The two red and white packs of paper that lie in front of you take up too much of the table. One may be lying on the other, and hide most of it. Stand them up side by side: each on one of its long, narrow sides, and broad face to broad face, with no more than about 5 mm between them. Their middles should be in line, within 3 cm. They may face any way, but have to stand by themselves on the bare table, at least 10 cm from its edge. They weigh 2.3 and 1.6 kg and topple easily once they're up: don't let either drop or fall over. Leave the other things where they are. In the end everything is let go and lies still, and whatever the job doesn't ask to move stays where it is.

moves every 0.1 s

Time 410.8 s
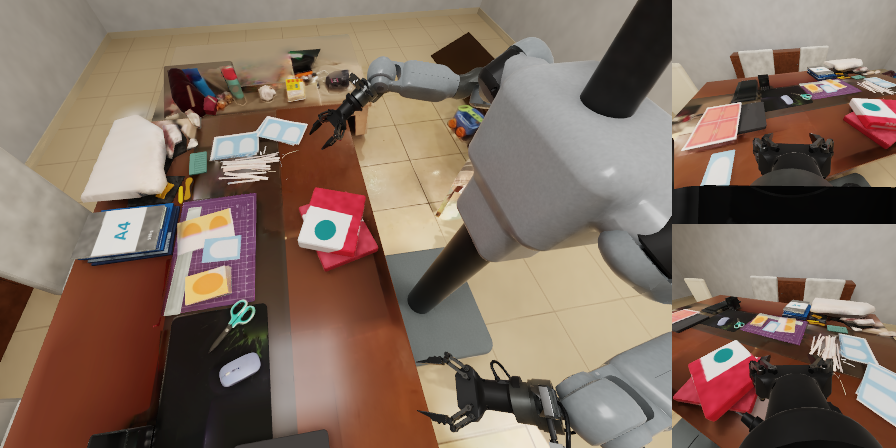C559 R474664437427555460449495586089e621631461 L537667253421560512514499599090e680625270

R506501496 L497500500
R511502493 L495500500
R522505487499501499500 L490501503501501499500
R529507483e530488493 L487502507502501498500e492497472
R528507483499501498500e529483496 L487500507e493493469
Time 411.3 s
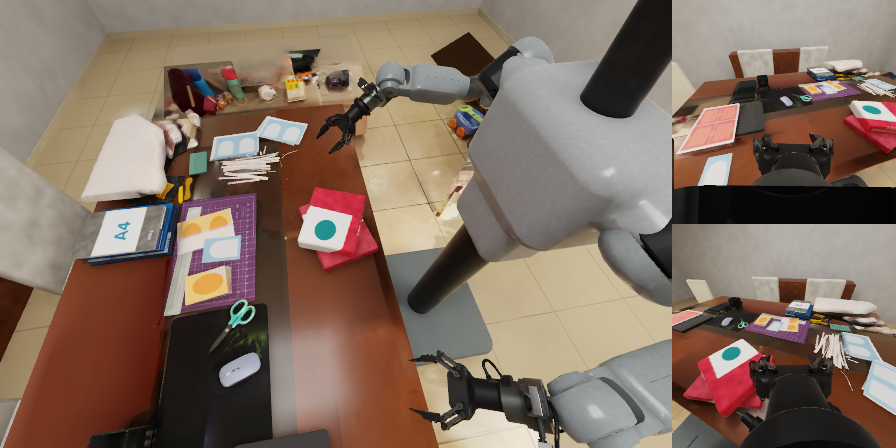C559 R482666431427555461450496587089e629629458 L533667254421560513514497599090e677625263

R530510482498500496500 L491504515502503496500
R531509480497501496500 L491504521504504495500
R533509479496502496500 L487501524505504496500
R522505486497502498500e521483496 L491500516503502497500e489476456
R520506487497502497500e518479501 L495504523503504495500e484470451
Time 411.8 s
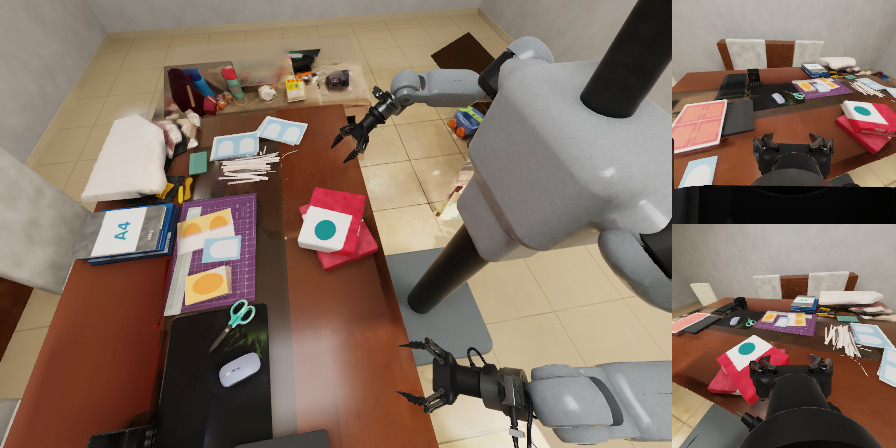C559 R494668423428557460452502588089e641624454 L528668263426565520518490598090e670620246

R526511482497502494500 L494505533505505493500
R530511477495502493500 L492505539506506493500
R520507485496502496500e514483499 L495503525503505496500e474480464
R516507488496502496500e510479504 L497503524503504495500e474484469
R520510485496501494500 L497505531505504493500
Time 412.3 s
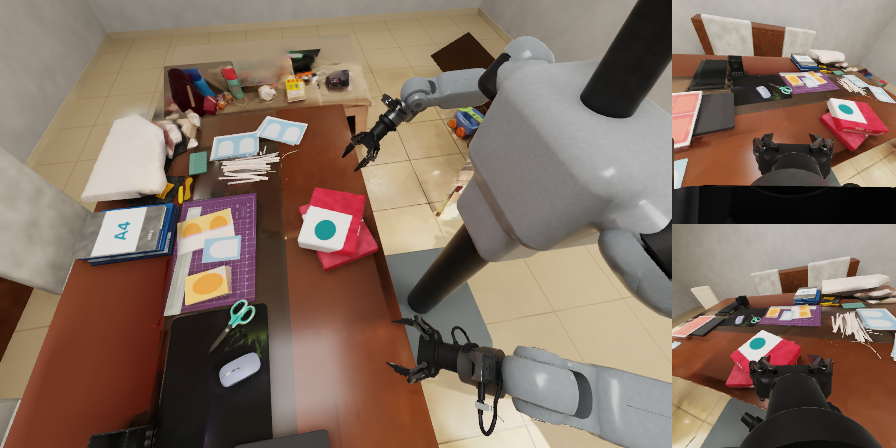C559 R504672416431560458456512589089e648616453 L525670277435570531523479595090e656610226

R522510482495501494500 L495505538506506493500
R515506489497502496500e507483503 L496503525504504496500e468486475
R513506490497502496500e504479507 L497504523504504496500e465479473
R516508486496501495500 L498506530505504494500
R517509484495502495500 L496507535505505493500
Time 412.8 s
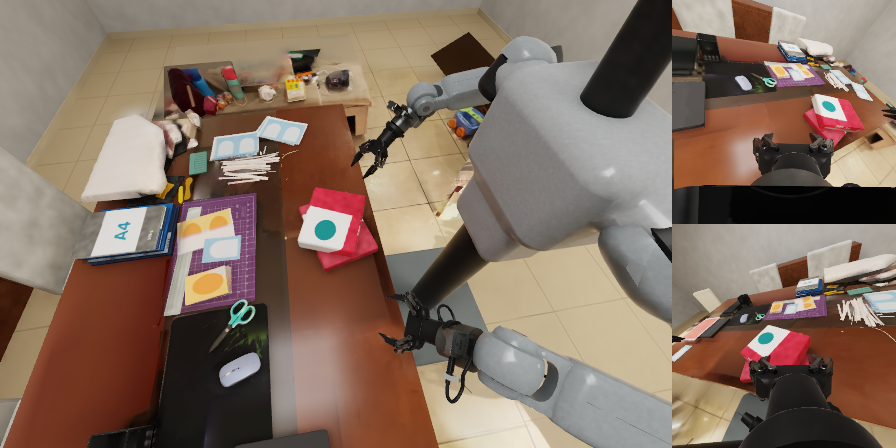C559 R511676410435562456461521589089e651610453 L524672293446572542527467591090e638606214

R512506490497502496500e501483507 L496504523503503496500e461484482
R511506491497502496500e498479512 L496504522503503496500e471501492
R514509488496500495500 L498507529505504494500
R515509485495501494500 L497506537507505493500
R509506490497501496500e496487509 L496503524504503496500
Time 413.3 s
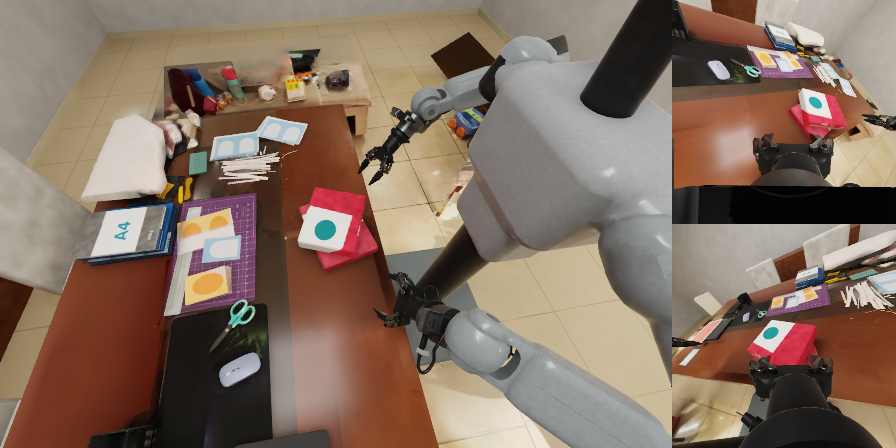C559 R516679405437564455466530589089e651605455 L522674308456573552529457586090e623614213

R508505491497502497500e495484511 L496505523503503497500
R512509488496501495500 L499508531505504494500e467509500
R513510486495501494500 L499509537506505493500e461511501
R508506491497501496500e494490509 L496505522503503497500
R506505491497501497500e492488511 L497506523503502497500
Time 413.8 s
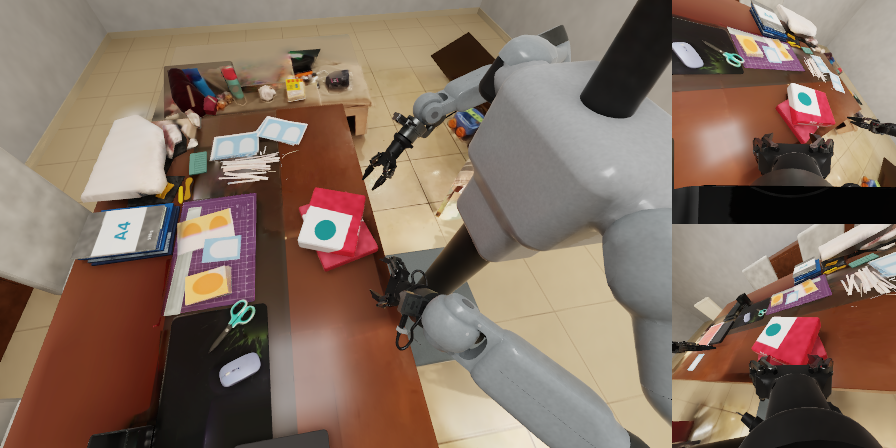C559 R520682401440565453471537588089e650600458 L521677321465572560530449580090e610620214

R510509488497501496500 L497508530504503495500
R511511487496501495500 L499510537506505493500e465514509
R507506490497501497500e493494508 L498508521503503496500
R504506492497501497500e491493510 L498509521503502497500
R508510489497501496500 L498510529504502496500e475512511
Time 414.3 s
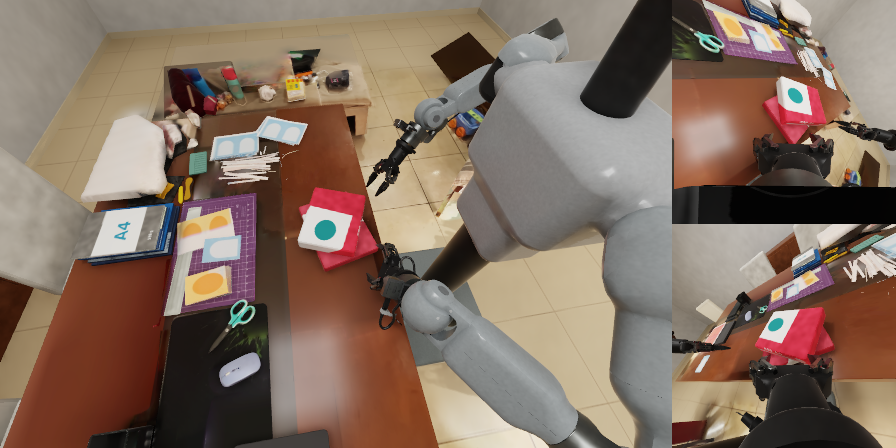C559 R524686397443566451476544587089e647597462 L521680335474570567530440574090e599627218

R508512488497501496500 L500513536505504494500e469513514
R504507491497501497500 L498509521502502496500
R503508492497501498500e491500508 L498512521502502497500
R503510491498501498500e489500509 L499514525503502497500e477507511
R506513489498500496500 L500515527503503496500e474504510
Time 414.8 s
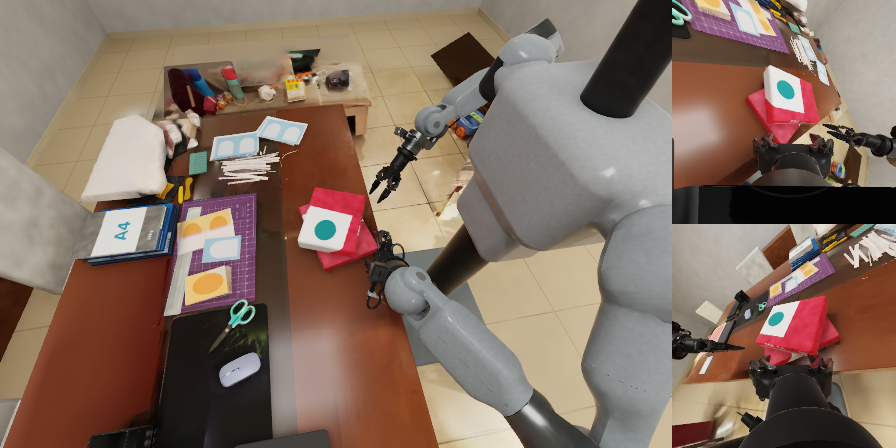C559 R526691392445566449480549585089e644598464 L521686349482567572529434569090e587631224

R503509490498501497500 L498512520502502497500
R501505495 L498507512
R501504495 L499508509e485494501
R500505496e494502504 L498508509e482491500
R500506495e493502505 L500509509
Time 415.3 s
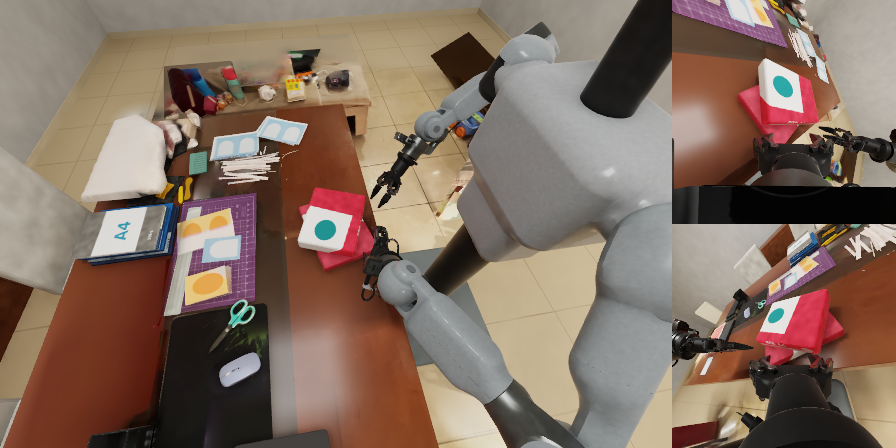C559 R526693390446567449482550585089e643600464 L520690355485566573529432567090e579631226

R500505496 L499507507500501499500
R500504496 L499505506e486492500
R499503498499500500500 L499505504e484488498
R500503498 L499505504
R500503498 L500505504
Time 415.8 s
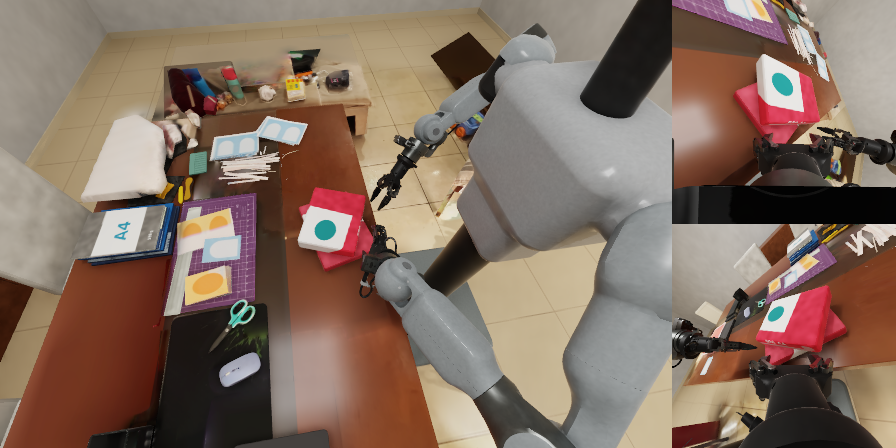C559 R527695388446566448482551584089e641602465 L520693358486566574529432567090e574628227

R500503497 L499503505501500500500e489493501
R499503498 L499503504e487489499
R499502499 L499502501
hold
hold
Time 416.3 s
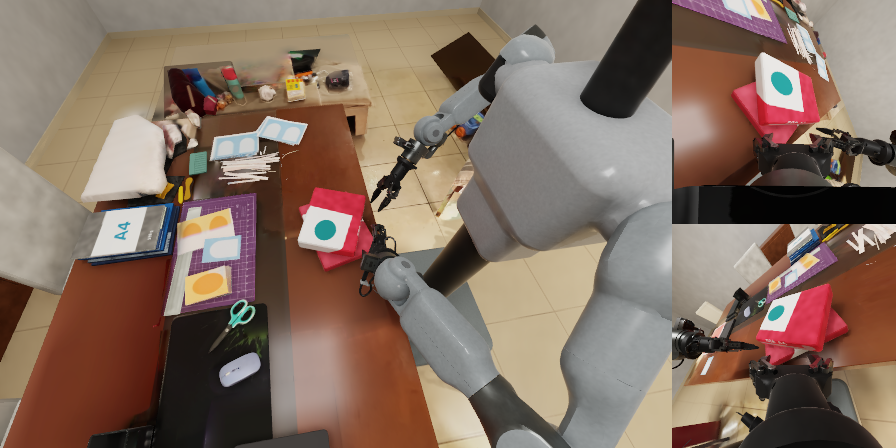C559 R527696388446566448482551584089e641603465 L520693359486566574529431567090e571626227

hold
R494503500 L493503503
R489506501 L488506505
R488505501 L488506503
R490503501 L490504501e486492503
R489500504499501500500 L494502502500498500500e487491502
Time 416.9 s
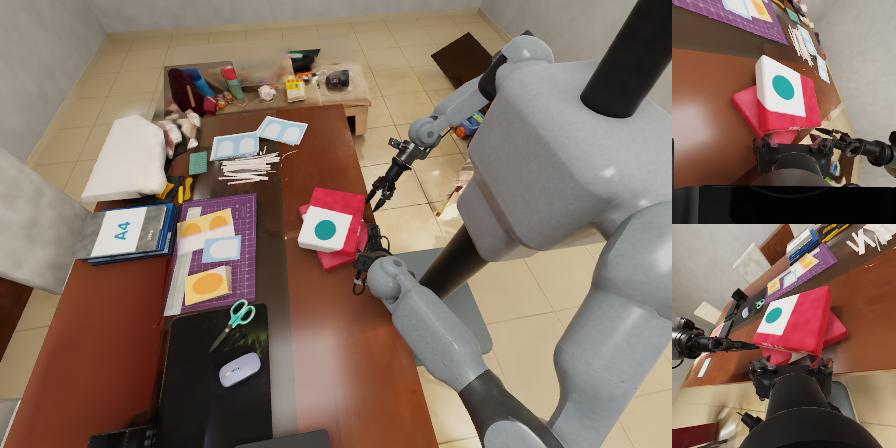C559 R522698388446566448482551584089e638606466 L516695361486565574528431566090e567626229

R488499507498501502500 L494501504499496500500
R481497512498502504500 L497501507499493500500
R474495518498503506500 L495497511501492501500
R470493519498503507500 L494497511501491501500
R470493518498503506500 L493497511500490500500
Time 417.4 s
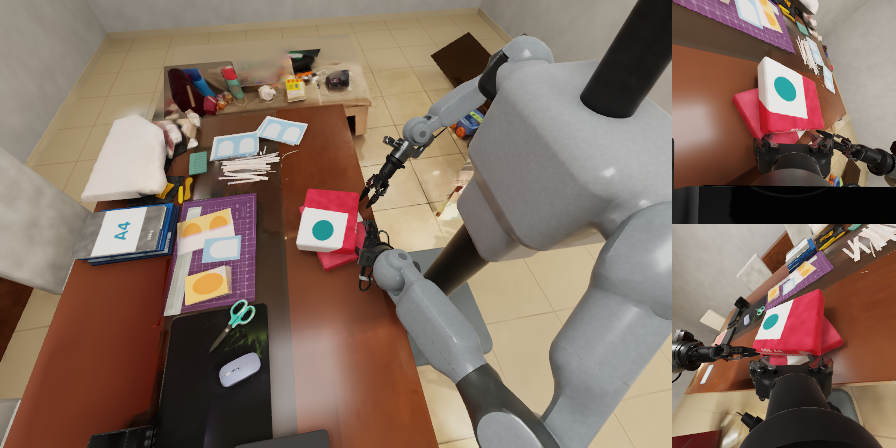C559 R516698393442561446482555582089e636609466 L513696364476566571519432571090e566628231

R470493516497502506500 L493497511501490500500
R471493515497502506500 L494497511501490500500
R471494514497503506500 L494498510500490500500
R471494512497503506500 L494498511501491500500
R472494511497502506500 L494498511501491500500
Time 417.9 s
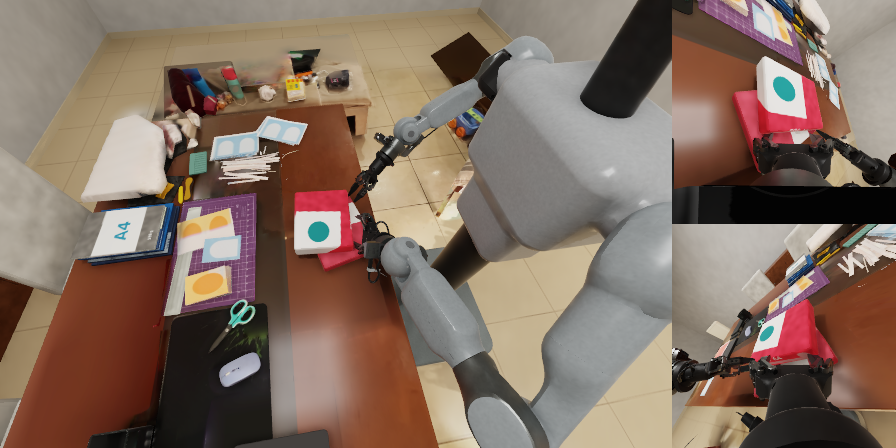C559 R505696398436553444480558579089e632614466 L509696369464566566506431572090e567634236

R472494509497502506500 L493499510500490501500
R472495509497502506500 L493498510500490501500
R472495508496502505500 L493498509501490500500
R474495506497502505500 L493498509501491500500
R476494504497502505500 L494499507500493500500e505514513
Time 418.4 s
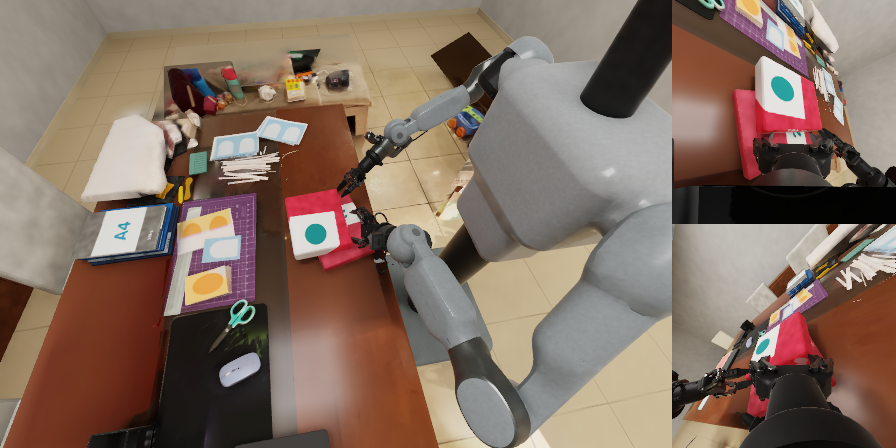C559 R493695402431545444477561576090e627620466 L505695373453566558494431572090e566640243

R484496500497501503500 L495500505500494500500e505512511
R488499502 L495500503501494500500
R490499501498501502500 L495500503500496500500
R492499500e498508496 L495500502500496500500
R494500500 L495499501500496501500
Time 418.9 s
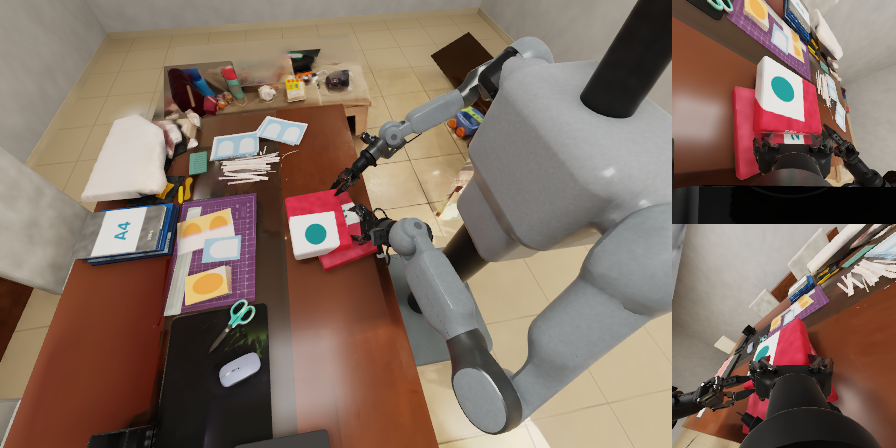C559 R488694402429541444476562575090e624624465 L504696375449566555488431572090e567643247

R495499499498500501500 L495499500
R495500499 L495499501500497501500
R495501500499501501500 L494499501500497500500
R495499500 L494499501500497500500
R498500500 L494499499
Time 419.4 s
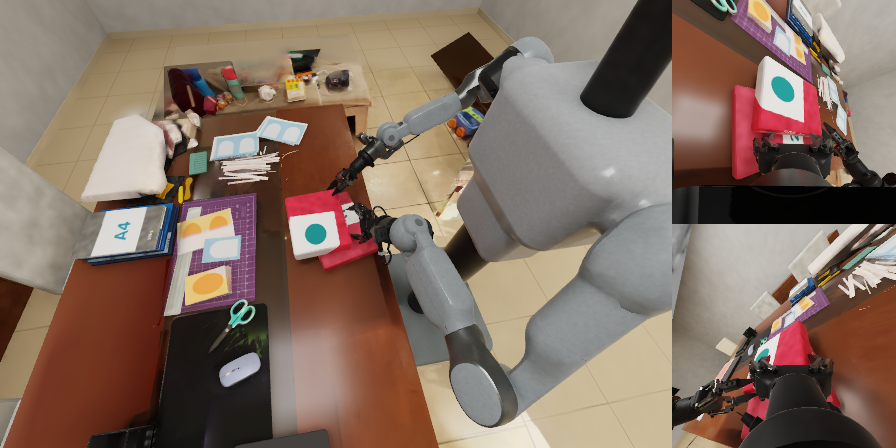C559 R485694402428539443476562574090e623626464 L503696376447566553485431571090e567645249

L495499498
L495499498
L495499498
L495499498
L495499498
L495499498
L495499498
R502500503 L496499498
R503500506 L497499498
R510501512499501501500 L498499498
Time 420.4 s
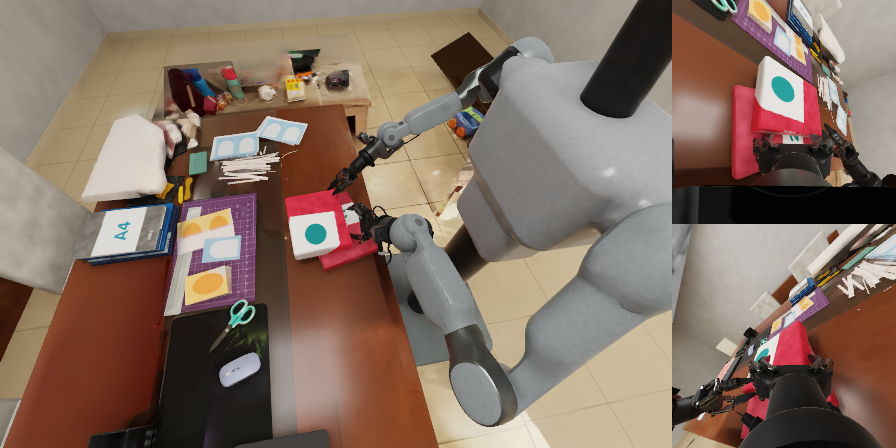C559 R486694403427538443475563574090e624626464 L503696376447566553485431571090e567645249

R517501515 L498499499
R526505513498501501500 L499499499
R531504508497502503500 L500499499
R532507499497502503500
R531507490496502503500
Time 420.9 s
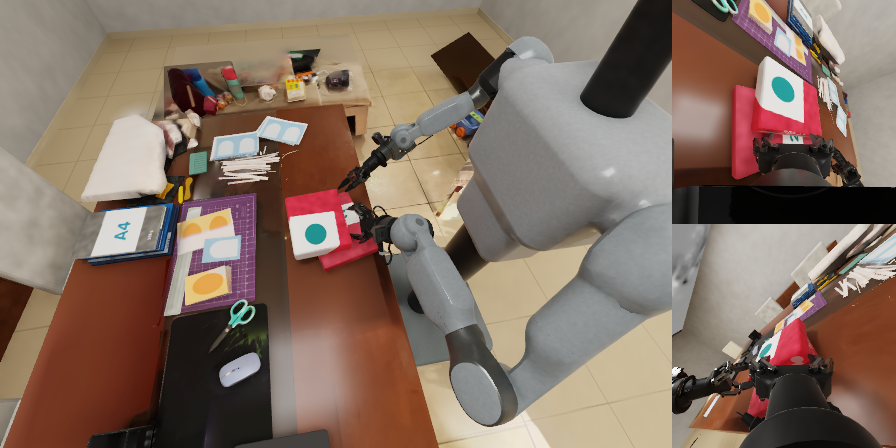C559 R498694406424532443473565571090e633623461 L503696376447566553485431571090e567645249

R519505480496502503500
R509505474497502502500
R496500478498501502500
R488497484
R486497492
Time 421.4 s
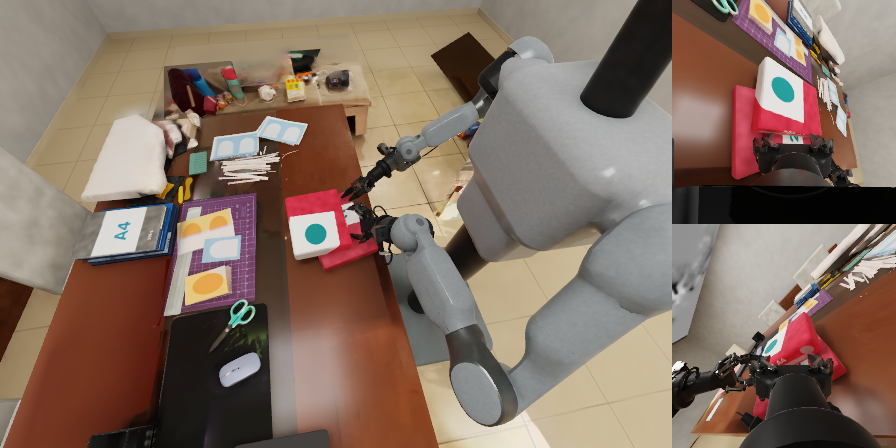C559 R500696397422528443473567569090e635627456 L503695376446566552485431571090e567645249

R489498495e495510496
R489497497e496509496
R487496500
R484493500500501502500
R483492500
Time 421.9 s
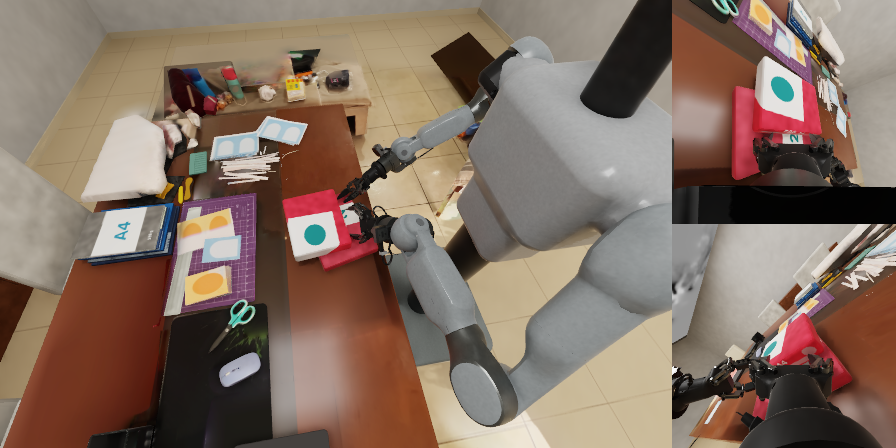C559 R495696396422528443473567569090e633630455 L503695375446566552485431571090e567645249

R486493499
R488493499
R490494499
R490495499
R492496499
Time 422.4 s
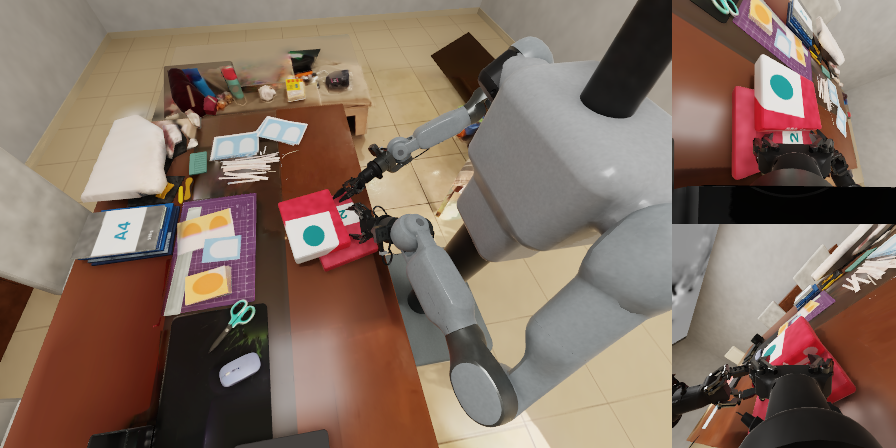C559 R491696396422527444473567570090e631632455 L503695376446566552485431571090e567645249

R492496499
R492496498
R492496498
R495496499
R497496499
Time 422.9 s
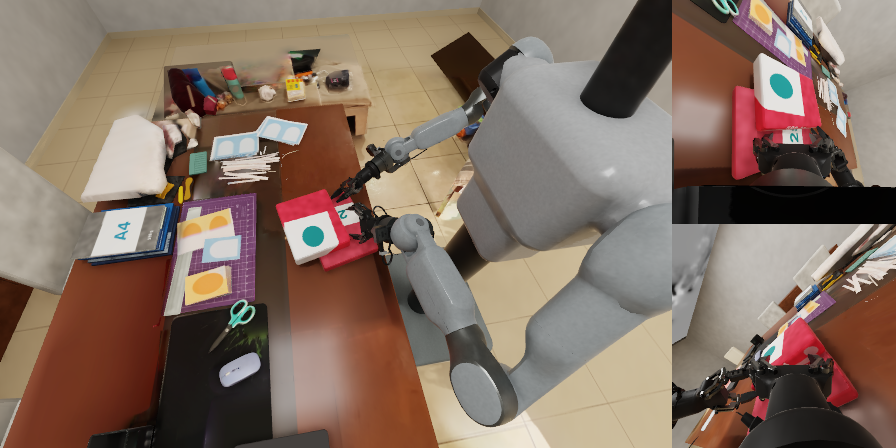C559 R489696395422527444473567570090e629633455 L503695376446566552485431571090e568645249

R497496499
R497496499
R497496499
R498496499
R498497499
R498497499
R500496502 L503500499
R502496506 L506499499
R502495516 L510498492500498500500
R502496525 L512497485500496501500
R494497530 L507497477500490500500
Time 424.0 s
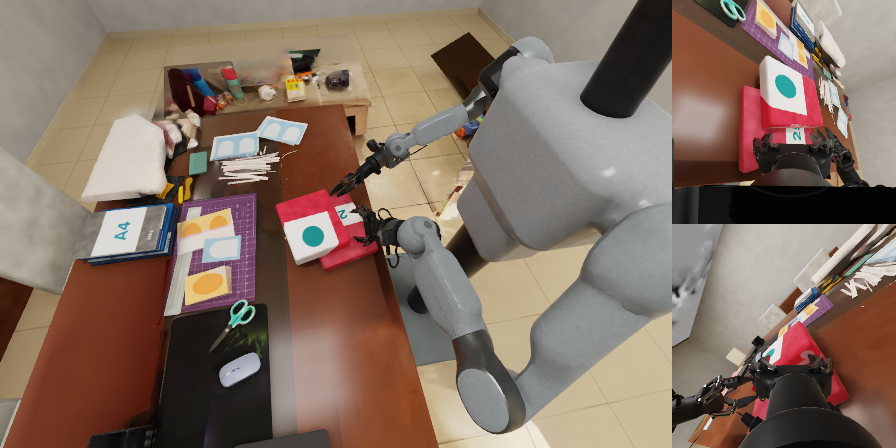C559 R490694401422526443473567569090e629631457 L506695371443566549482432571090e571645246

R487498530 L501496473501486500500
R477497521 L490495474501484500500
R472497513 L482497474501482500500e515511505
R470497501 L474496481501485500500e511513511
R470499494 L472500486501487500500
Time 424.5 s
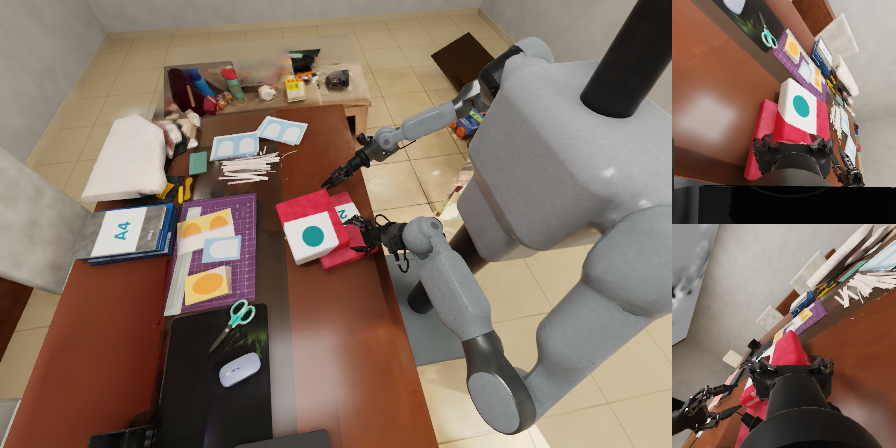C559 R479694408422527444473567569090e622634459 L499694359433566534464431563090e577648247

R474498488500500500500 L470500489500491501500
R478498487 L475502493500495500500
R488501491e493511493 L483505497
R495505497500501501500e499508493 L491507500e504506508
R500507497 L496510504499500499500e505508511
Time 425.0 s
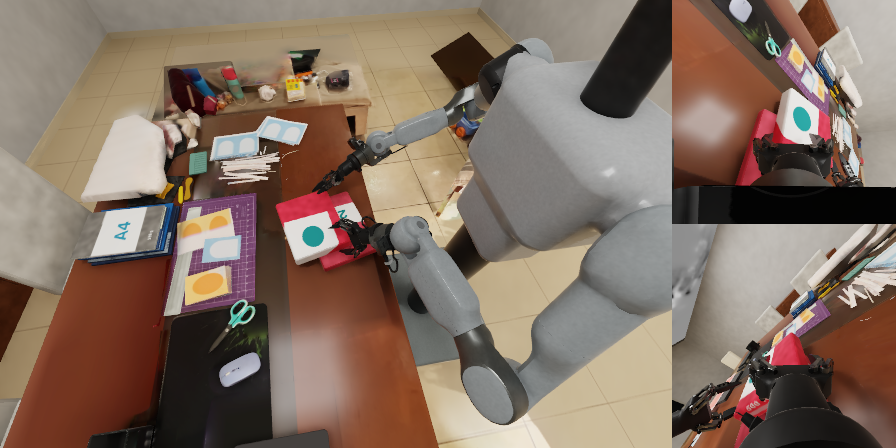C559 R472695404421527444473567570090e616639457 L490696358431566529460431561090e576650251

R502507494501501500500 L496510507
R502504495 L496505505
R503500493 L498500504
R503499492499499500500 L499496505501500501500
R505499492 L498495506
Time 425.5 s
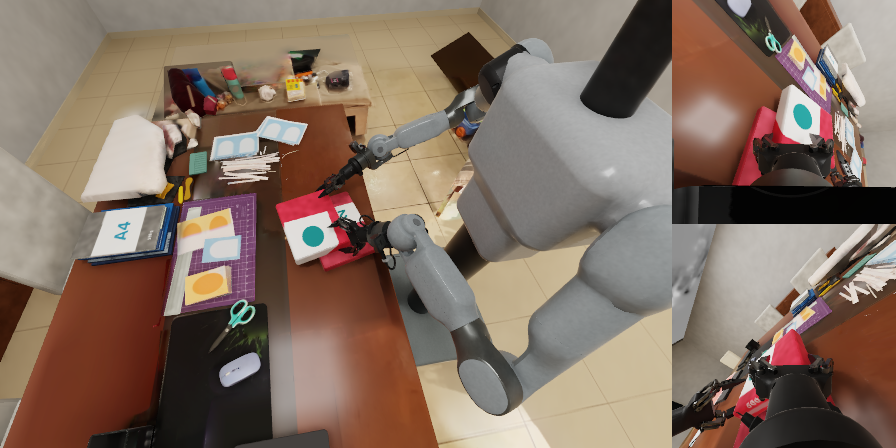C559 R473696401421527444474567570090e617640455 L490698360431567529459432561090e576652254

R503499495 L498495505
R502499495499499500500 L498494507502500502500
R503499495 L498492508502501502500
R503498495499499500500 L497490510503501503500
R503497494499498500500 L497489511503501503500
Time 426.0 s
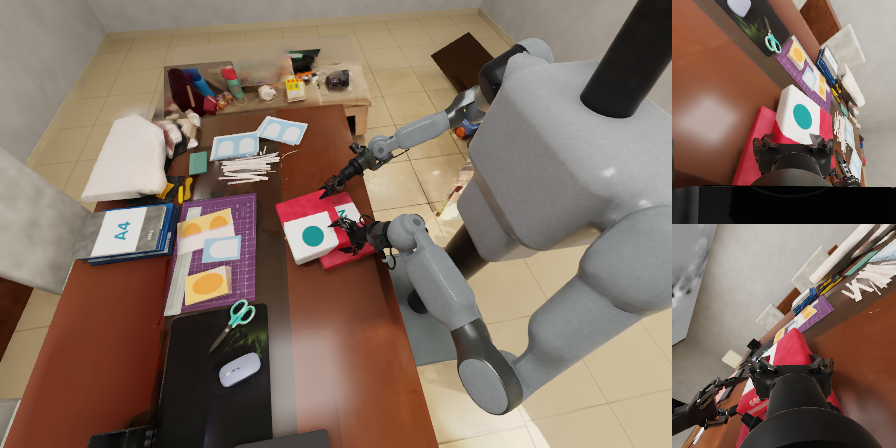C559 R474696399422527444473567569090e617640455 L489698360431566529460432561090e576652254

R503497494 L497489511503501503500
R503498494 L497489511503501502500
R503498494 L497489511503501502500
R503498494 L498489510502501502500
R503498494 L498489511502501502500
R503498494 L497489511503501502500
R503498494 L498489510503502503500
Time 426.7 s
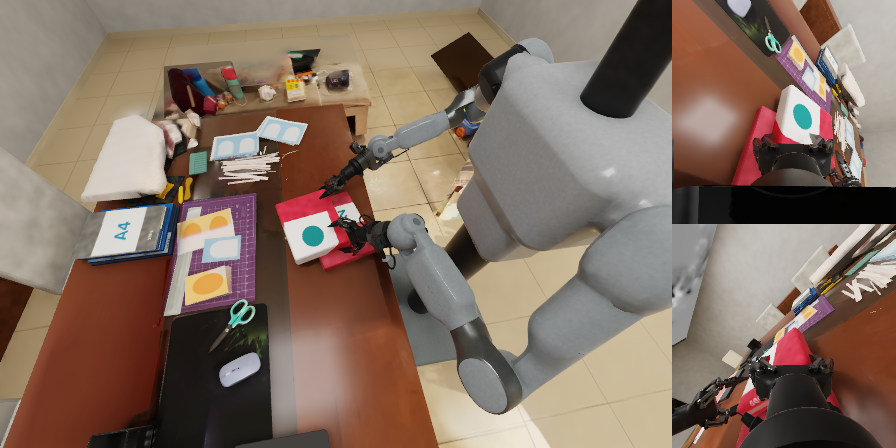C559 R474696399422527443473567569090e617640455 L489698360431567529459432561090e576652254

R503498494 L498489510503502503500
R503498493 L498489510503501502500
R503498493 L498489510502501502500
R503498494 L498489510502501502500
R503498494 L498489510502501502500
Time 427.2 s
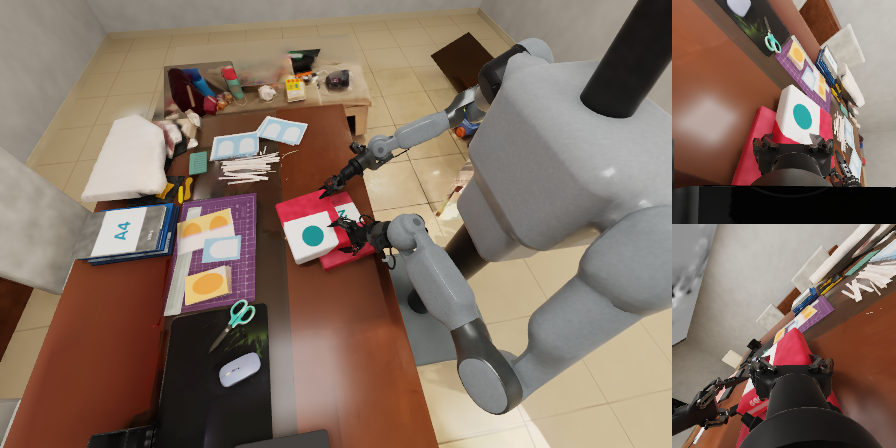C559 R474696399422527443473567569090e617640455 L489698360431566529460432561090e576652254

R503498493 L498489510503501502500
R503498493 L498489510503501502500
R505494487498497501500 L497485513504502503500
R507490481497496501500 L496481516504502504500
R508486478497496501500 L495475518505502505500
R508481476497495501500 L495470520505503505500
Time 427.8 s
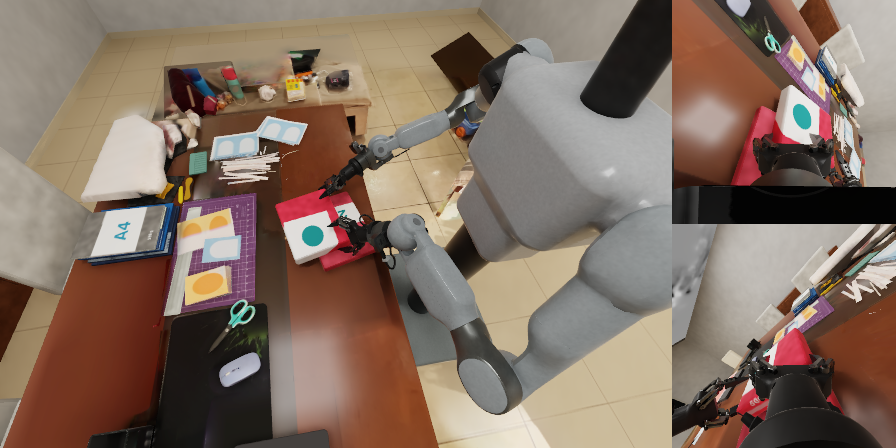C559 R474695399422527444473567569092e617639456 L489697360431566529460431561090e575652254

R505476475496495501500 L492465519505503505500
R503474474496495501500 L491462517505503504500
R502476473496495501500 L490464516505503504500e495501506
R502479473497494501500 L489466516505503505500e496501506
R503482473497494501500 L491469516505502505500
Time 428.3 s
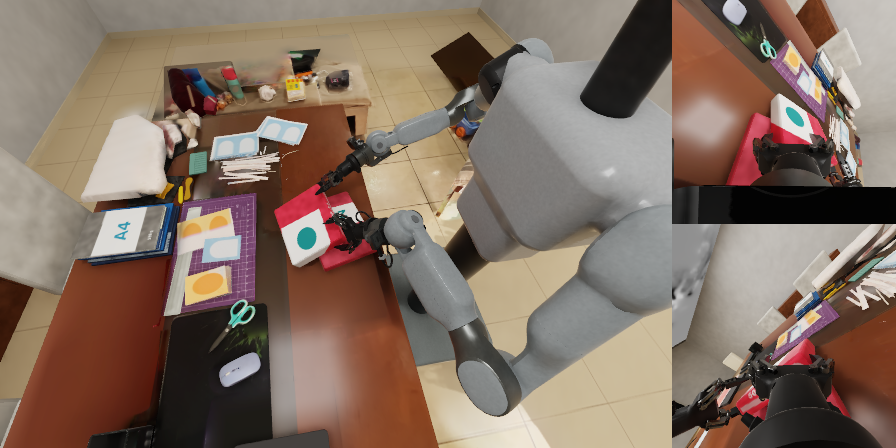C559 R471689398422526444473567569092e617639456 L486692358431566529460431560090e574651254

R504483473497494501500 L493470517505503504500
R500500500500500500500 L500500500500500500500
R500500500 L500500500
R505504498 L503504501
R504503497 L501502501
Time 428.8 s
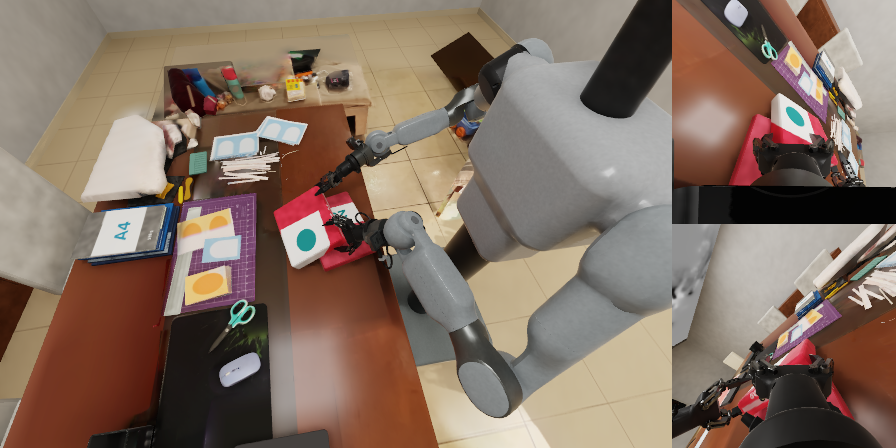C559 R471688397422526444473567569091e616639456 L486692358431566528460432561090e574651253

R504503497 L501502501
R503502497
R503501497
R503501497
R502506498 L500499500
R500510499500500498500
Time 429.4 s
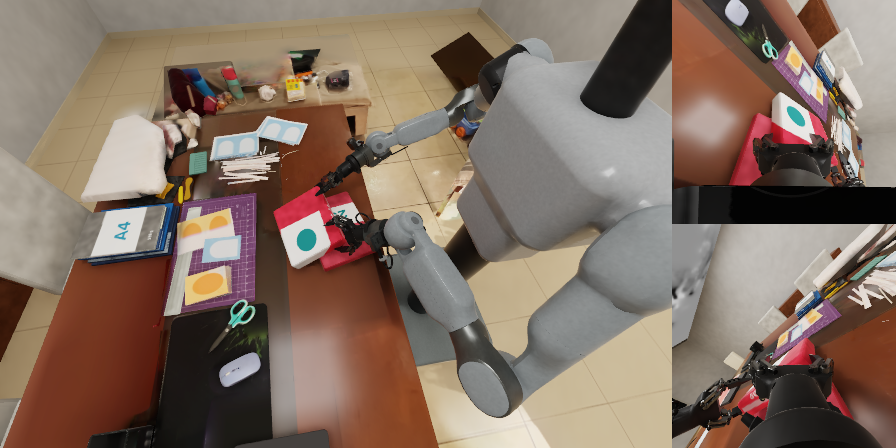C559 R471690397422526444473567569091e616639456 L486692358431566528459432561090e575651253

R502507494500499498500 L500496503502501500500
R504500489499498500500 L499494506503502501500
R506497486498497500500 L499490509503502502500
R507495483497497500500 L499487512503502503500
R508493480497496500500 L498484514503503503500
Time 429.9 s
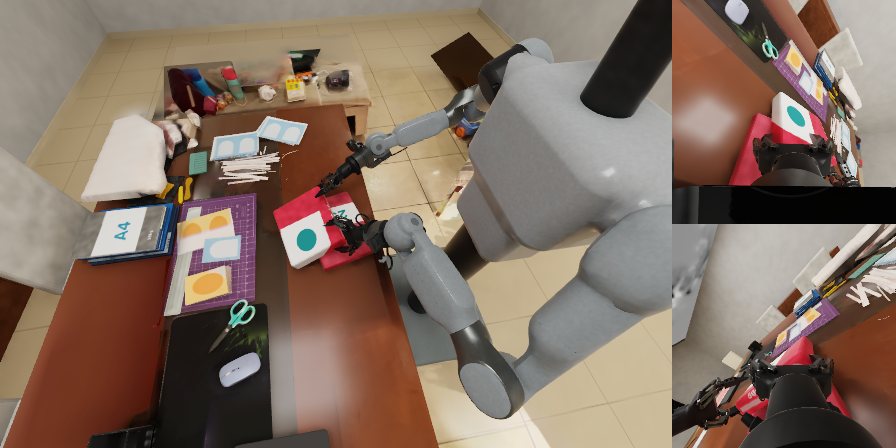C559 R471691397422527444473567569092e616640456 L486692358431566529459431560090e575651253

R509491478497496501500 L498482517504503503500
R509487476496495501500 L497477519504503504500
R510483474496495501500 L497472520504503504500
R508478474496494500500 L496467520504504504500
R507476474496494500500 L496465519505504504500
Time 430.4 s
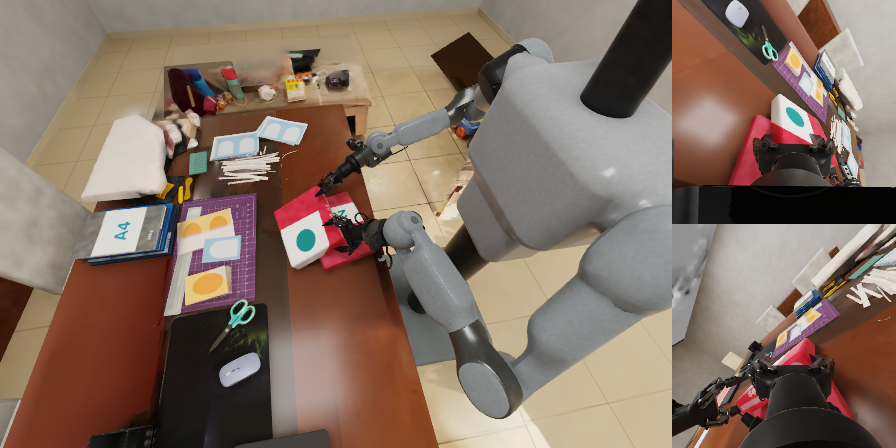C559 R471689397422528444474567570092e616639456 L485691357431567528459432560090e574651253

R503470473496494502500 L492459518505504505500e495501506
R500465471496494502500 L490455517505504505500e494500506
R498464471496494502500 L488454516505503505500
R496464471496495502500 L488455517505504505500
R494464471496495502500 L487456516505504505500
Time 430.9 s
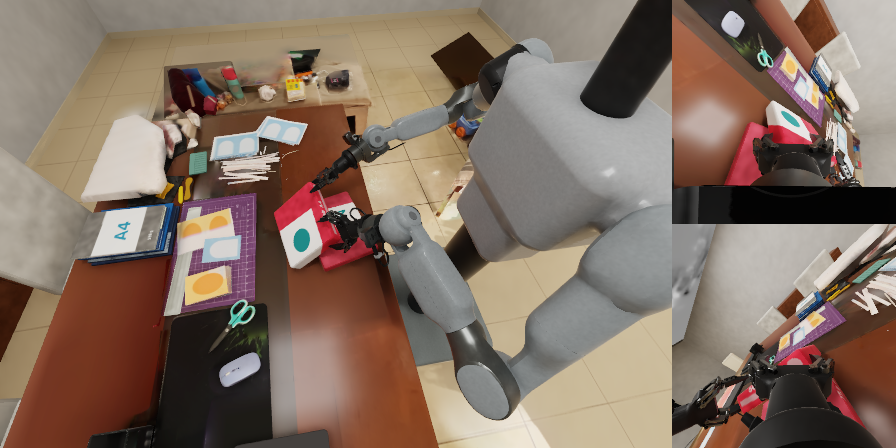C559 R467681395422529445475567570092e614639457 L481682355431567528459432560090e571650253

R494464471496494502500 L486457514505504505500
R493466470496494503500 L484458513505504504500
R492467470496495503500e486506499 L484460512505503504500
R491470470495495502500 L483463511504503505500e491498506
R492473470496494502500 L483467511504503505500
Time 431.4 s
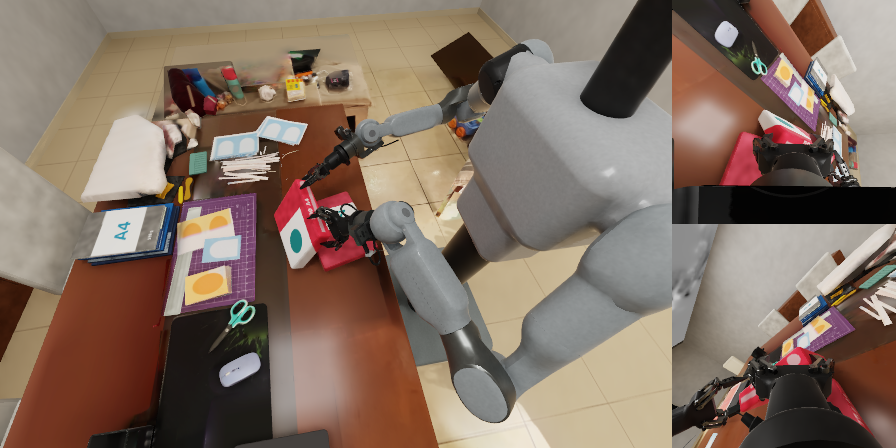C559 R459673392421528445474567570092e608641457 L475674353431566529459431560090e567647253

R492475470496494502500 L482470510504503504500
R492477471496495501500 L483472510503503504500
R493479471496495501500e481500504 L483474510503503504500
R494481472496495502500e481498505 L484475510504503503500
R494483472496494502500 L485477510504503503500
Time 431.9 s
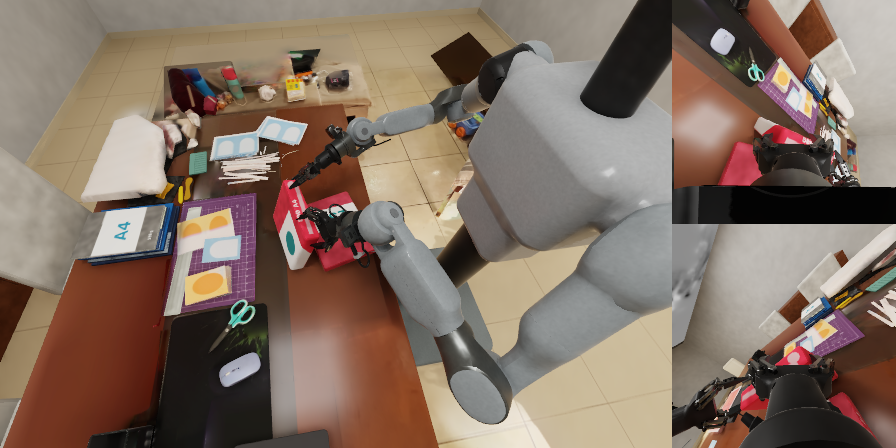C559 R452669389421527445474567570092e600642458 L467670350431567529459431560090e564646253

R494485473496495501500 L485478510503503504500
R495486473497495501500 L485479510503503504500
R496487473497495501500 L485480510503503504500
R500488475496495501500 L490481512504503504500e497501506
R501489476496495500500 L491482513504503503500e497502507
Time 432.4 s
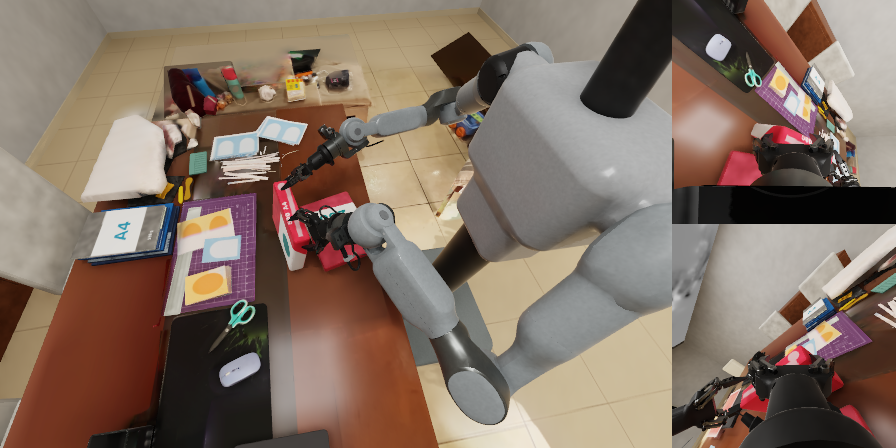C559 R446668387422527444474566570092e594644457 L462669348431566529459431560090e563644253

R501490476496495500500 L492483513503503503500
R501489475496495501500 L492484513503503503500
R504490476496495501500 L494484514503504503500
R504491476497495501500 L495485514503504503500
R504491476497495501500 L495485514503503503500
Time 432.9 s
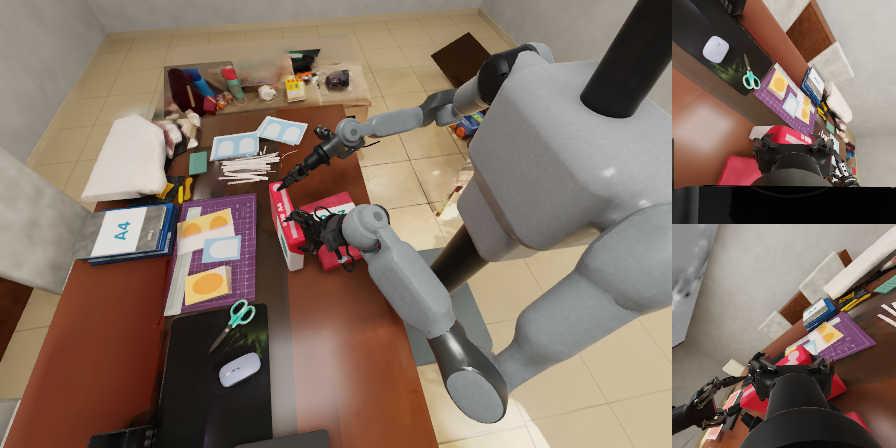C559 R443667385422527444473566570092e591645456 L459668347431566529460431560090e562644254

R504491476496495500500 L494485513503503503500
R506491477496495500500 L496485515504503503500
R508491478496496500500 L498485515504503503500
R509491478496496500500 L500486516503504502500
R509491478496495501500 L501486516503504502500
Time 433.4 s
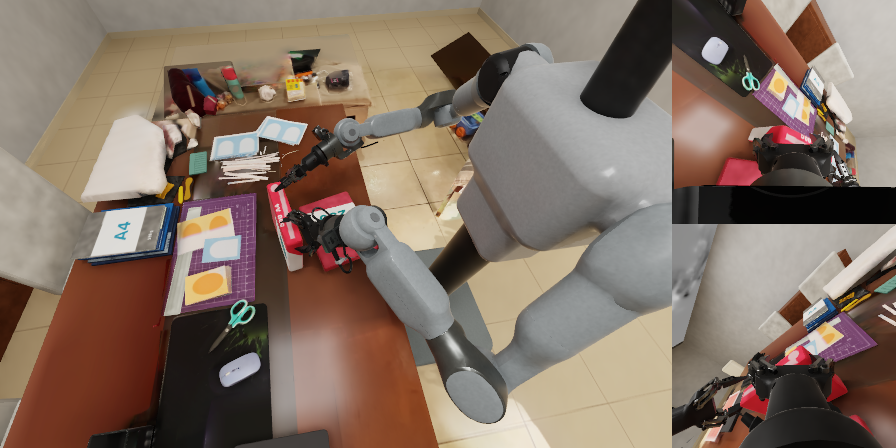C559 R442667385422527444474567570092e590645455 L457668346431566529460431560090e562644254

R510491478496495501500 L501486516503503503500
R510492478496495501500 L501486516503503503500
R510492478497495500500 L501486516503503503500
R510492478497495500500 L501486516503503503500
R506492477496495500500 L498486515503503503500
R503492477496495500500 L495487513504503502500
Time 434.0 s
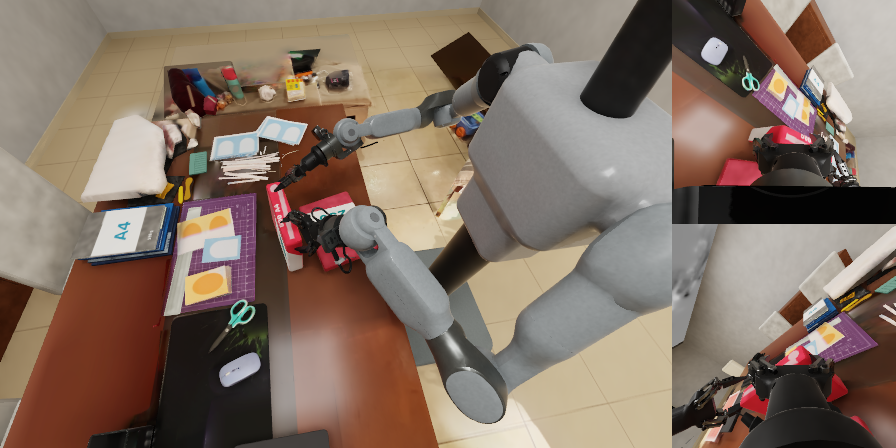C559 R441667385422527444474567570092e589646455 L457668346430566529460431560090e561644254

R501493477496495501500 L493487511504503502500
R501493477497495501500 L492488511503503503500
R501495481497496500500 L494491508502503502500
R502497485498498500500 L497494506501502501500
R503499490 L500497504501501500500
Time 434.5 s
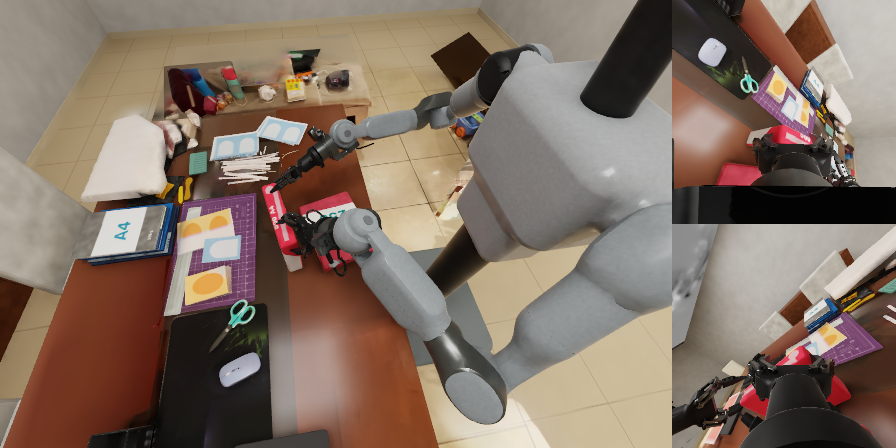C559 R438667384422527444473567569092e587646454 L454668345430565530460430559090e561643253

R503502495499499499500 L501501501500501500500
R501502502 L504502495
R499503508 L506503489500500500500
R501504515501499499500e502497504 L515503485499500498500
R502502521e505494507 L522501486500501497500
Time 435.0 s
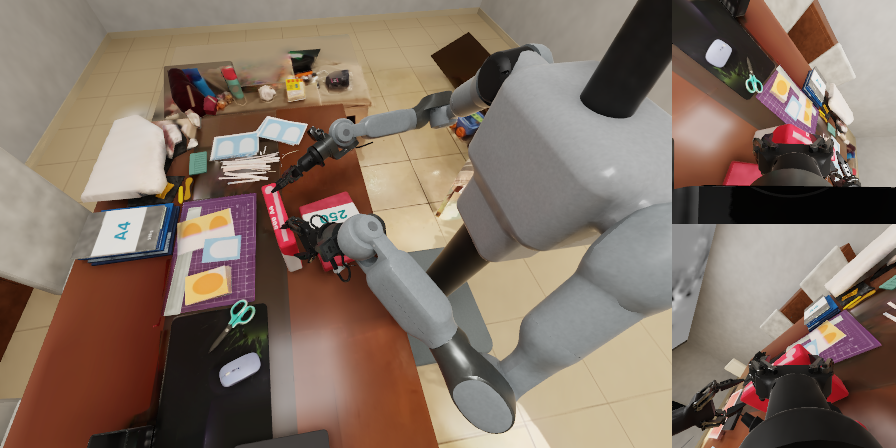C559 R439669386423527442472568568090e588646455 L458669341431566530459431559090e564644250

R509501524502501501500 L530501494501502496500
R517504522503501501500 L535504500501503494500e518508495
R519506518503500500500 L533503504501503495500e516509499
R522506516 L532504505501502495500
R524506517503500500500 L534507506501502495500
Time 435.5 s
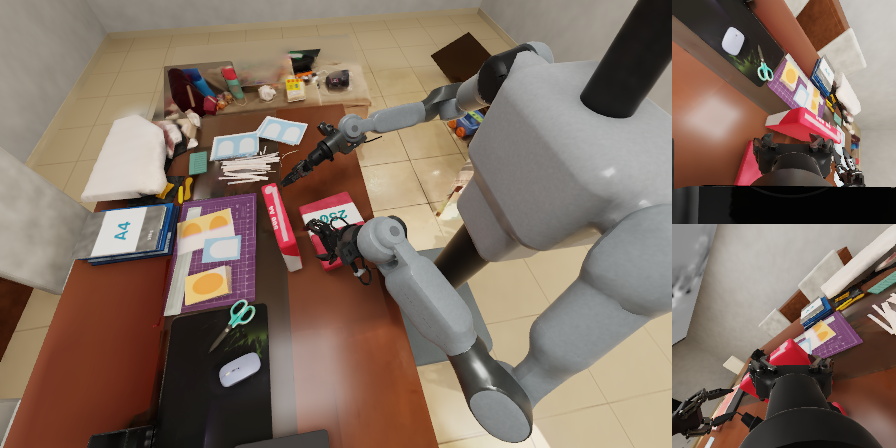C559 R448671393423529442472566570090e596641459 L474672342439572533455434560090e572646247

R526507516503500500500e523481515 L533507506501502495500
R527507516e524481514 L534509507501502495500
R530510515503500500500 L534509509501502495500
R529511515 L533511509501503495500
R530511514502500500500 L532511509501502496500
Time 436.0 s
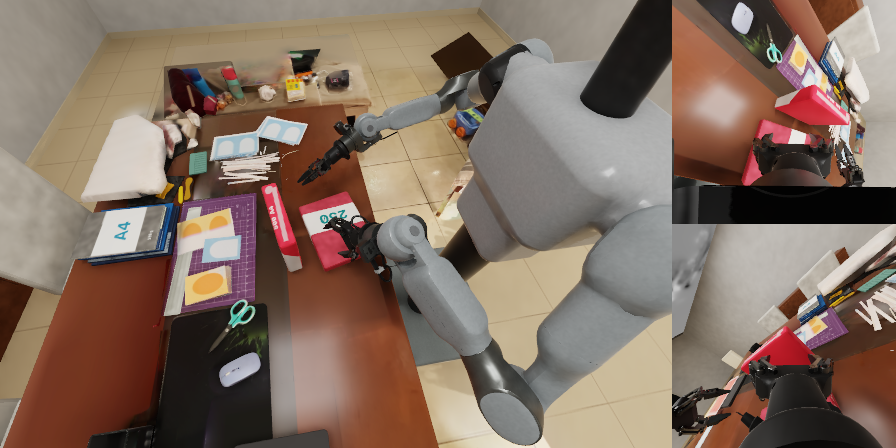C559 R462676399424530443471563572090e608633464 L490676346446576537452436560090e578648246

R531512515502500500500 L532513508500502496500
R531513514502500500500 L532513509500502495500
R531513514 L529513508500502496500
R532514514502500500500 L529514509501502496500
R530514513 L528514508501501496500
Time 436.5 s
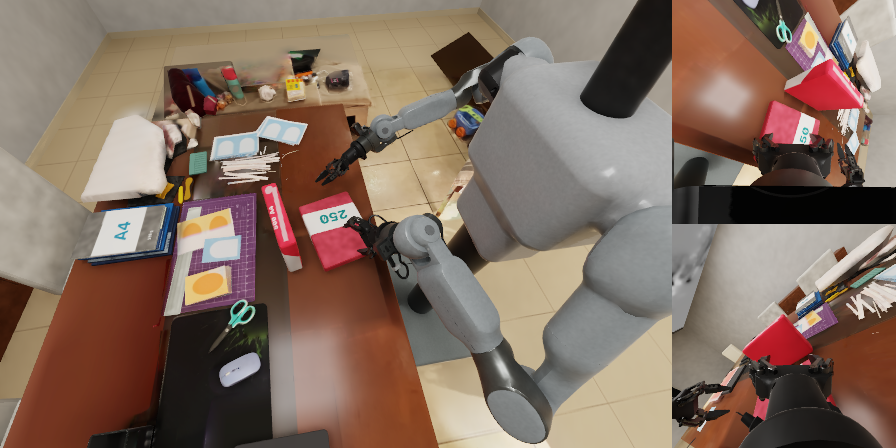C559 R478682404424531442470561573090e621627464 L505683352453579540449439561090e584651246

R529515513e525492494 L526515507500501496500
R528515513502501500500e523493493 L524516507500502497500
R525516514 L521516507500501497500
R516510510 L514511503
R511511508 L508510503e501498497
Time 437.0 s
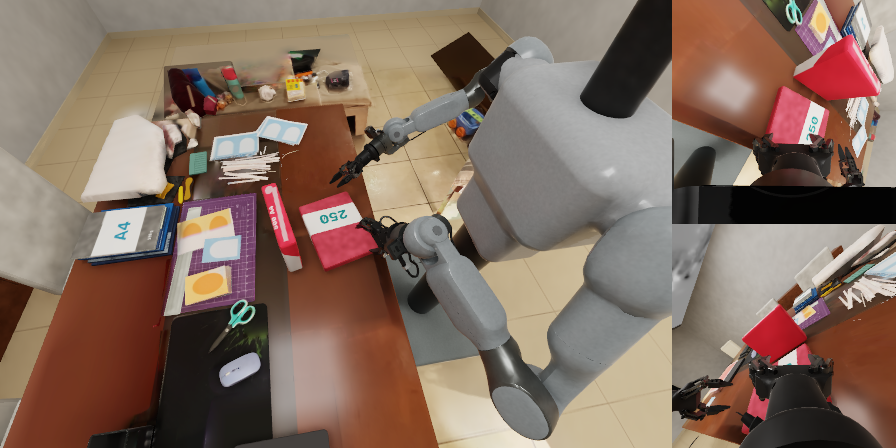C559 R490689408425532443470560574090e629624462 L514690355458581541447441561090e588652247

R508510507 L504511502500501499500e500498496
R509512507 L503513499
R507510506 L502511498
R505508505 L504510499
R504506504 L503509499
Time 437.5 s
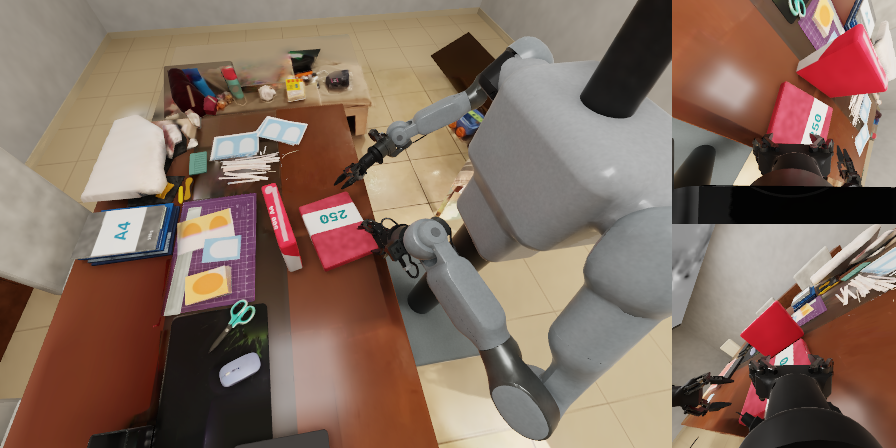C559 R494693410424532443470560574090e631624461 L516694357458581541447441561090e589652246

R503505504 L502507499500501499500
R503505504501500500500 L501506499
R502504504 L501506498
R502504504 L501506498
R502503504 L502506498
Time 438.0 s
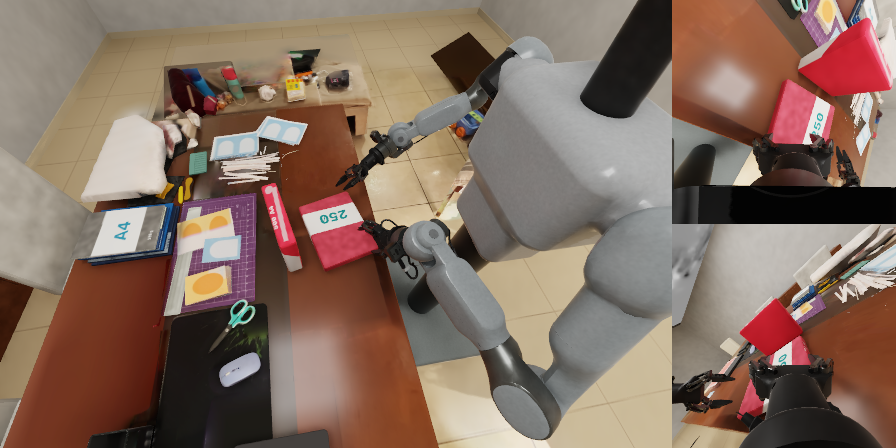C559 R496696410425533443470560574090e631624461 L516697357459581542447441561090e590653246

R501502504 L501504498
R499500503 L501502497
R498499503 L500502497
R498499502 L500501498
R498499502 L500501498
R498499502 L500501498
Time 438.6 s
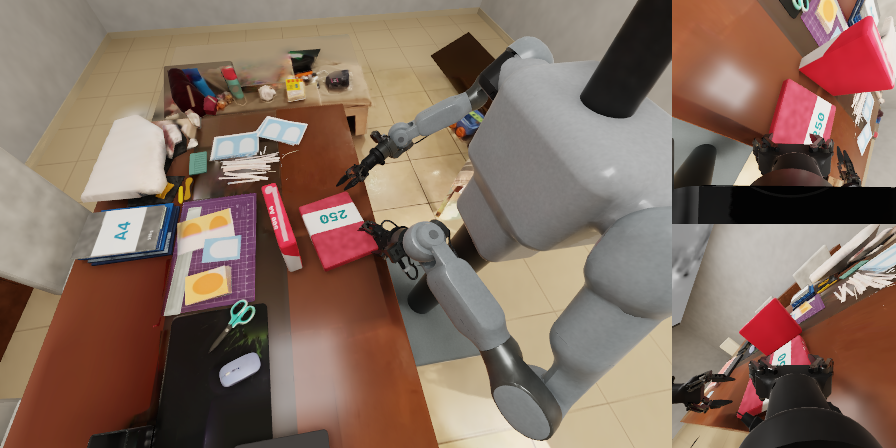C559 R496696410425533443470560574090e631624461 L517697357460581542447442562090e590653246

R499499502
R499499502
hold
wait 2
R498512498501501501500 L498512498499499499500
R496524496 L496524496
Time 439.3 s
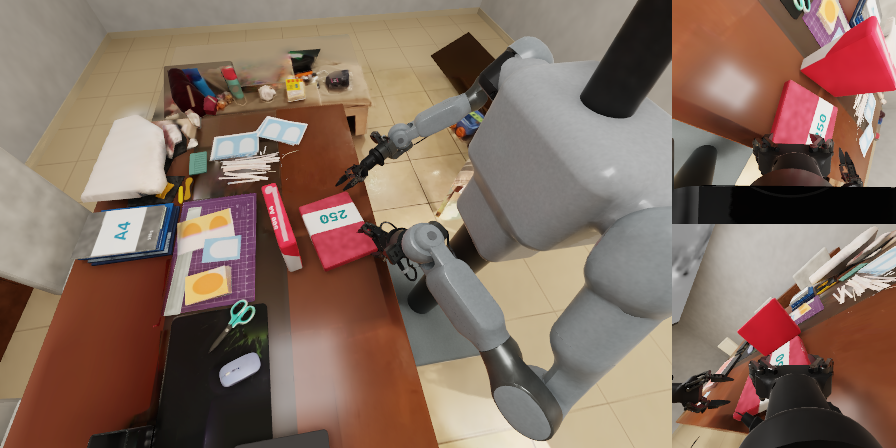C559 R495699411424533444470558576090e631625460 L516700356459582541447442562090e590653246

R497528495 L498529499
R498522497500501500500 L500527501499500499500
R498514498 L501517502
R501509494 L500510506
R501506492501501501500 L498508510499500499500e500507513
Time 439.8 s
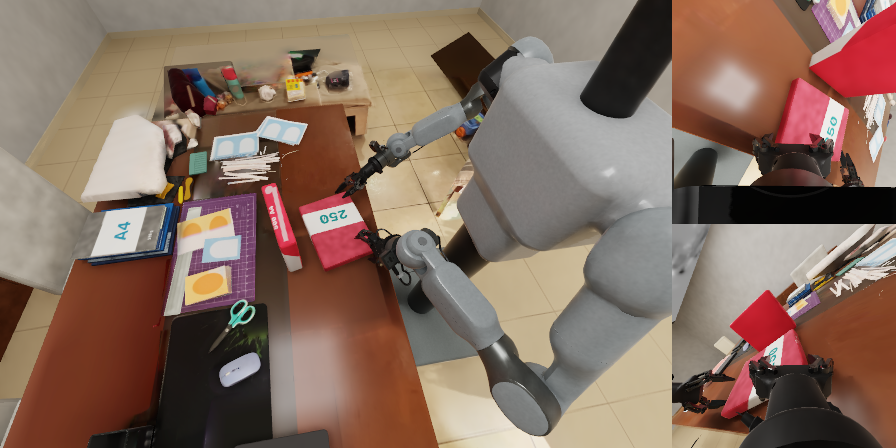C559 R495707410423533446471557577090e629630458 L514710356460583540446444562090e591654248

R502504493 L499506508e500506511
R503501491499499500500 L499499507501500500500
R503499491498498500500 L499496506502500501500
R503499490 L499495508
R502500494 L500496507
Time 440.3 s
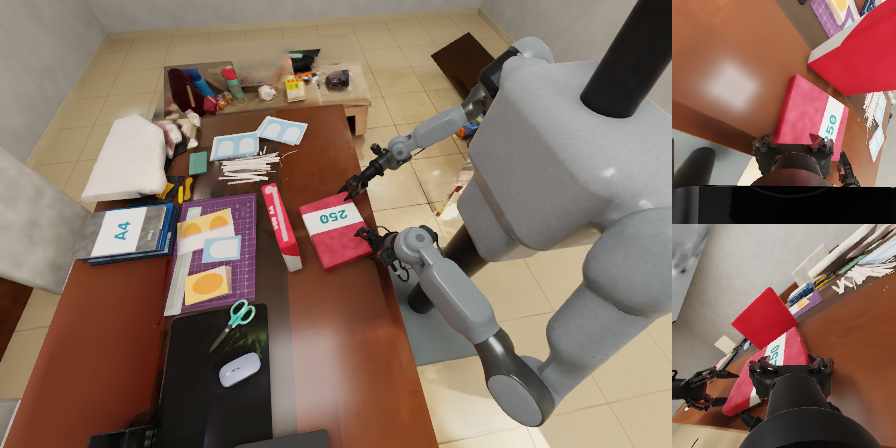C559 R496708407423533445470557576090e629631457 L514710359460582540446443562090e591655251

R502500492498499499500 L499495506502501501500
R503499490 L498495506
R504498489498498500500 L498494506502500501500
R505498487498497500500 L498492508
R505498487498497500500 L498492508502500502500
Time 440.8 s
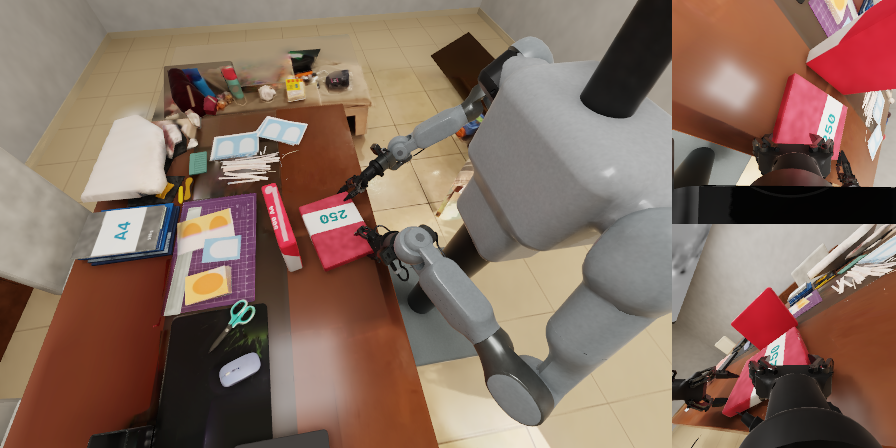C559 R496708407423533445470558576091e629631457 L514709359460582541446443562090e591655251

R505498487498497500500 L498493508503500502500
R505498487498497500500 L498493507503500501500
R505498487498497500500 L498493507
R505498487498497500500 L498493508
R505498487498497500500 L498493508
R505498487498497500500 L498493508
R505498487498497500500 L498493508
R505498487498497500500 L498493508
R505496486498497500500 L497489510503501502500
R506494485498496500500 L495486512503501502500
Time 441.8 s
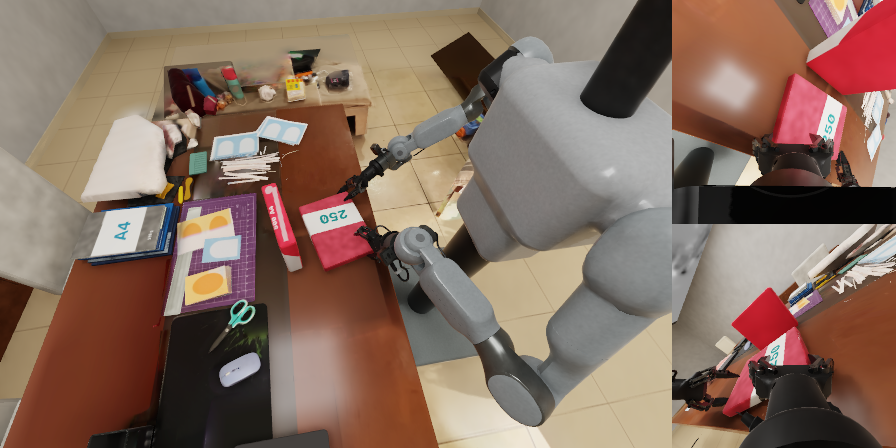C559 R496708407423533445470558576091e629631457 L514709359460582541446443562090e591655251

R507489481497496500500 L494480515504501503500
R508485478496495500500 L493474519505501503500
R506478478496495501500 L493467518505501503500
R504473479497495501500 L492462518505501504500
R504469478497496501500 L491458517506501504500
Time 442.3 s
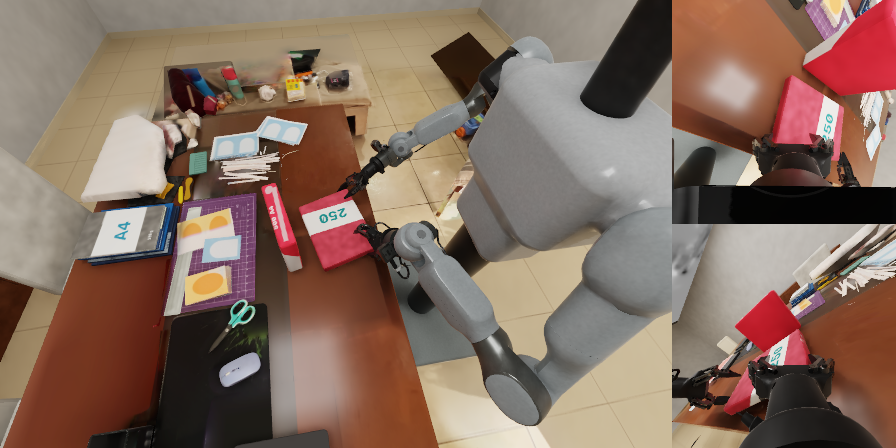C559 R496702407424533444470558576092e631628459 L513704359461583540446444563090e589655251

R503467478497496501500 L491456516506501504500
R503466477496495501500 L490456515505501504500e493502508
R502466477496495500500 L490456515505500504500e492502509
R501467477497495500500 L490457515506501503500
R500467476497495501500 L490457514506501503500
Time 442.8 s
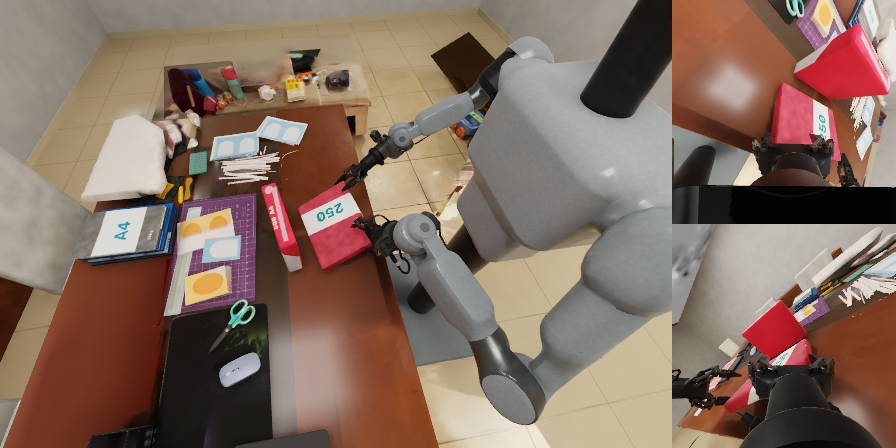C559 R493690406424533444470558576092e632623461 L510693358460583540445444562090e585655252

R499467475497495501500e502497501 L488457513505502504500
R498468475497495501500 L489458514505502504500
R497468474496496501500 L487459513505502504500
R496469474496496501500 L486461512505502503500
R494469473496495501500 L484462510505501503500e476489497
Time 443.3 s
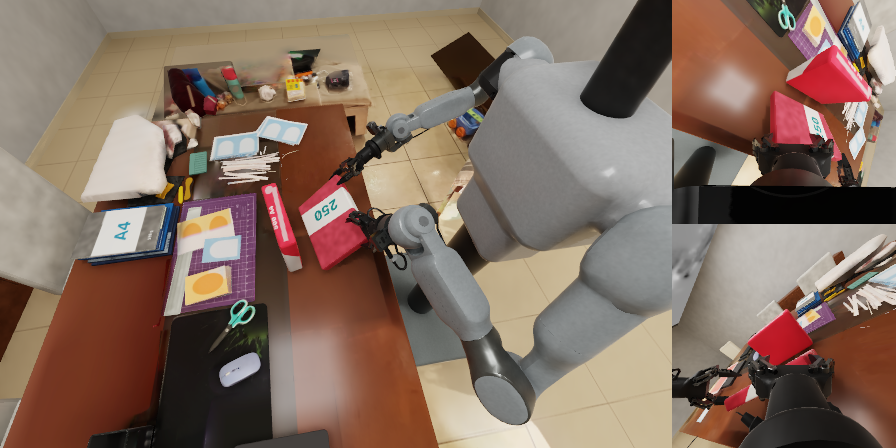C559 R488680404423533445470558576092e632623462 L506682356461583540445444562090e579652252

R493469473497495501500 L483462510505501504500e475486494
R492470471497495501500 L481465507505501504500
R491472470496495501500 L482468506504501504500
R490474469496494501500 L480471504504501504500
R490475469497494501500 L480473505504502503500e478482492
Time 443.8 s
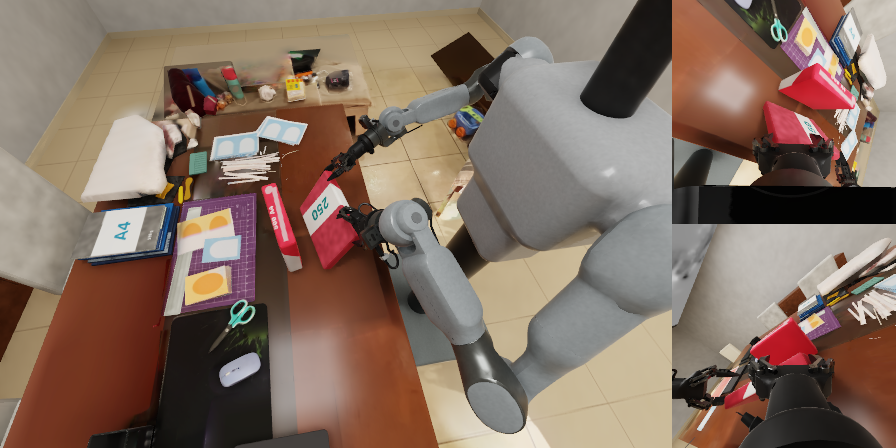C559 R481672401423534445471558576092e627624463 L498673353460582541446443562090e571647250

R490477470497495501500 L480476505504501503500e476479490
R491477470496495501500 L478477503503500504500
R492480470496495501500 L481480504503501503500
R492482470496494501500 L482481504503501502500
R492483471496494501500 L482482504503501502500e485484493
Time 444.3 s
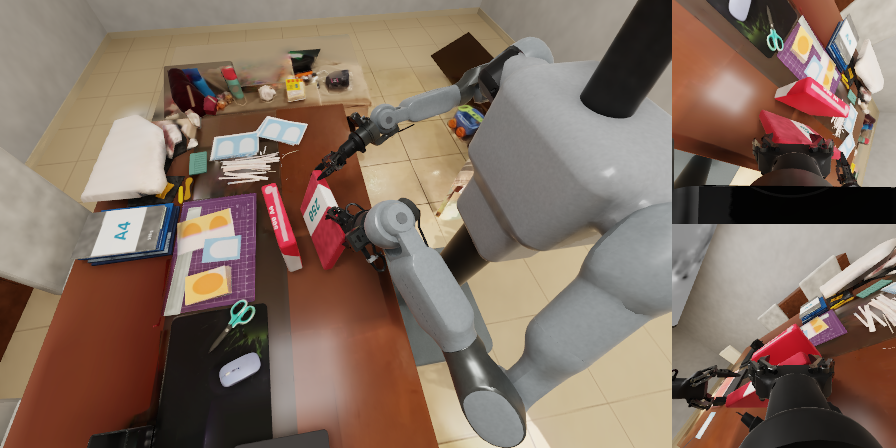C559 R473667397423533445471558576092e619628465 L490669350460582541446443562090e564641246

R493486473497495501500 L483483506504501503500e484482492
R493486473497495501500 L482484505504501504500
R493487473496495501500 L483485505503501503500
R499488475496495501500 L488487507503501502500
R500490475496495500500 L490487508503501502500e490488496
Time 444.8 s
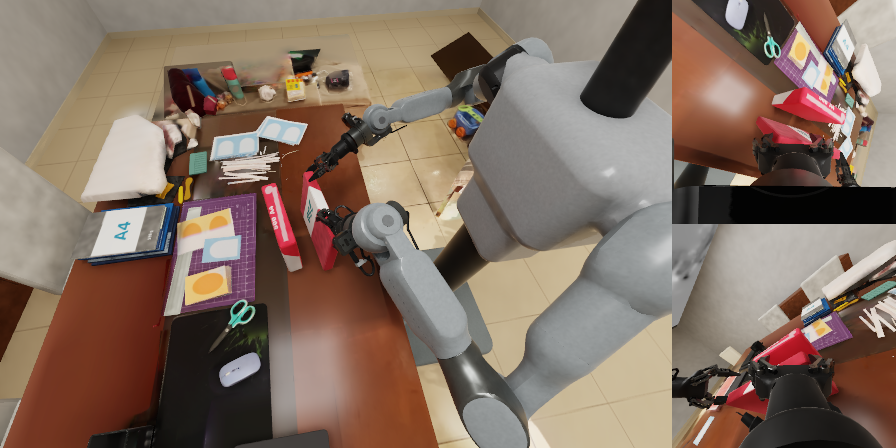C559 R467666395423533445470558576092e613630465 L484667347460582541446443562090e560635243

R500491476497495500500 L491488509503501502500e489486495
R500490475497495501500 L489488508503501503500
R503490476497495501500e491497505 L492488509504501503500
R504490477496495500500e491496505 L493488510504501502500
R504491477496495500500 L493488509503501502500e492491498
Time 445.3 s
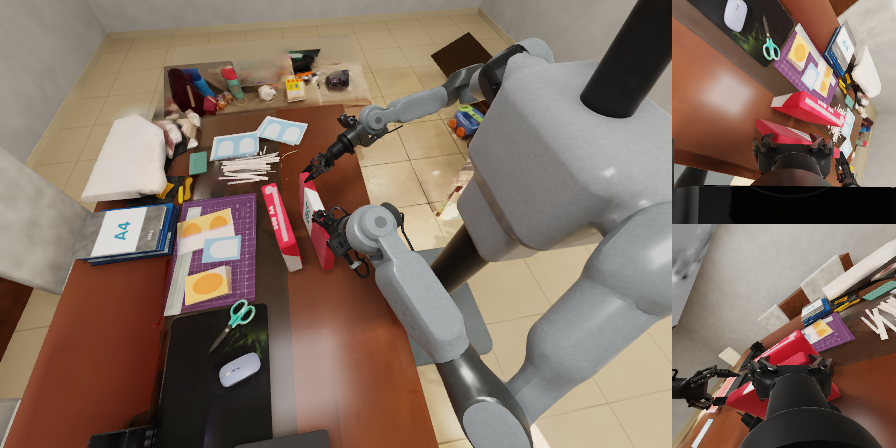C559 R463665393423533445470558576092e609630466 L481667346460582541446443562090e558632241

R503491477497495500500 L492488509503501502500e491489497
R503491476497495500500 L492488509503501503500
R504491477496495501500 L492488510503501503500
R506491478496495501500 L495488510503501503500
R508491479496495500500 L497488511503501503500
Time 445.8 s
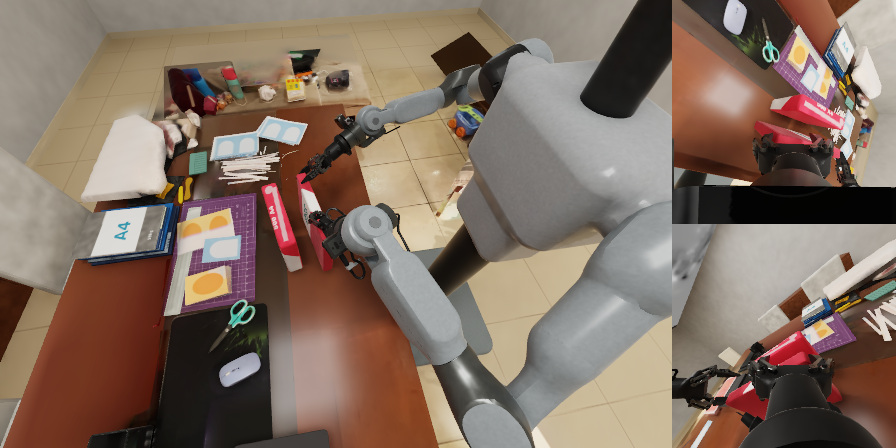C559 R461665393423533445470558576092e607631466 L479667345460582541446443562090e557629240

R509491479497496500500 L498489512504502502500
R509491479497496500500 L498489512504502502500
R509491479497495501500 L498489512503501502500
R509491479496495501500 L498489512503501503500
R509491479496495501500 L498489512503501503500
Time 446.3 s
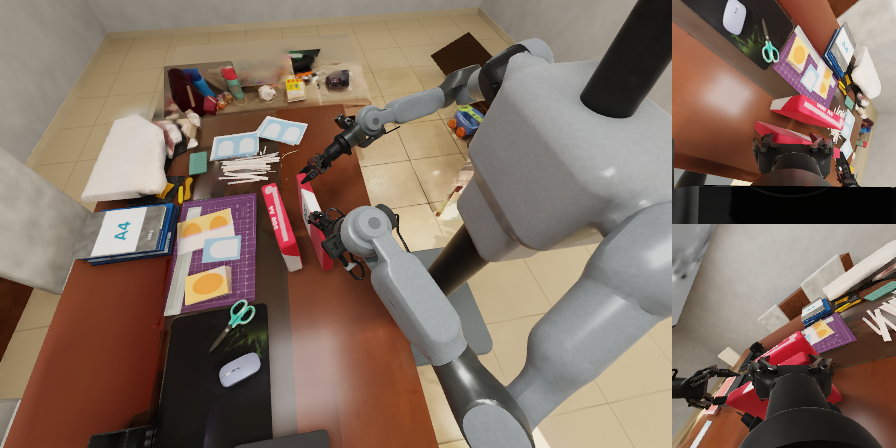C559 R461665392423533445470557576092e606631466 L479667345460582541446443562090e557629240

R509491480496495500500 L499489513503501502500
R509491480496495500500 L499489513503501502500
R509491479496495500500 L499489513503501502500
R506492480497495500500 L497489511503502502500
R504493481497495500500 L495490509503502502500
R502494484497497501500 L495492506503501502500
R501496488498498501500 L495494504502500501500
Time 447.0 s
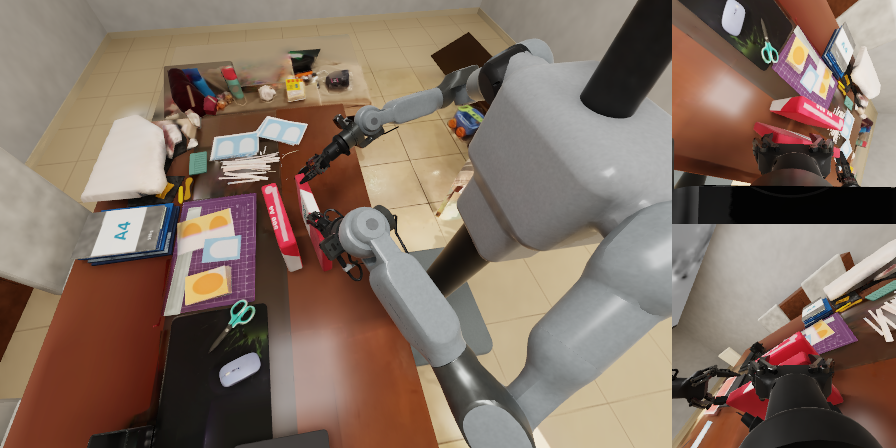C559 R460665392424533445470558576092e605631466 L478667345460582541446443562090e557629240

R500498493499499500500 L497496501501500500500
R499500498500499500500 L498499499500500500500
R497501505 L501500493
R495501511501500500500 L504501488e505492488
R500503512501503500500 L506504494499501499500e503494491
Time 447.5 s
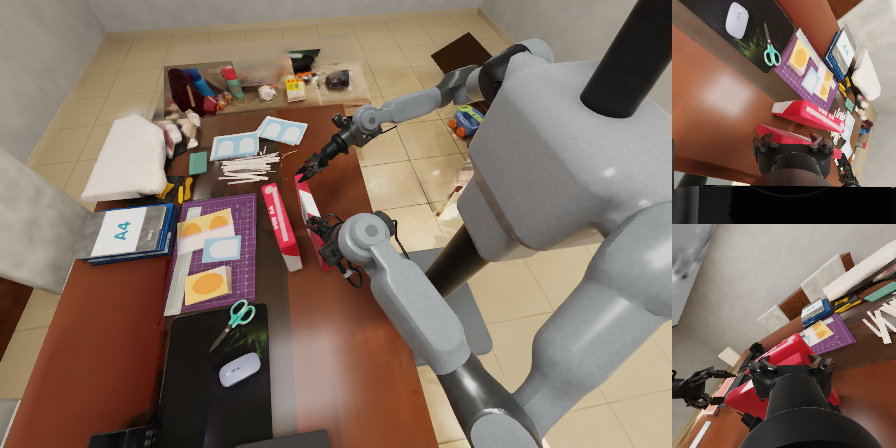C559 R459665394423533445470557576090e605631466 L478667341460582541446443562090e558627237

R506504507500505500500 L506507503499503499500
R509506499499503499500 L503506509
R506504494 L499505508499501500500
R504500492 L499502510
R505500489499499500500 L499498509501501501500
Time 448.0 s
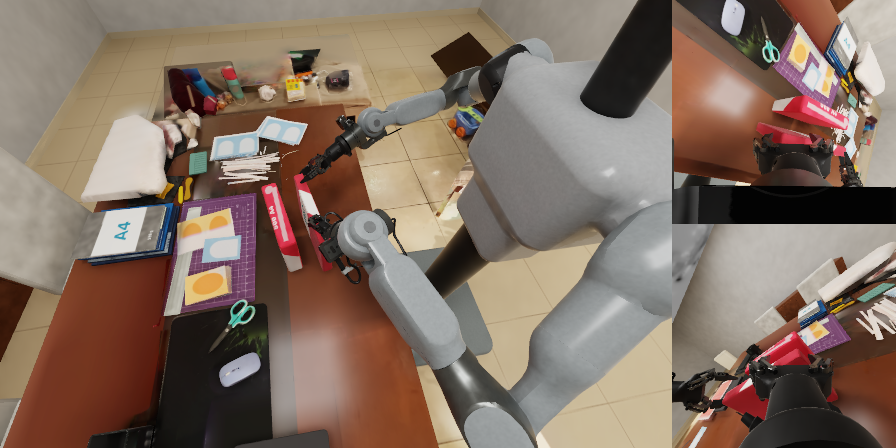C559 R461667394421533448473558577090e608632465 L479669344461583541448444564090e556627239

R505499489 L499496507
R503500492499498500500 L500498505
R503499492 L500497505501500500500
R505498490 L500496506502500501500
R506498489498497500500 L500495508
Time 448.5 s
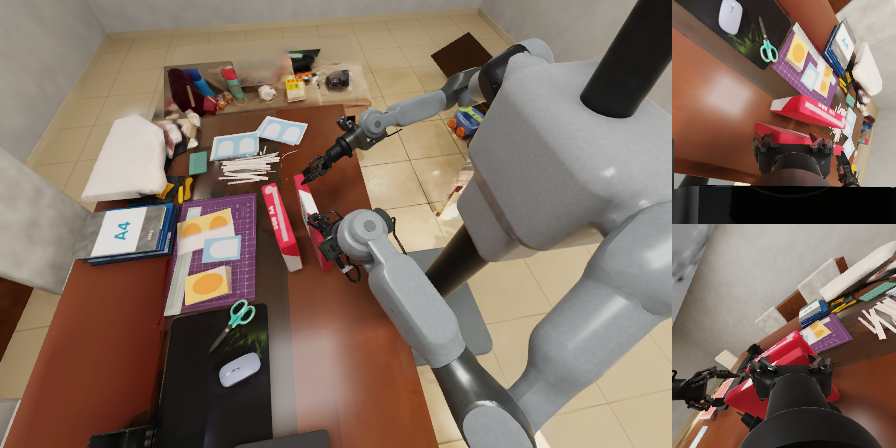C559 R462667393421533448473558577090e608632465 L478669345461582542448443564090e556628239

R506497487498496500500 L499494509
R506497487498497500500 L499494509
R506498487498497499500 L500494509
R506498487498497499500 L500494509503501501500
R506497487498497500500 L500494509503501501500
R506498487498497500500 L500494509503501501500
R506498487498497500500 L500494509
R506498487498497500500 L500494509
R506498487498497499500 L500494509
R507498487498497499500 L500494509
R508493482497496500500 L499489513503502502500
R510489477497495500500 L498484518504503503500
R511486475496495501500 L497481519505503503500
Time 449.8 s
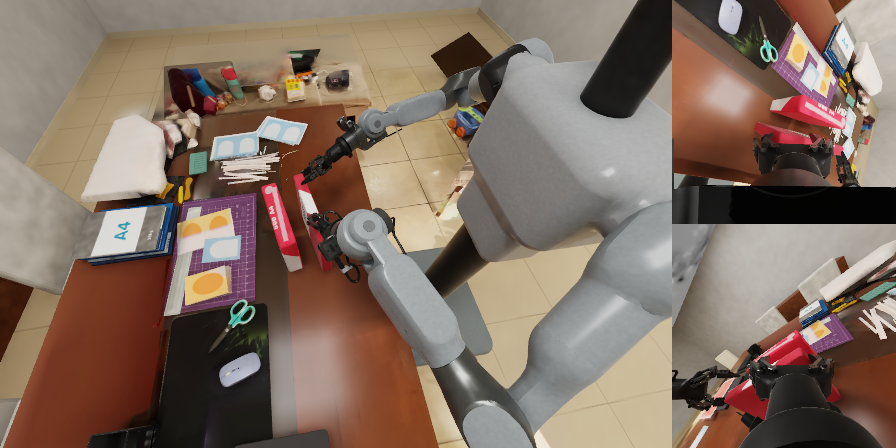C559 R462667393422533447473558577092e608632465 L478669345461582542448443564090e556628239

R511482473496494501500 L497478520505502503500
R511479473496494501500 L497474520505502504500
R510476473495494502500 L496471520505502504500
R511475473495494502500 L497470520505502504500
R512477473496494501500 L498470520505502504500
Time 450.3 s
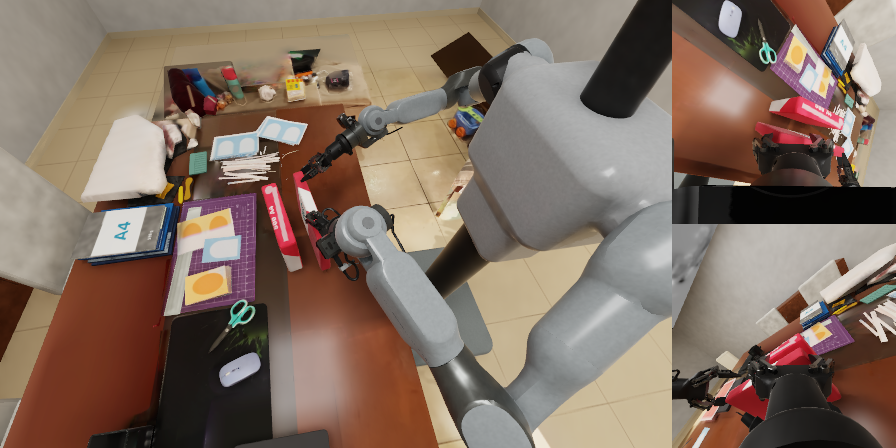C559 R461663393421532448473558577092e608632465 L477666345461582541448443564090e555627240

R509479474496494501500 L497472521506502504500
R507481474496493501500 L495474521506503504500
R502483475496493501500 L490476522505503503500
R498485476496494501500 L485478523505502503500
R496488475495494501500 L484480523505502504500
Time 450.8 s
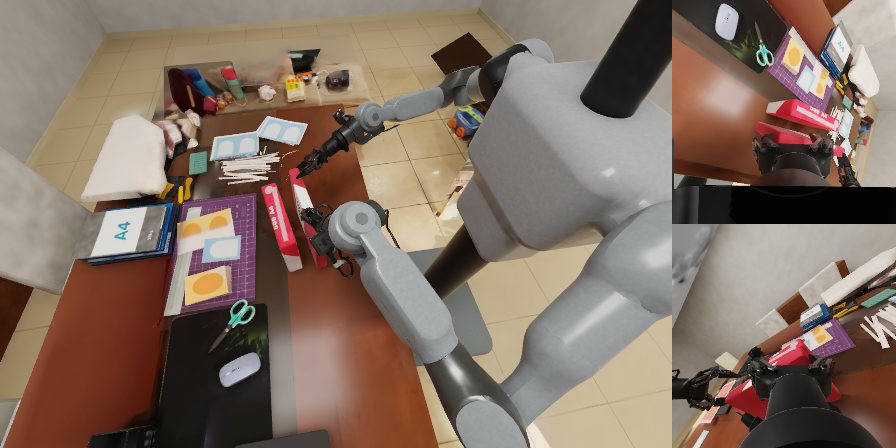C559 R457661394421532448472557577092e605632466 L474664345461582541448443564090e552626241

R498490474495493500500e483498505 L486482522505502504500
R500490475496493500500e485495506 L487481522506502504500
R502488474496493501500 L489480522506503504500
R504488474496494501500 L491480522505503504500
R505488474495494501500 L491480522505502504500
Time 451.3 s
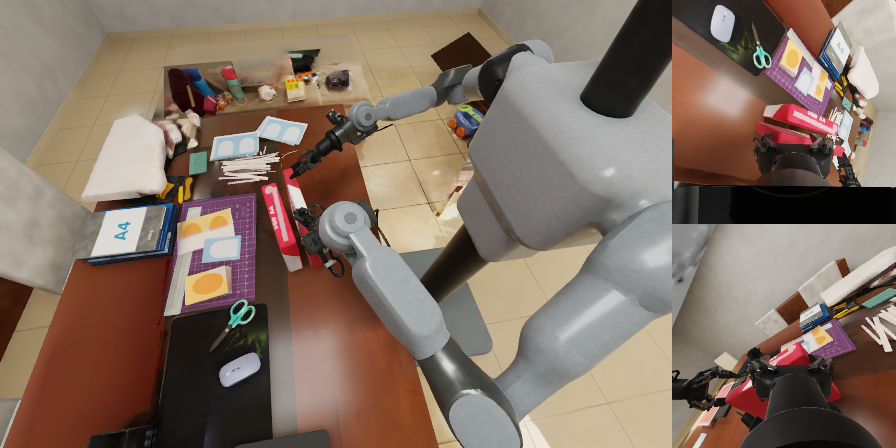C559 R453661394421533448472557577092e599631467 L469664346461582541448443564090e550625243

R506488474495494501500 L492480522505502504500
R506490474495493501500 L493481522506503503500
R506490474496493501500e492497503 L493481522506503504500
R508489474496493501500e494497503 L495481522506502504500
R510488474496494501500 L497480522505502504500
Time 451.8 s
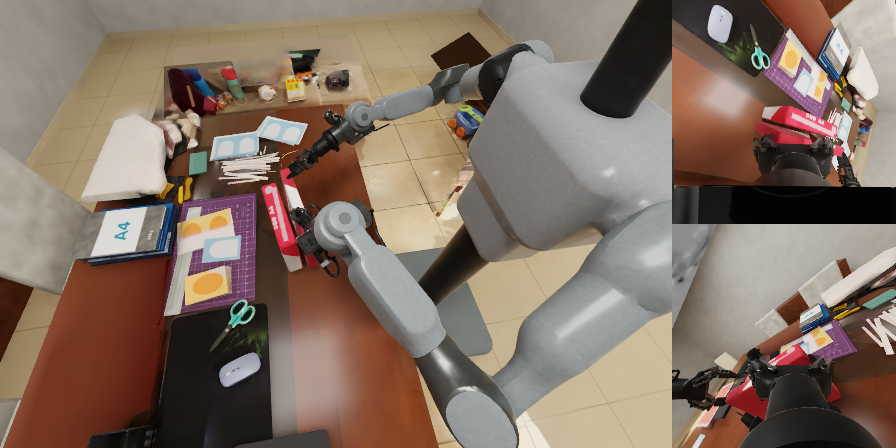C559 R451661394422532447472557577092e597631468 L467664346461582542448443563090e550625244

R511489474495494501500 L498480522505503504500
R511489473495494501500 L498480522505503503500
R511489473495494500500 L498481521505503503500
R512489473495494500500 L499481521505502503500
R512489473496494501500 L499481521505502504500
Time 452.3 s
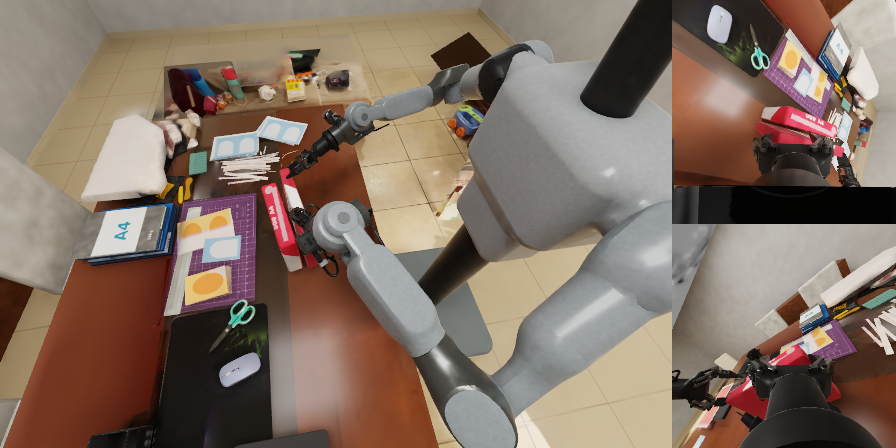C559 R450661394421532447472558577092e597631468 L467664346461582541448443563090e549625244

R512489473496494501500 L500480522505503504500
R512489473496494501500 L500480522505503504500
R512489473496494501500 L500481522505503503500
R512489473496494501500 L500481522505503503500
R509489472496494501500 L497480521505503503500
R506489470495495501500 L495480519505504503500
R502490468495494501500 L492481518506504504500
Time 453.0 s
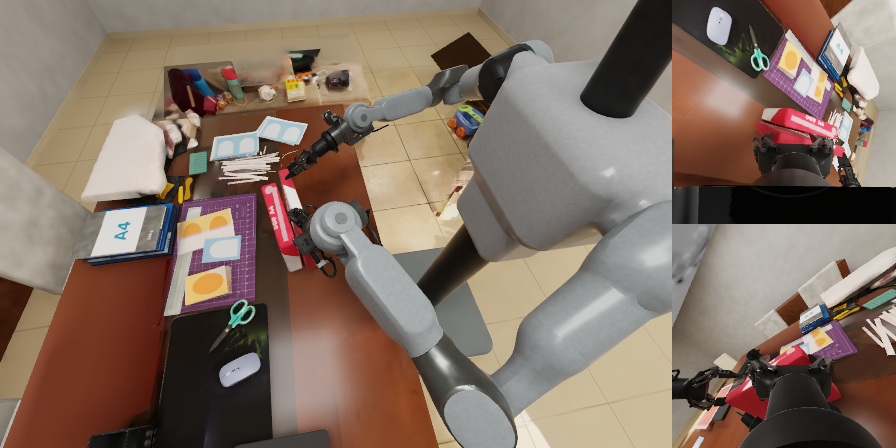C559 R449662394421532448472557577092e596632467 L466664346461583541448444564090e549625244

R501491468495494501500 L490482518506503504500
R502492469496493500500 L490483518506502504500
R504494469496493500500 L491484518506501503500
R506496471496494501500 L494484521506502504500
R508497472496494501500 L495485522505503504500e498507510
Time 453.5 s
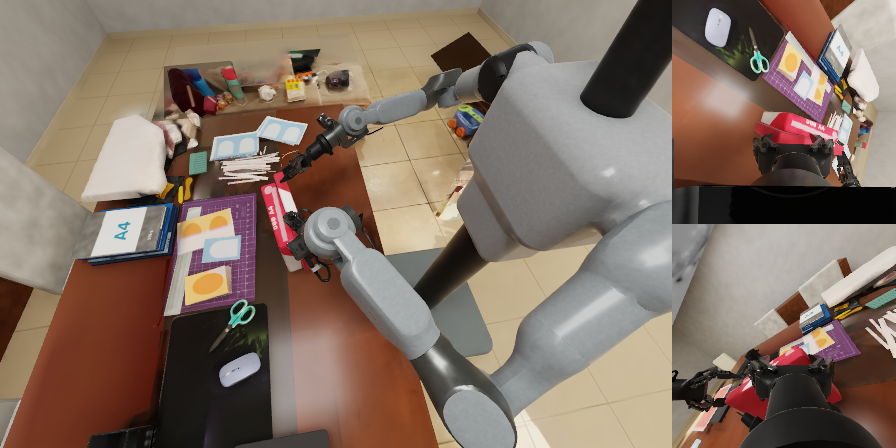C559 R445664392421533447472557577092e592634466 L462666344461582542448443564090e549625245

R509498474495494500500 L497488521505503503500e499508510
R510497475495494500500e501510492 L498489520505502502500
R510495475495494501500e502510492 L499488519505502503500
R509492477495495501500 L499487518505502503500
R509493479496496500500 L499488517505502503500
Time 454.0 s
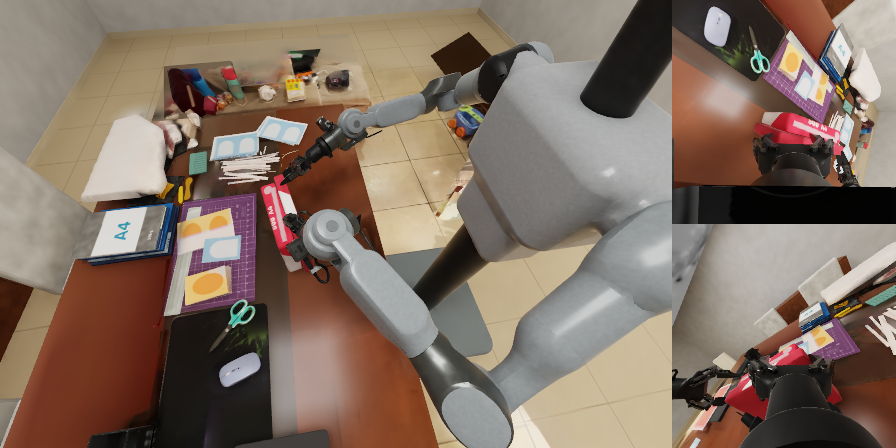C559 R445666392422533447472558577092e592636464 L462668344461582542448443564090e550627246

R509495480497496500500 L500490516504502502500
R508496481497496500500 L501491515503502502500
R508497482497496500500 L501493514503502502500
R508496482497496500500 L501492514503502502500
R508496482497496500500 L501492514503502502500
R508496482497496500500 L501492515503502502500
R508496482497496500500 L501492515503502502500
R508496482497496500500 L501492514503502502500
R508496482497496500500 L501492514503502502500
R508496482497496500500 L501492515503502502500
R508496482497496500500 L501492515503502502500
R506497486498497500500 L501494510503501501500
R504498491499498500500 L501496506502501501500
R502499495 L501497503501500500500
R501500498500499500500 L501499500
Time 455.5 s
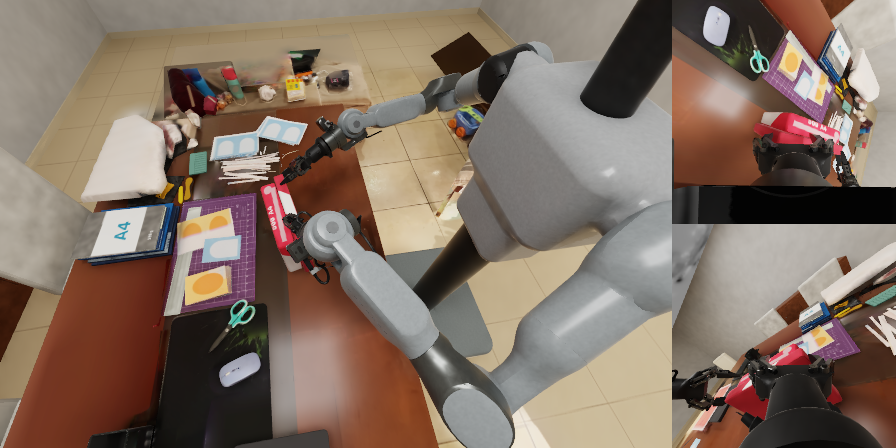C559 R445666392422532447472558577092e592636464 L462668344461582542448443563090e550627245

R498500505 L503499494500500500500
R496500511501500500500 L505500488
R493496522e499495504 L510496482
R492491527e499491507 L515492478
R497479533 L520477478
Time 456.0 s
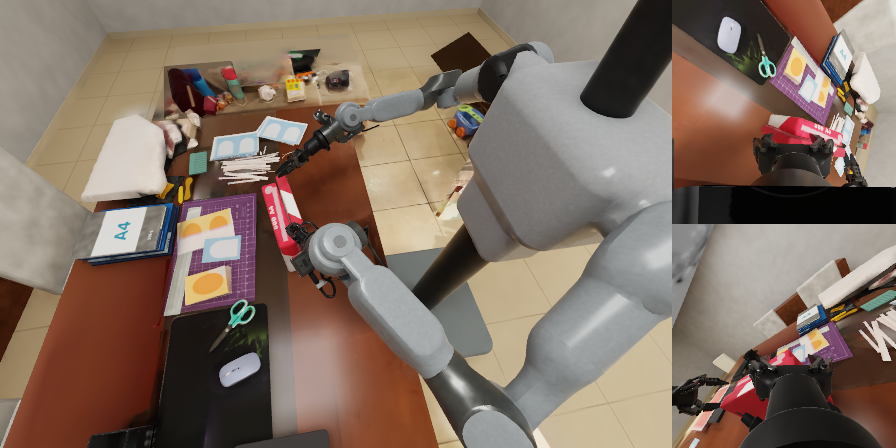C559 R443664400422533447472558577090e592633466 L466666335461582541447443563090e555625239

R503468535 L526466481
R505468526 L521465490
R506474516e506472517 L514471496e503494493
R505487506e503479513 L508485500
R503497502 L502493501
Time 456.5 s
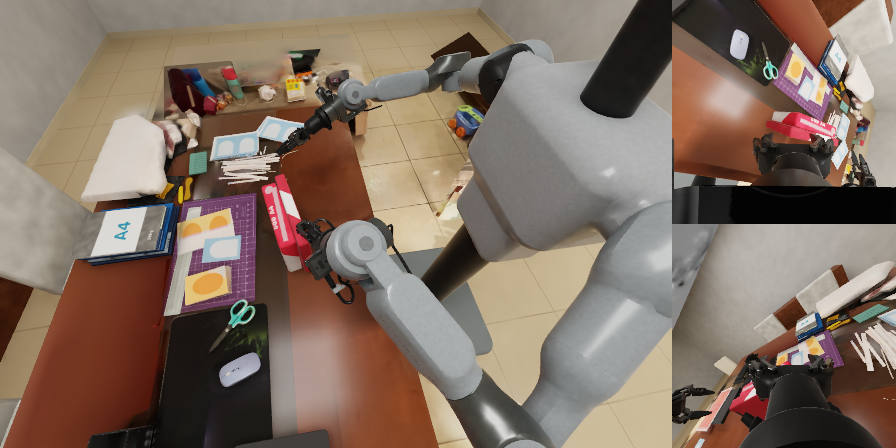C559 R445652410422533447472557577090e594624473 L474654330461582542448443564090e559622232

R501501499
hold
hold
hold
hold
hold
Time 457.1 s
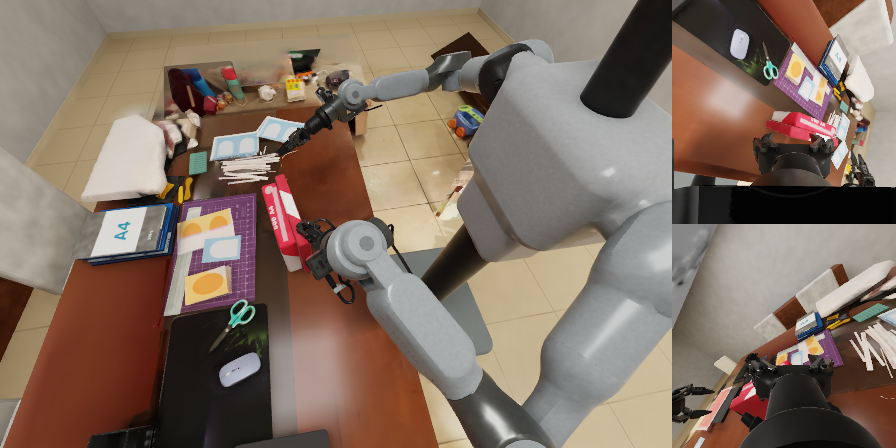C559 R445653410422533447472557577090e594623473 L474654330461582542448443563090e559622232

hold
hold
hold
hold
hold
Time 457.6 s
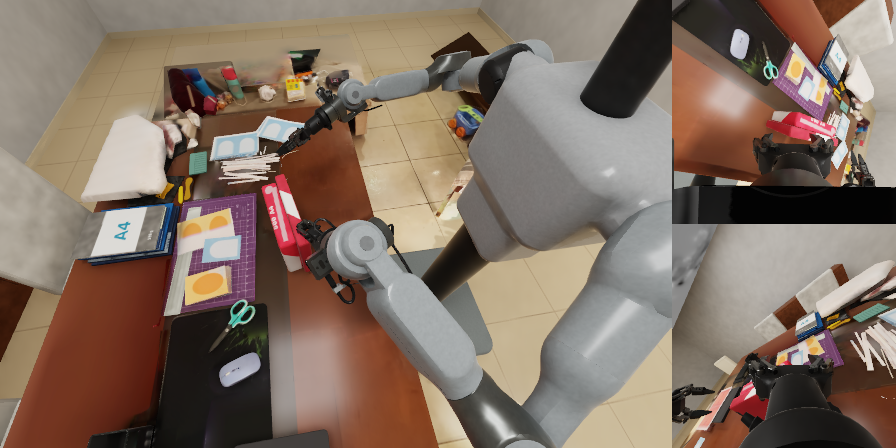C559 R445653410422533447472557577090e594623473 L474654330461582542448443563090e559622232

hold
hold
hold
hold
hold
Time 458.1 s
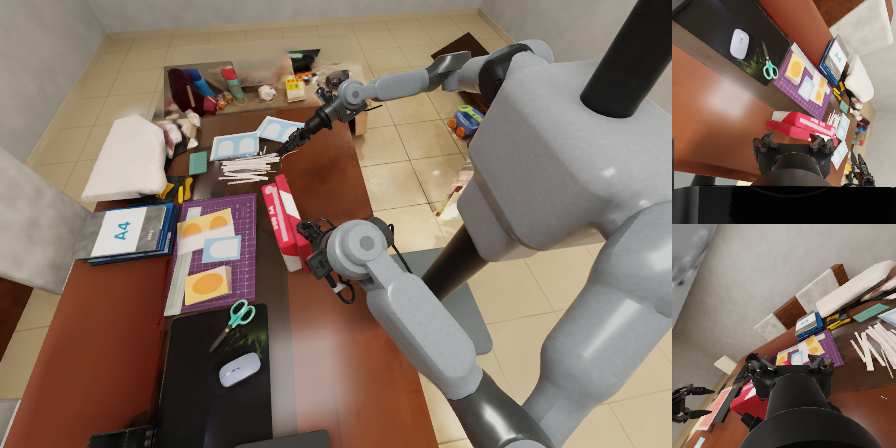C559 R445653410422533447472557577090e594623473 L474654330461582542448443563090e559622232

done
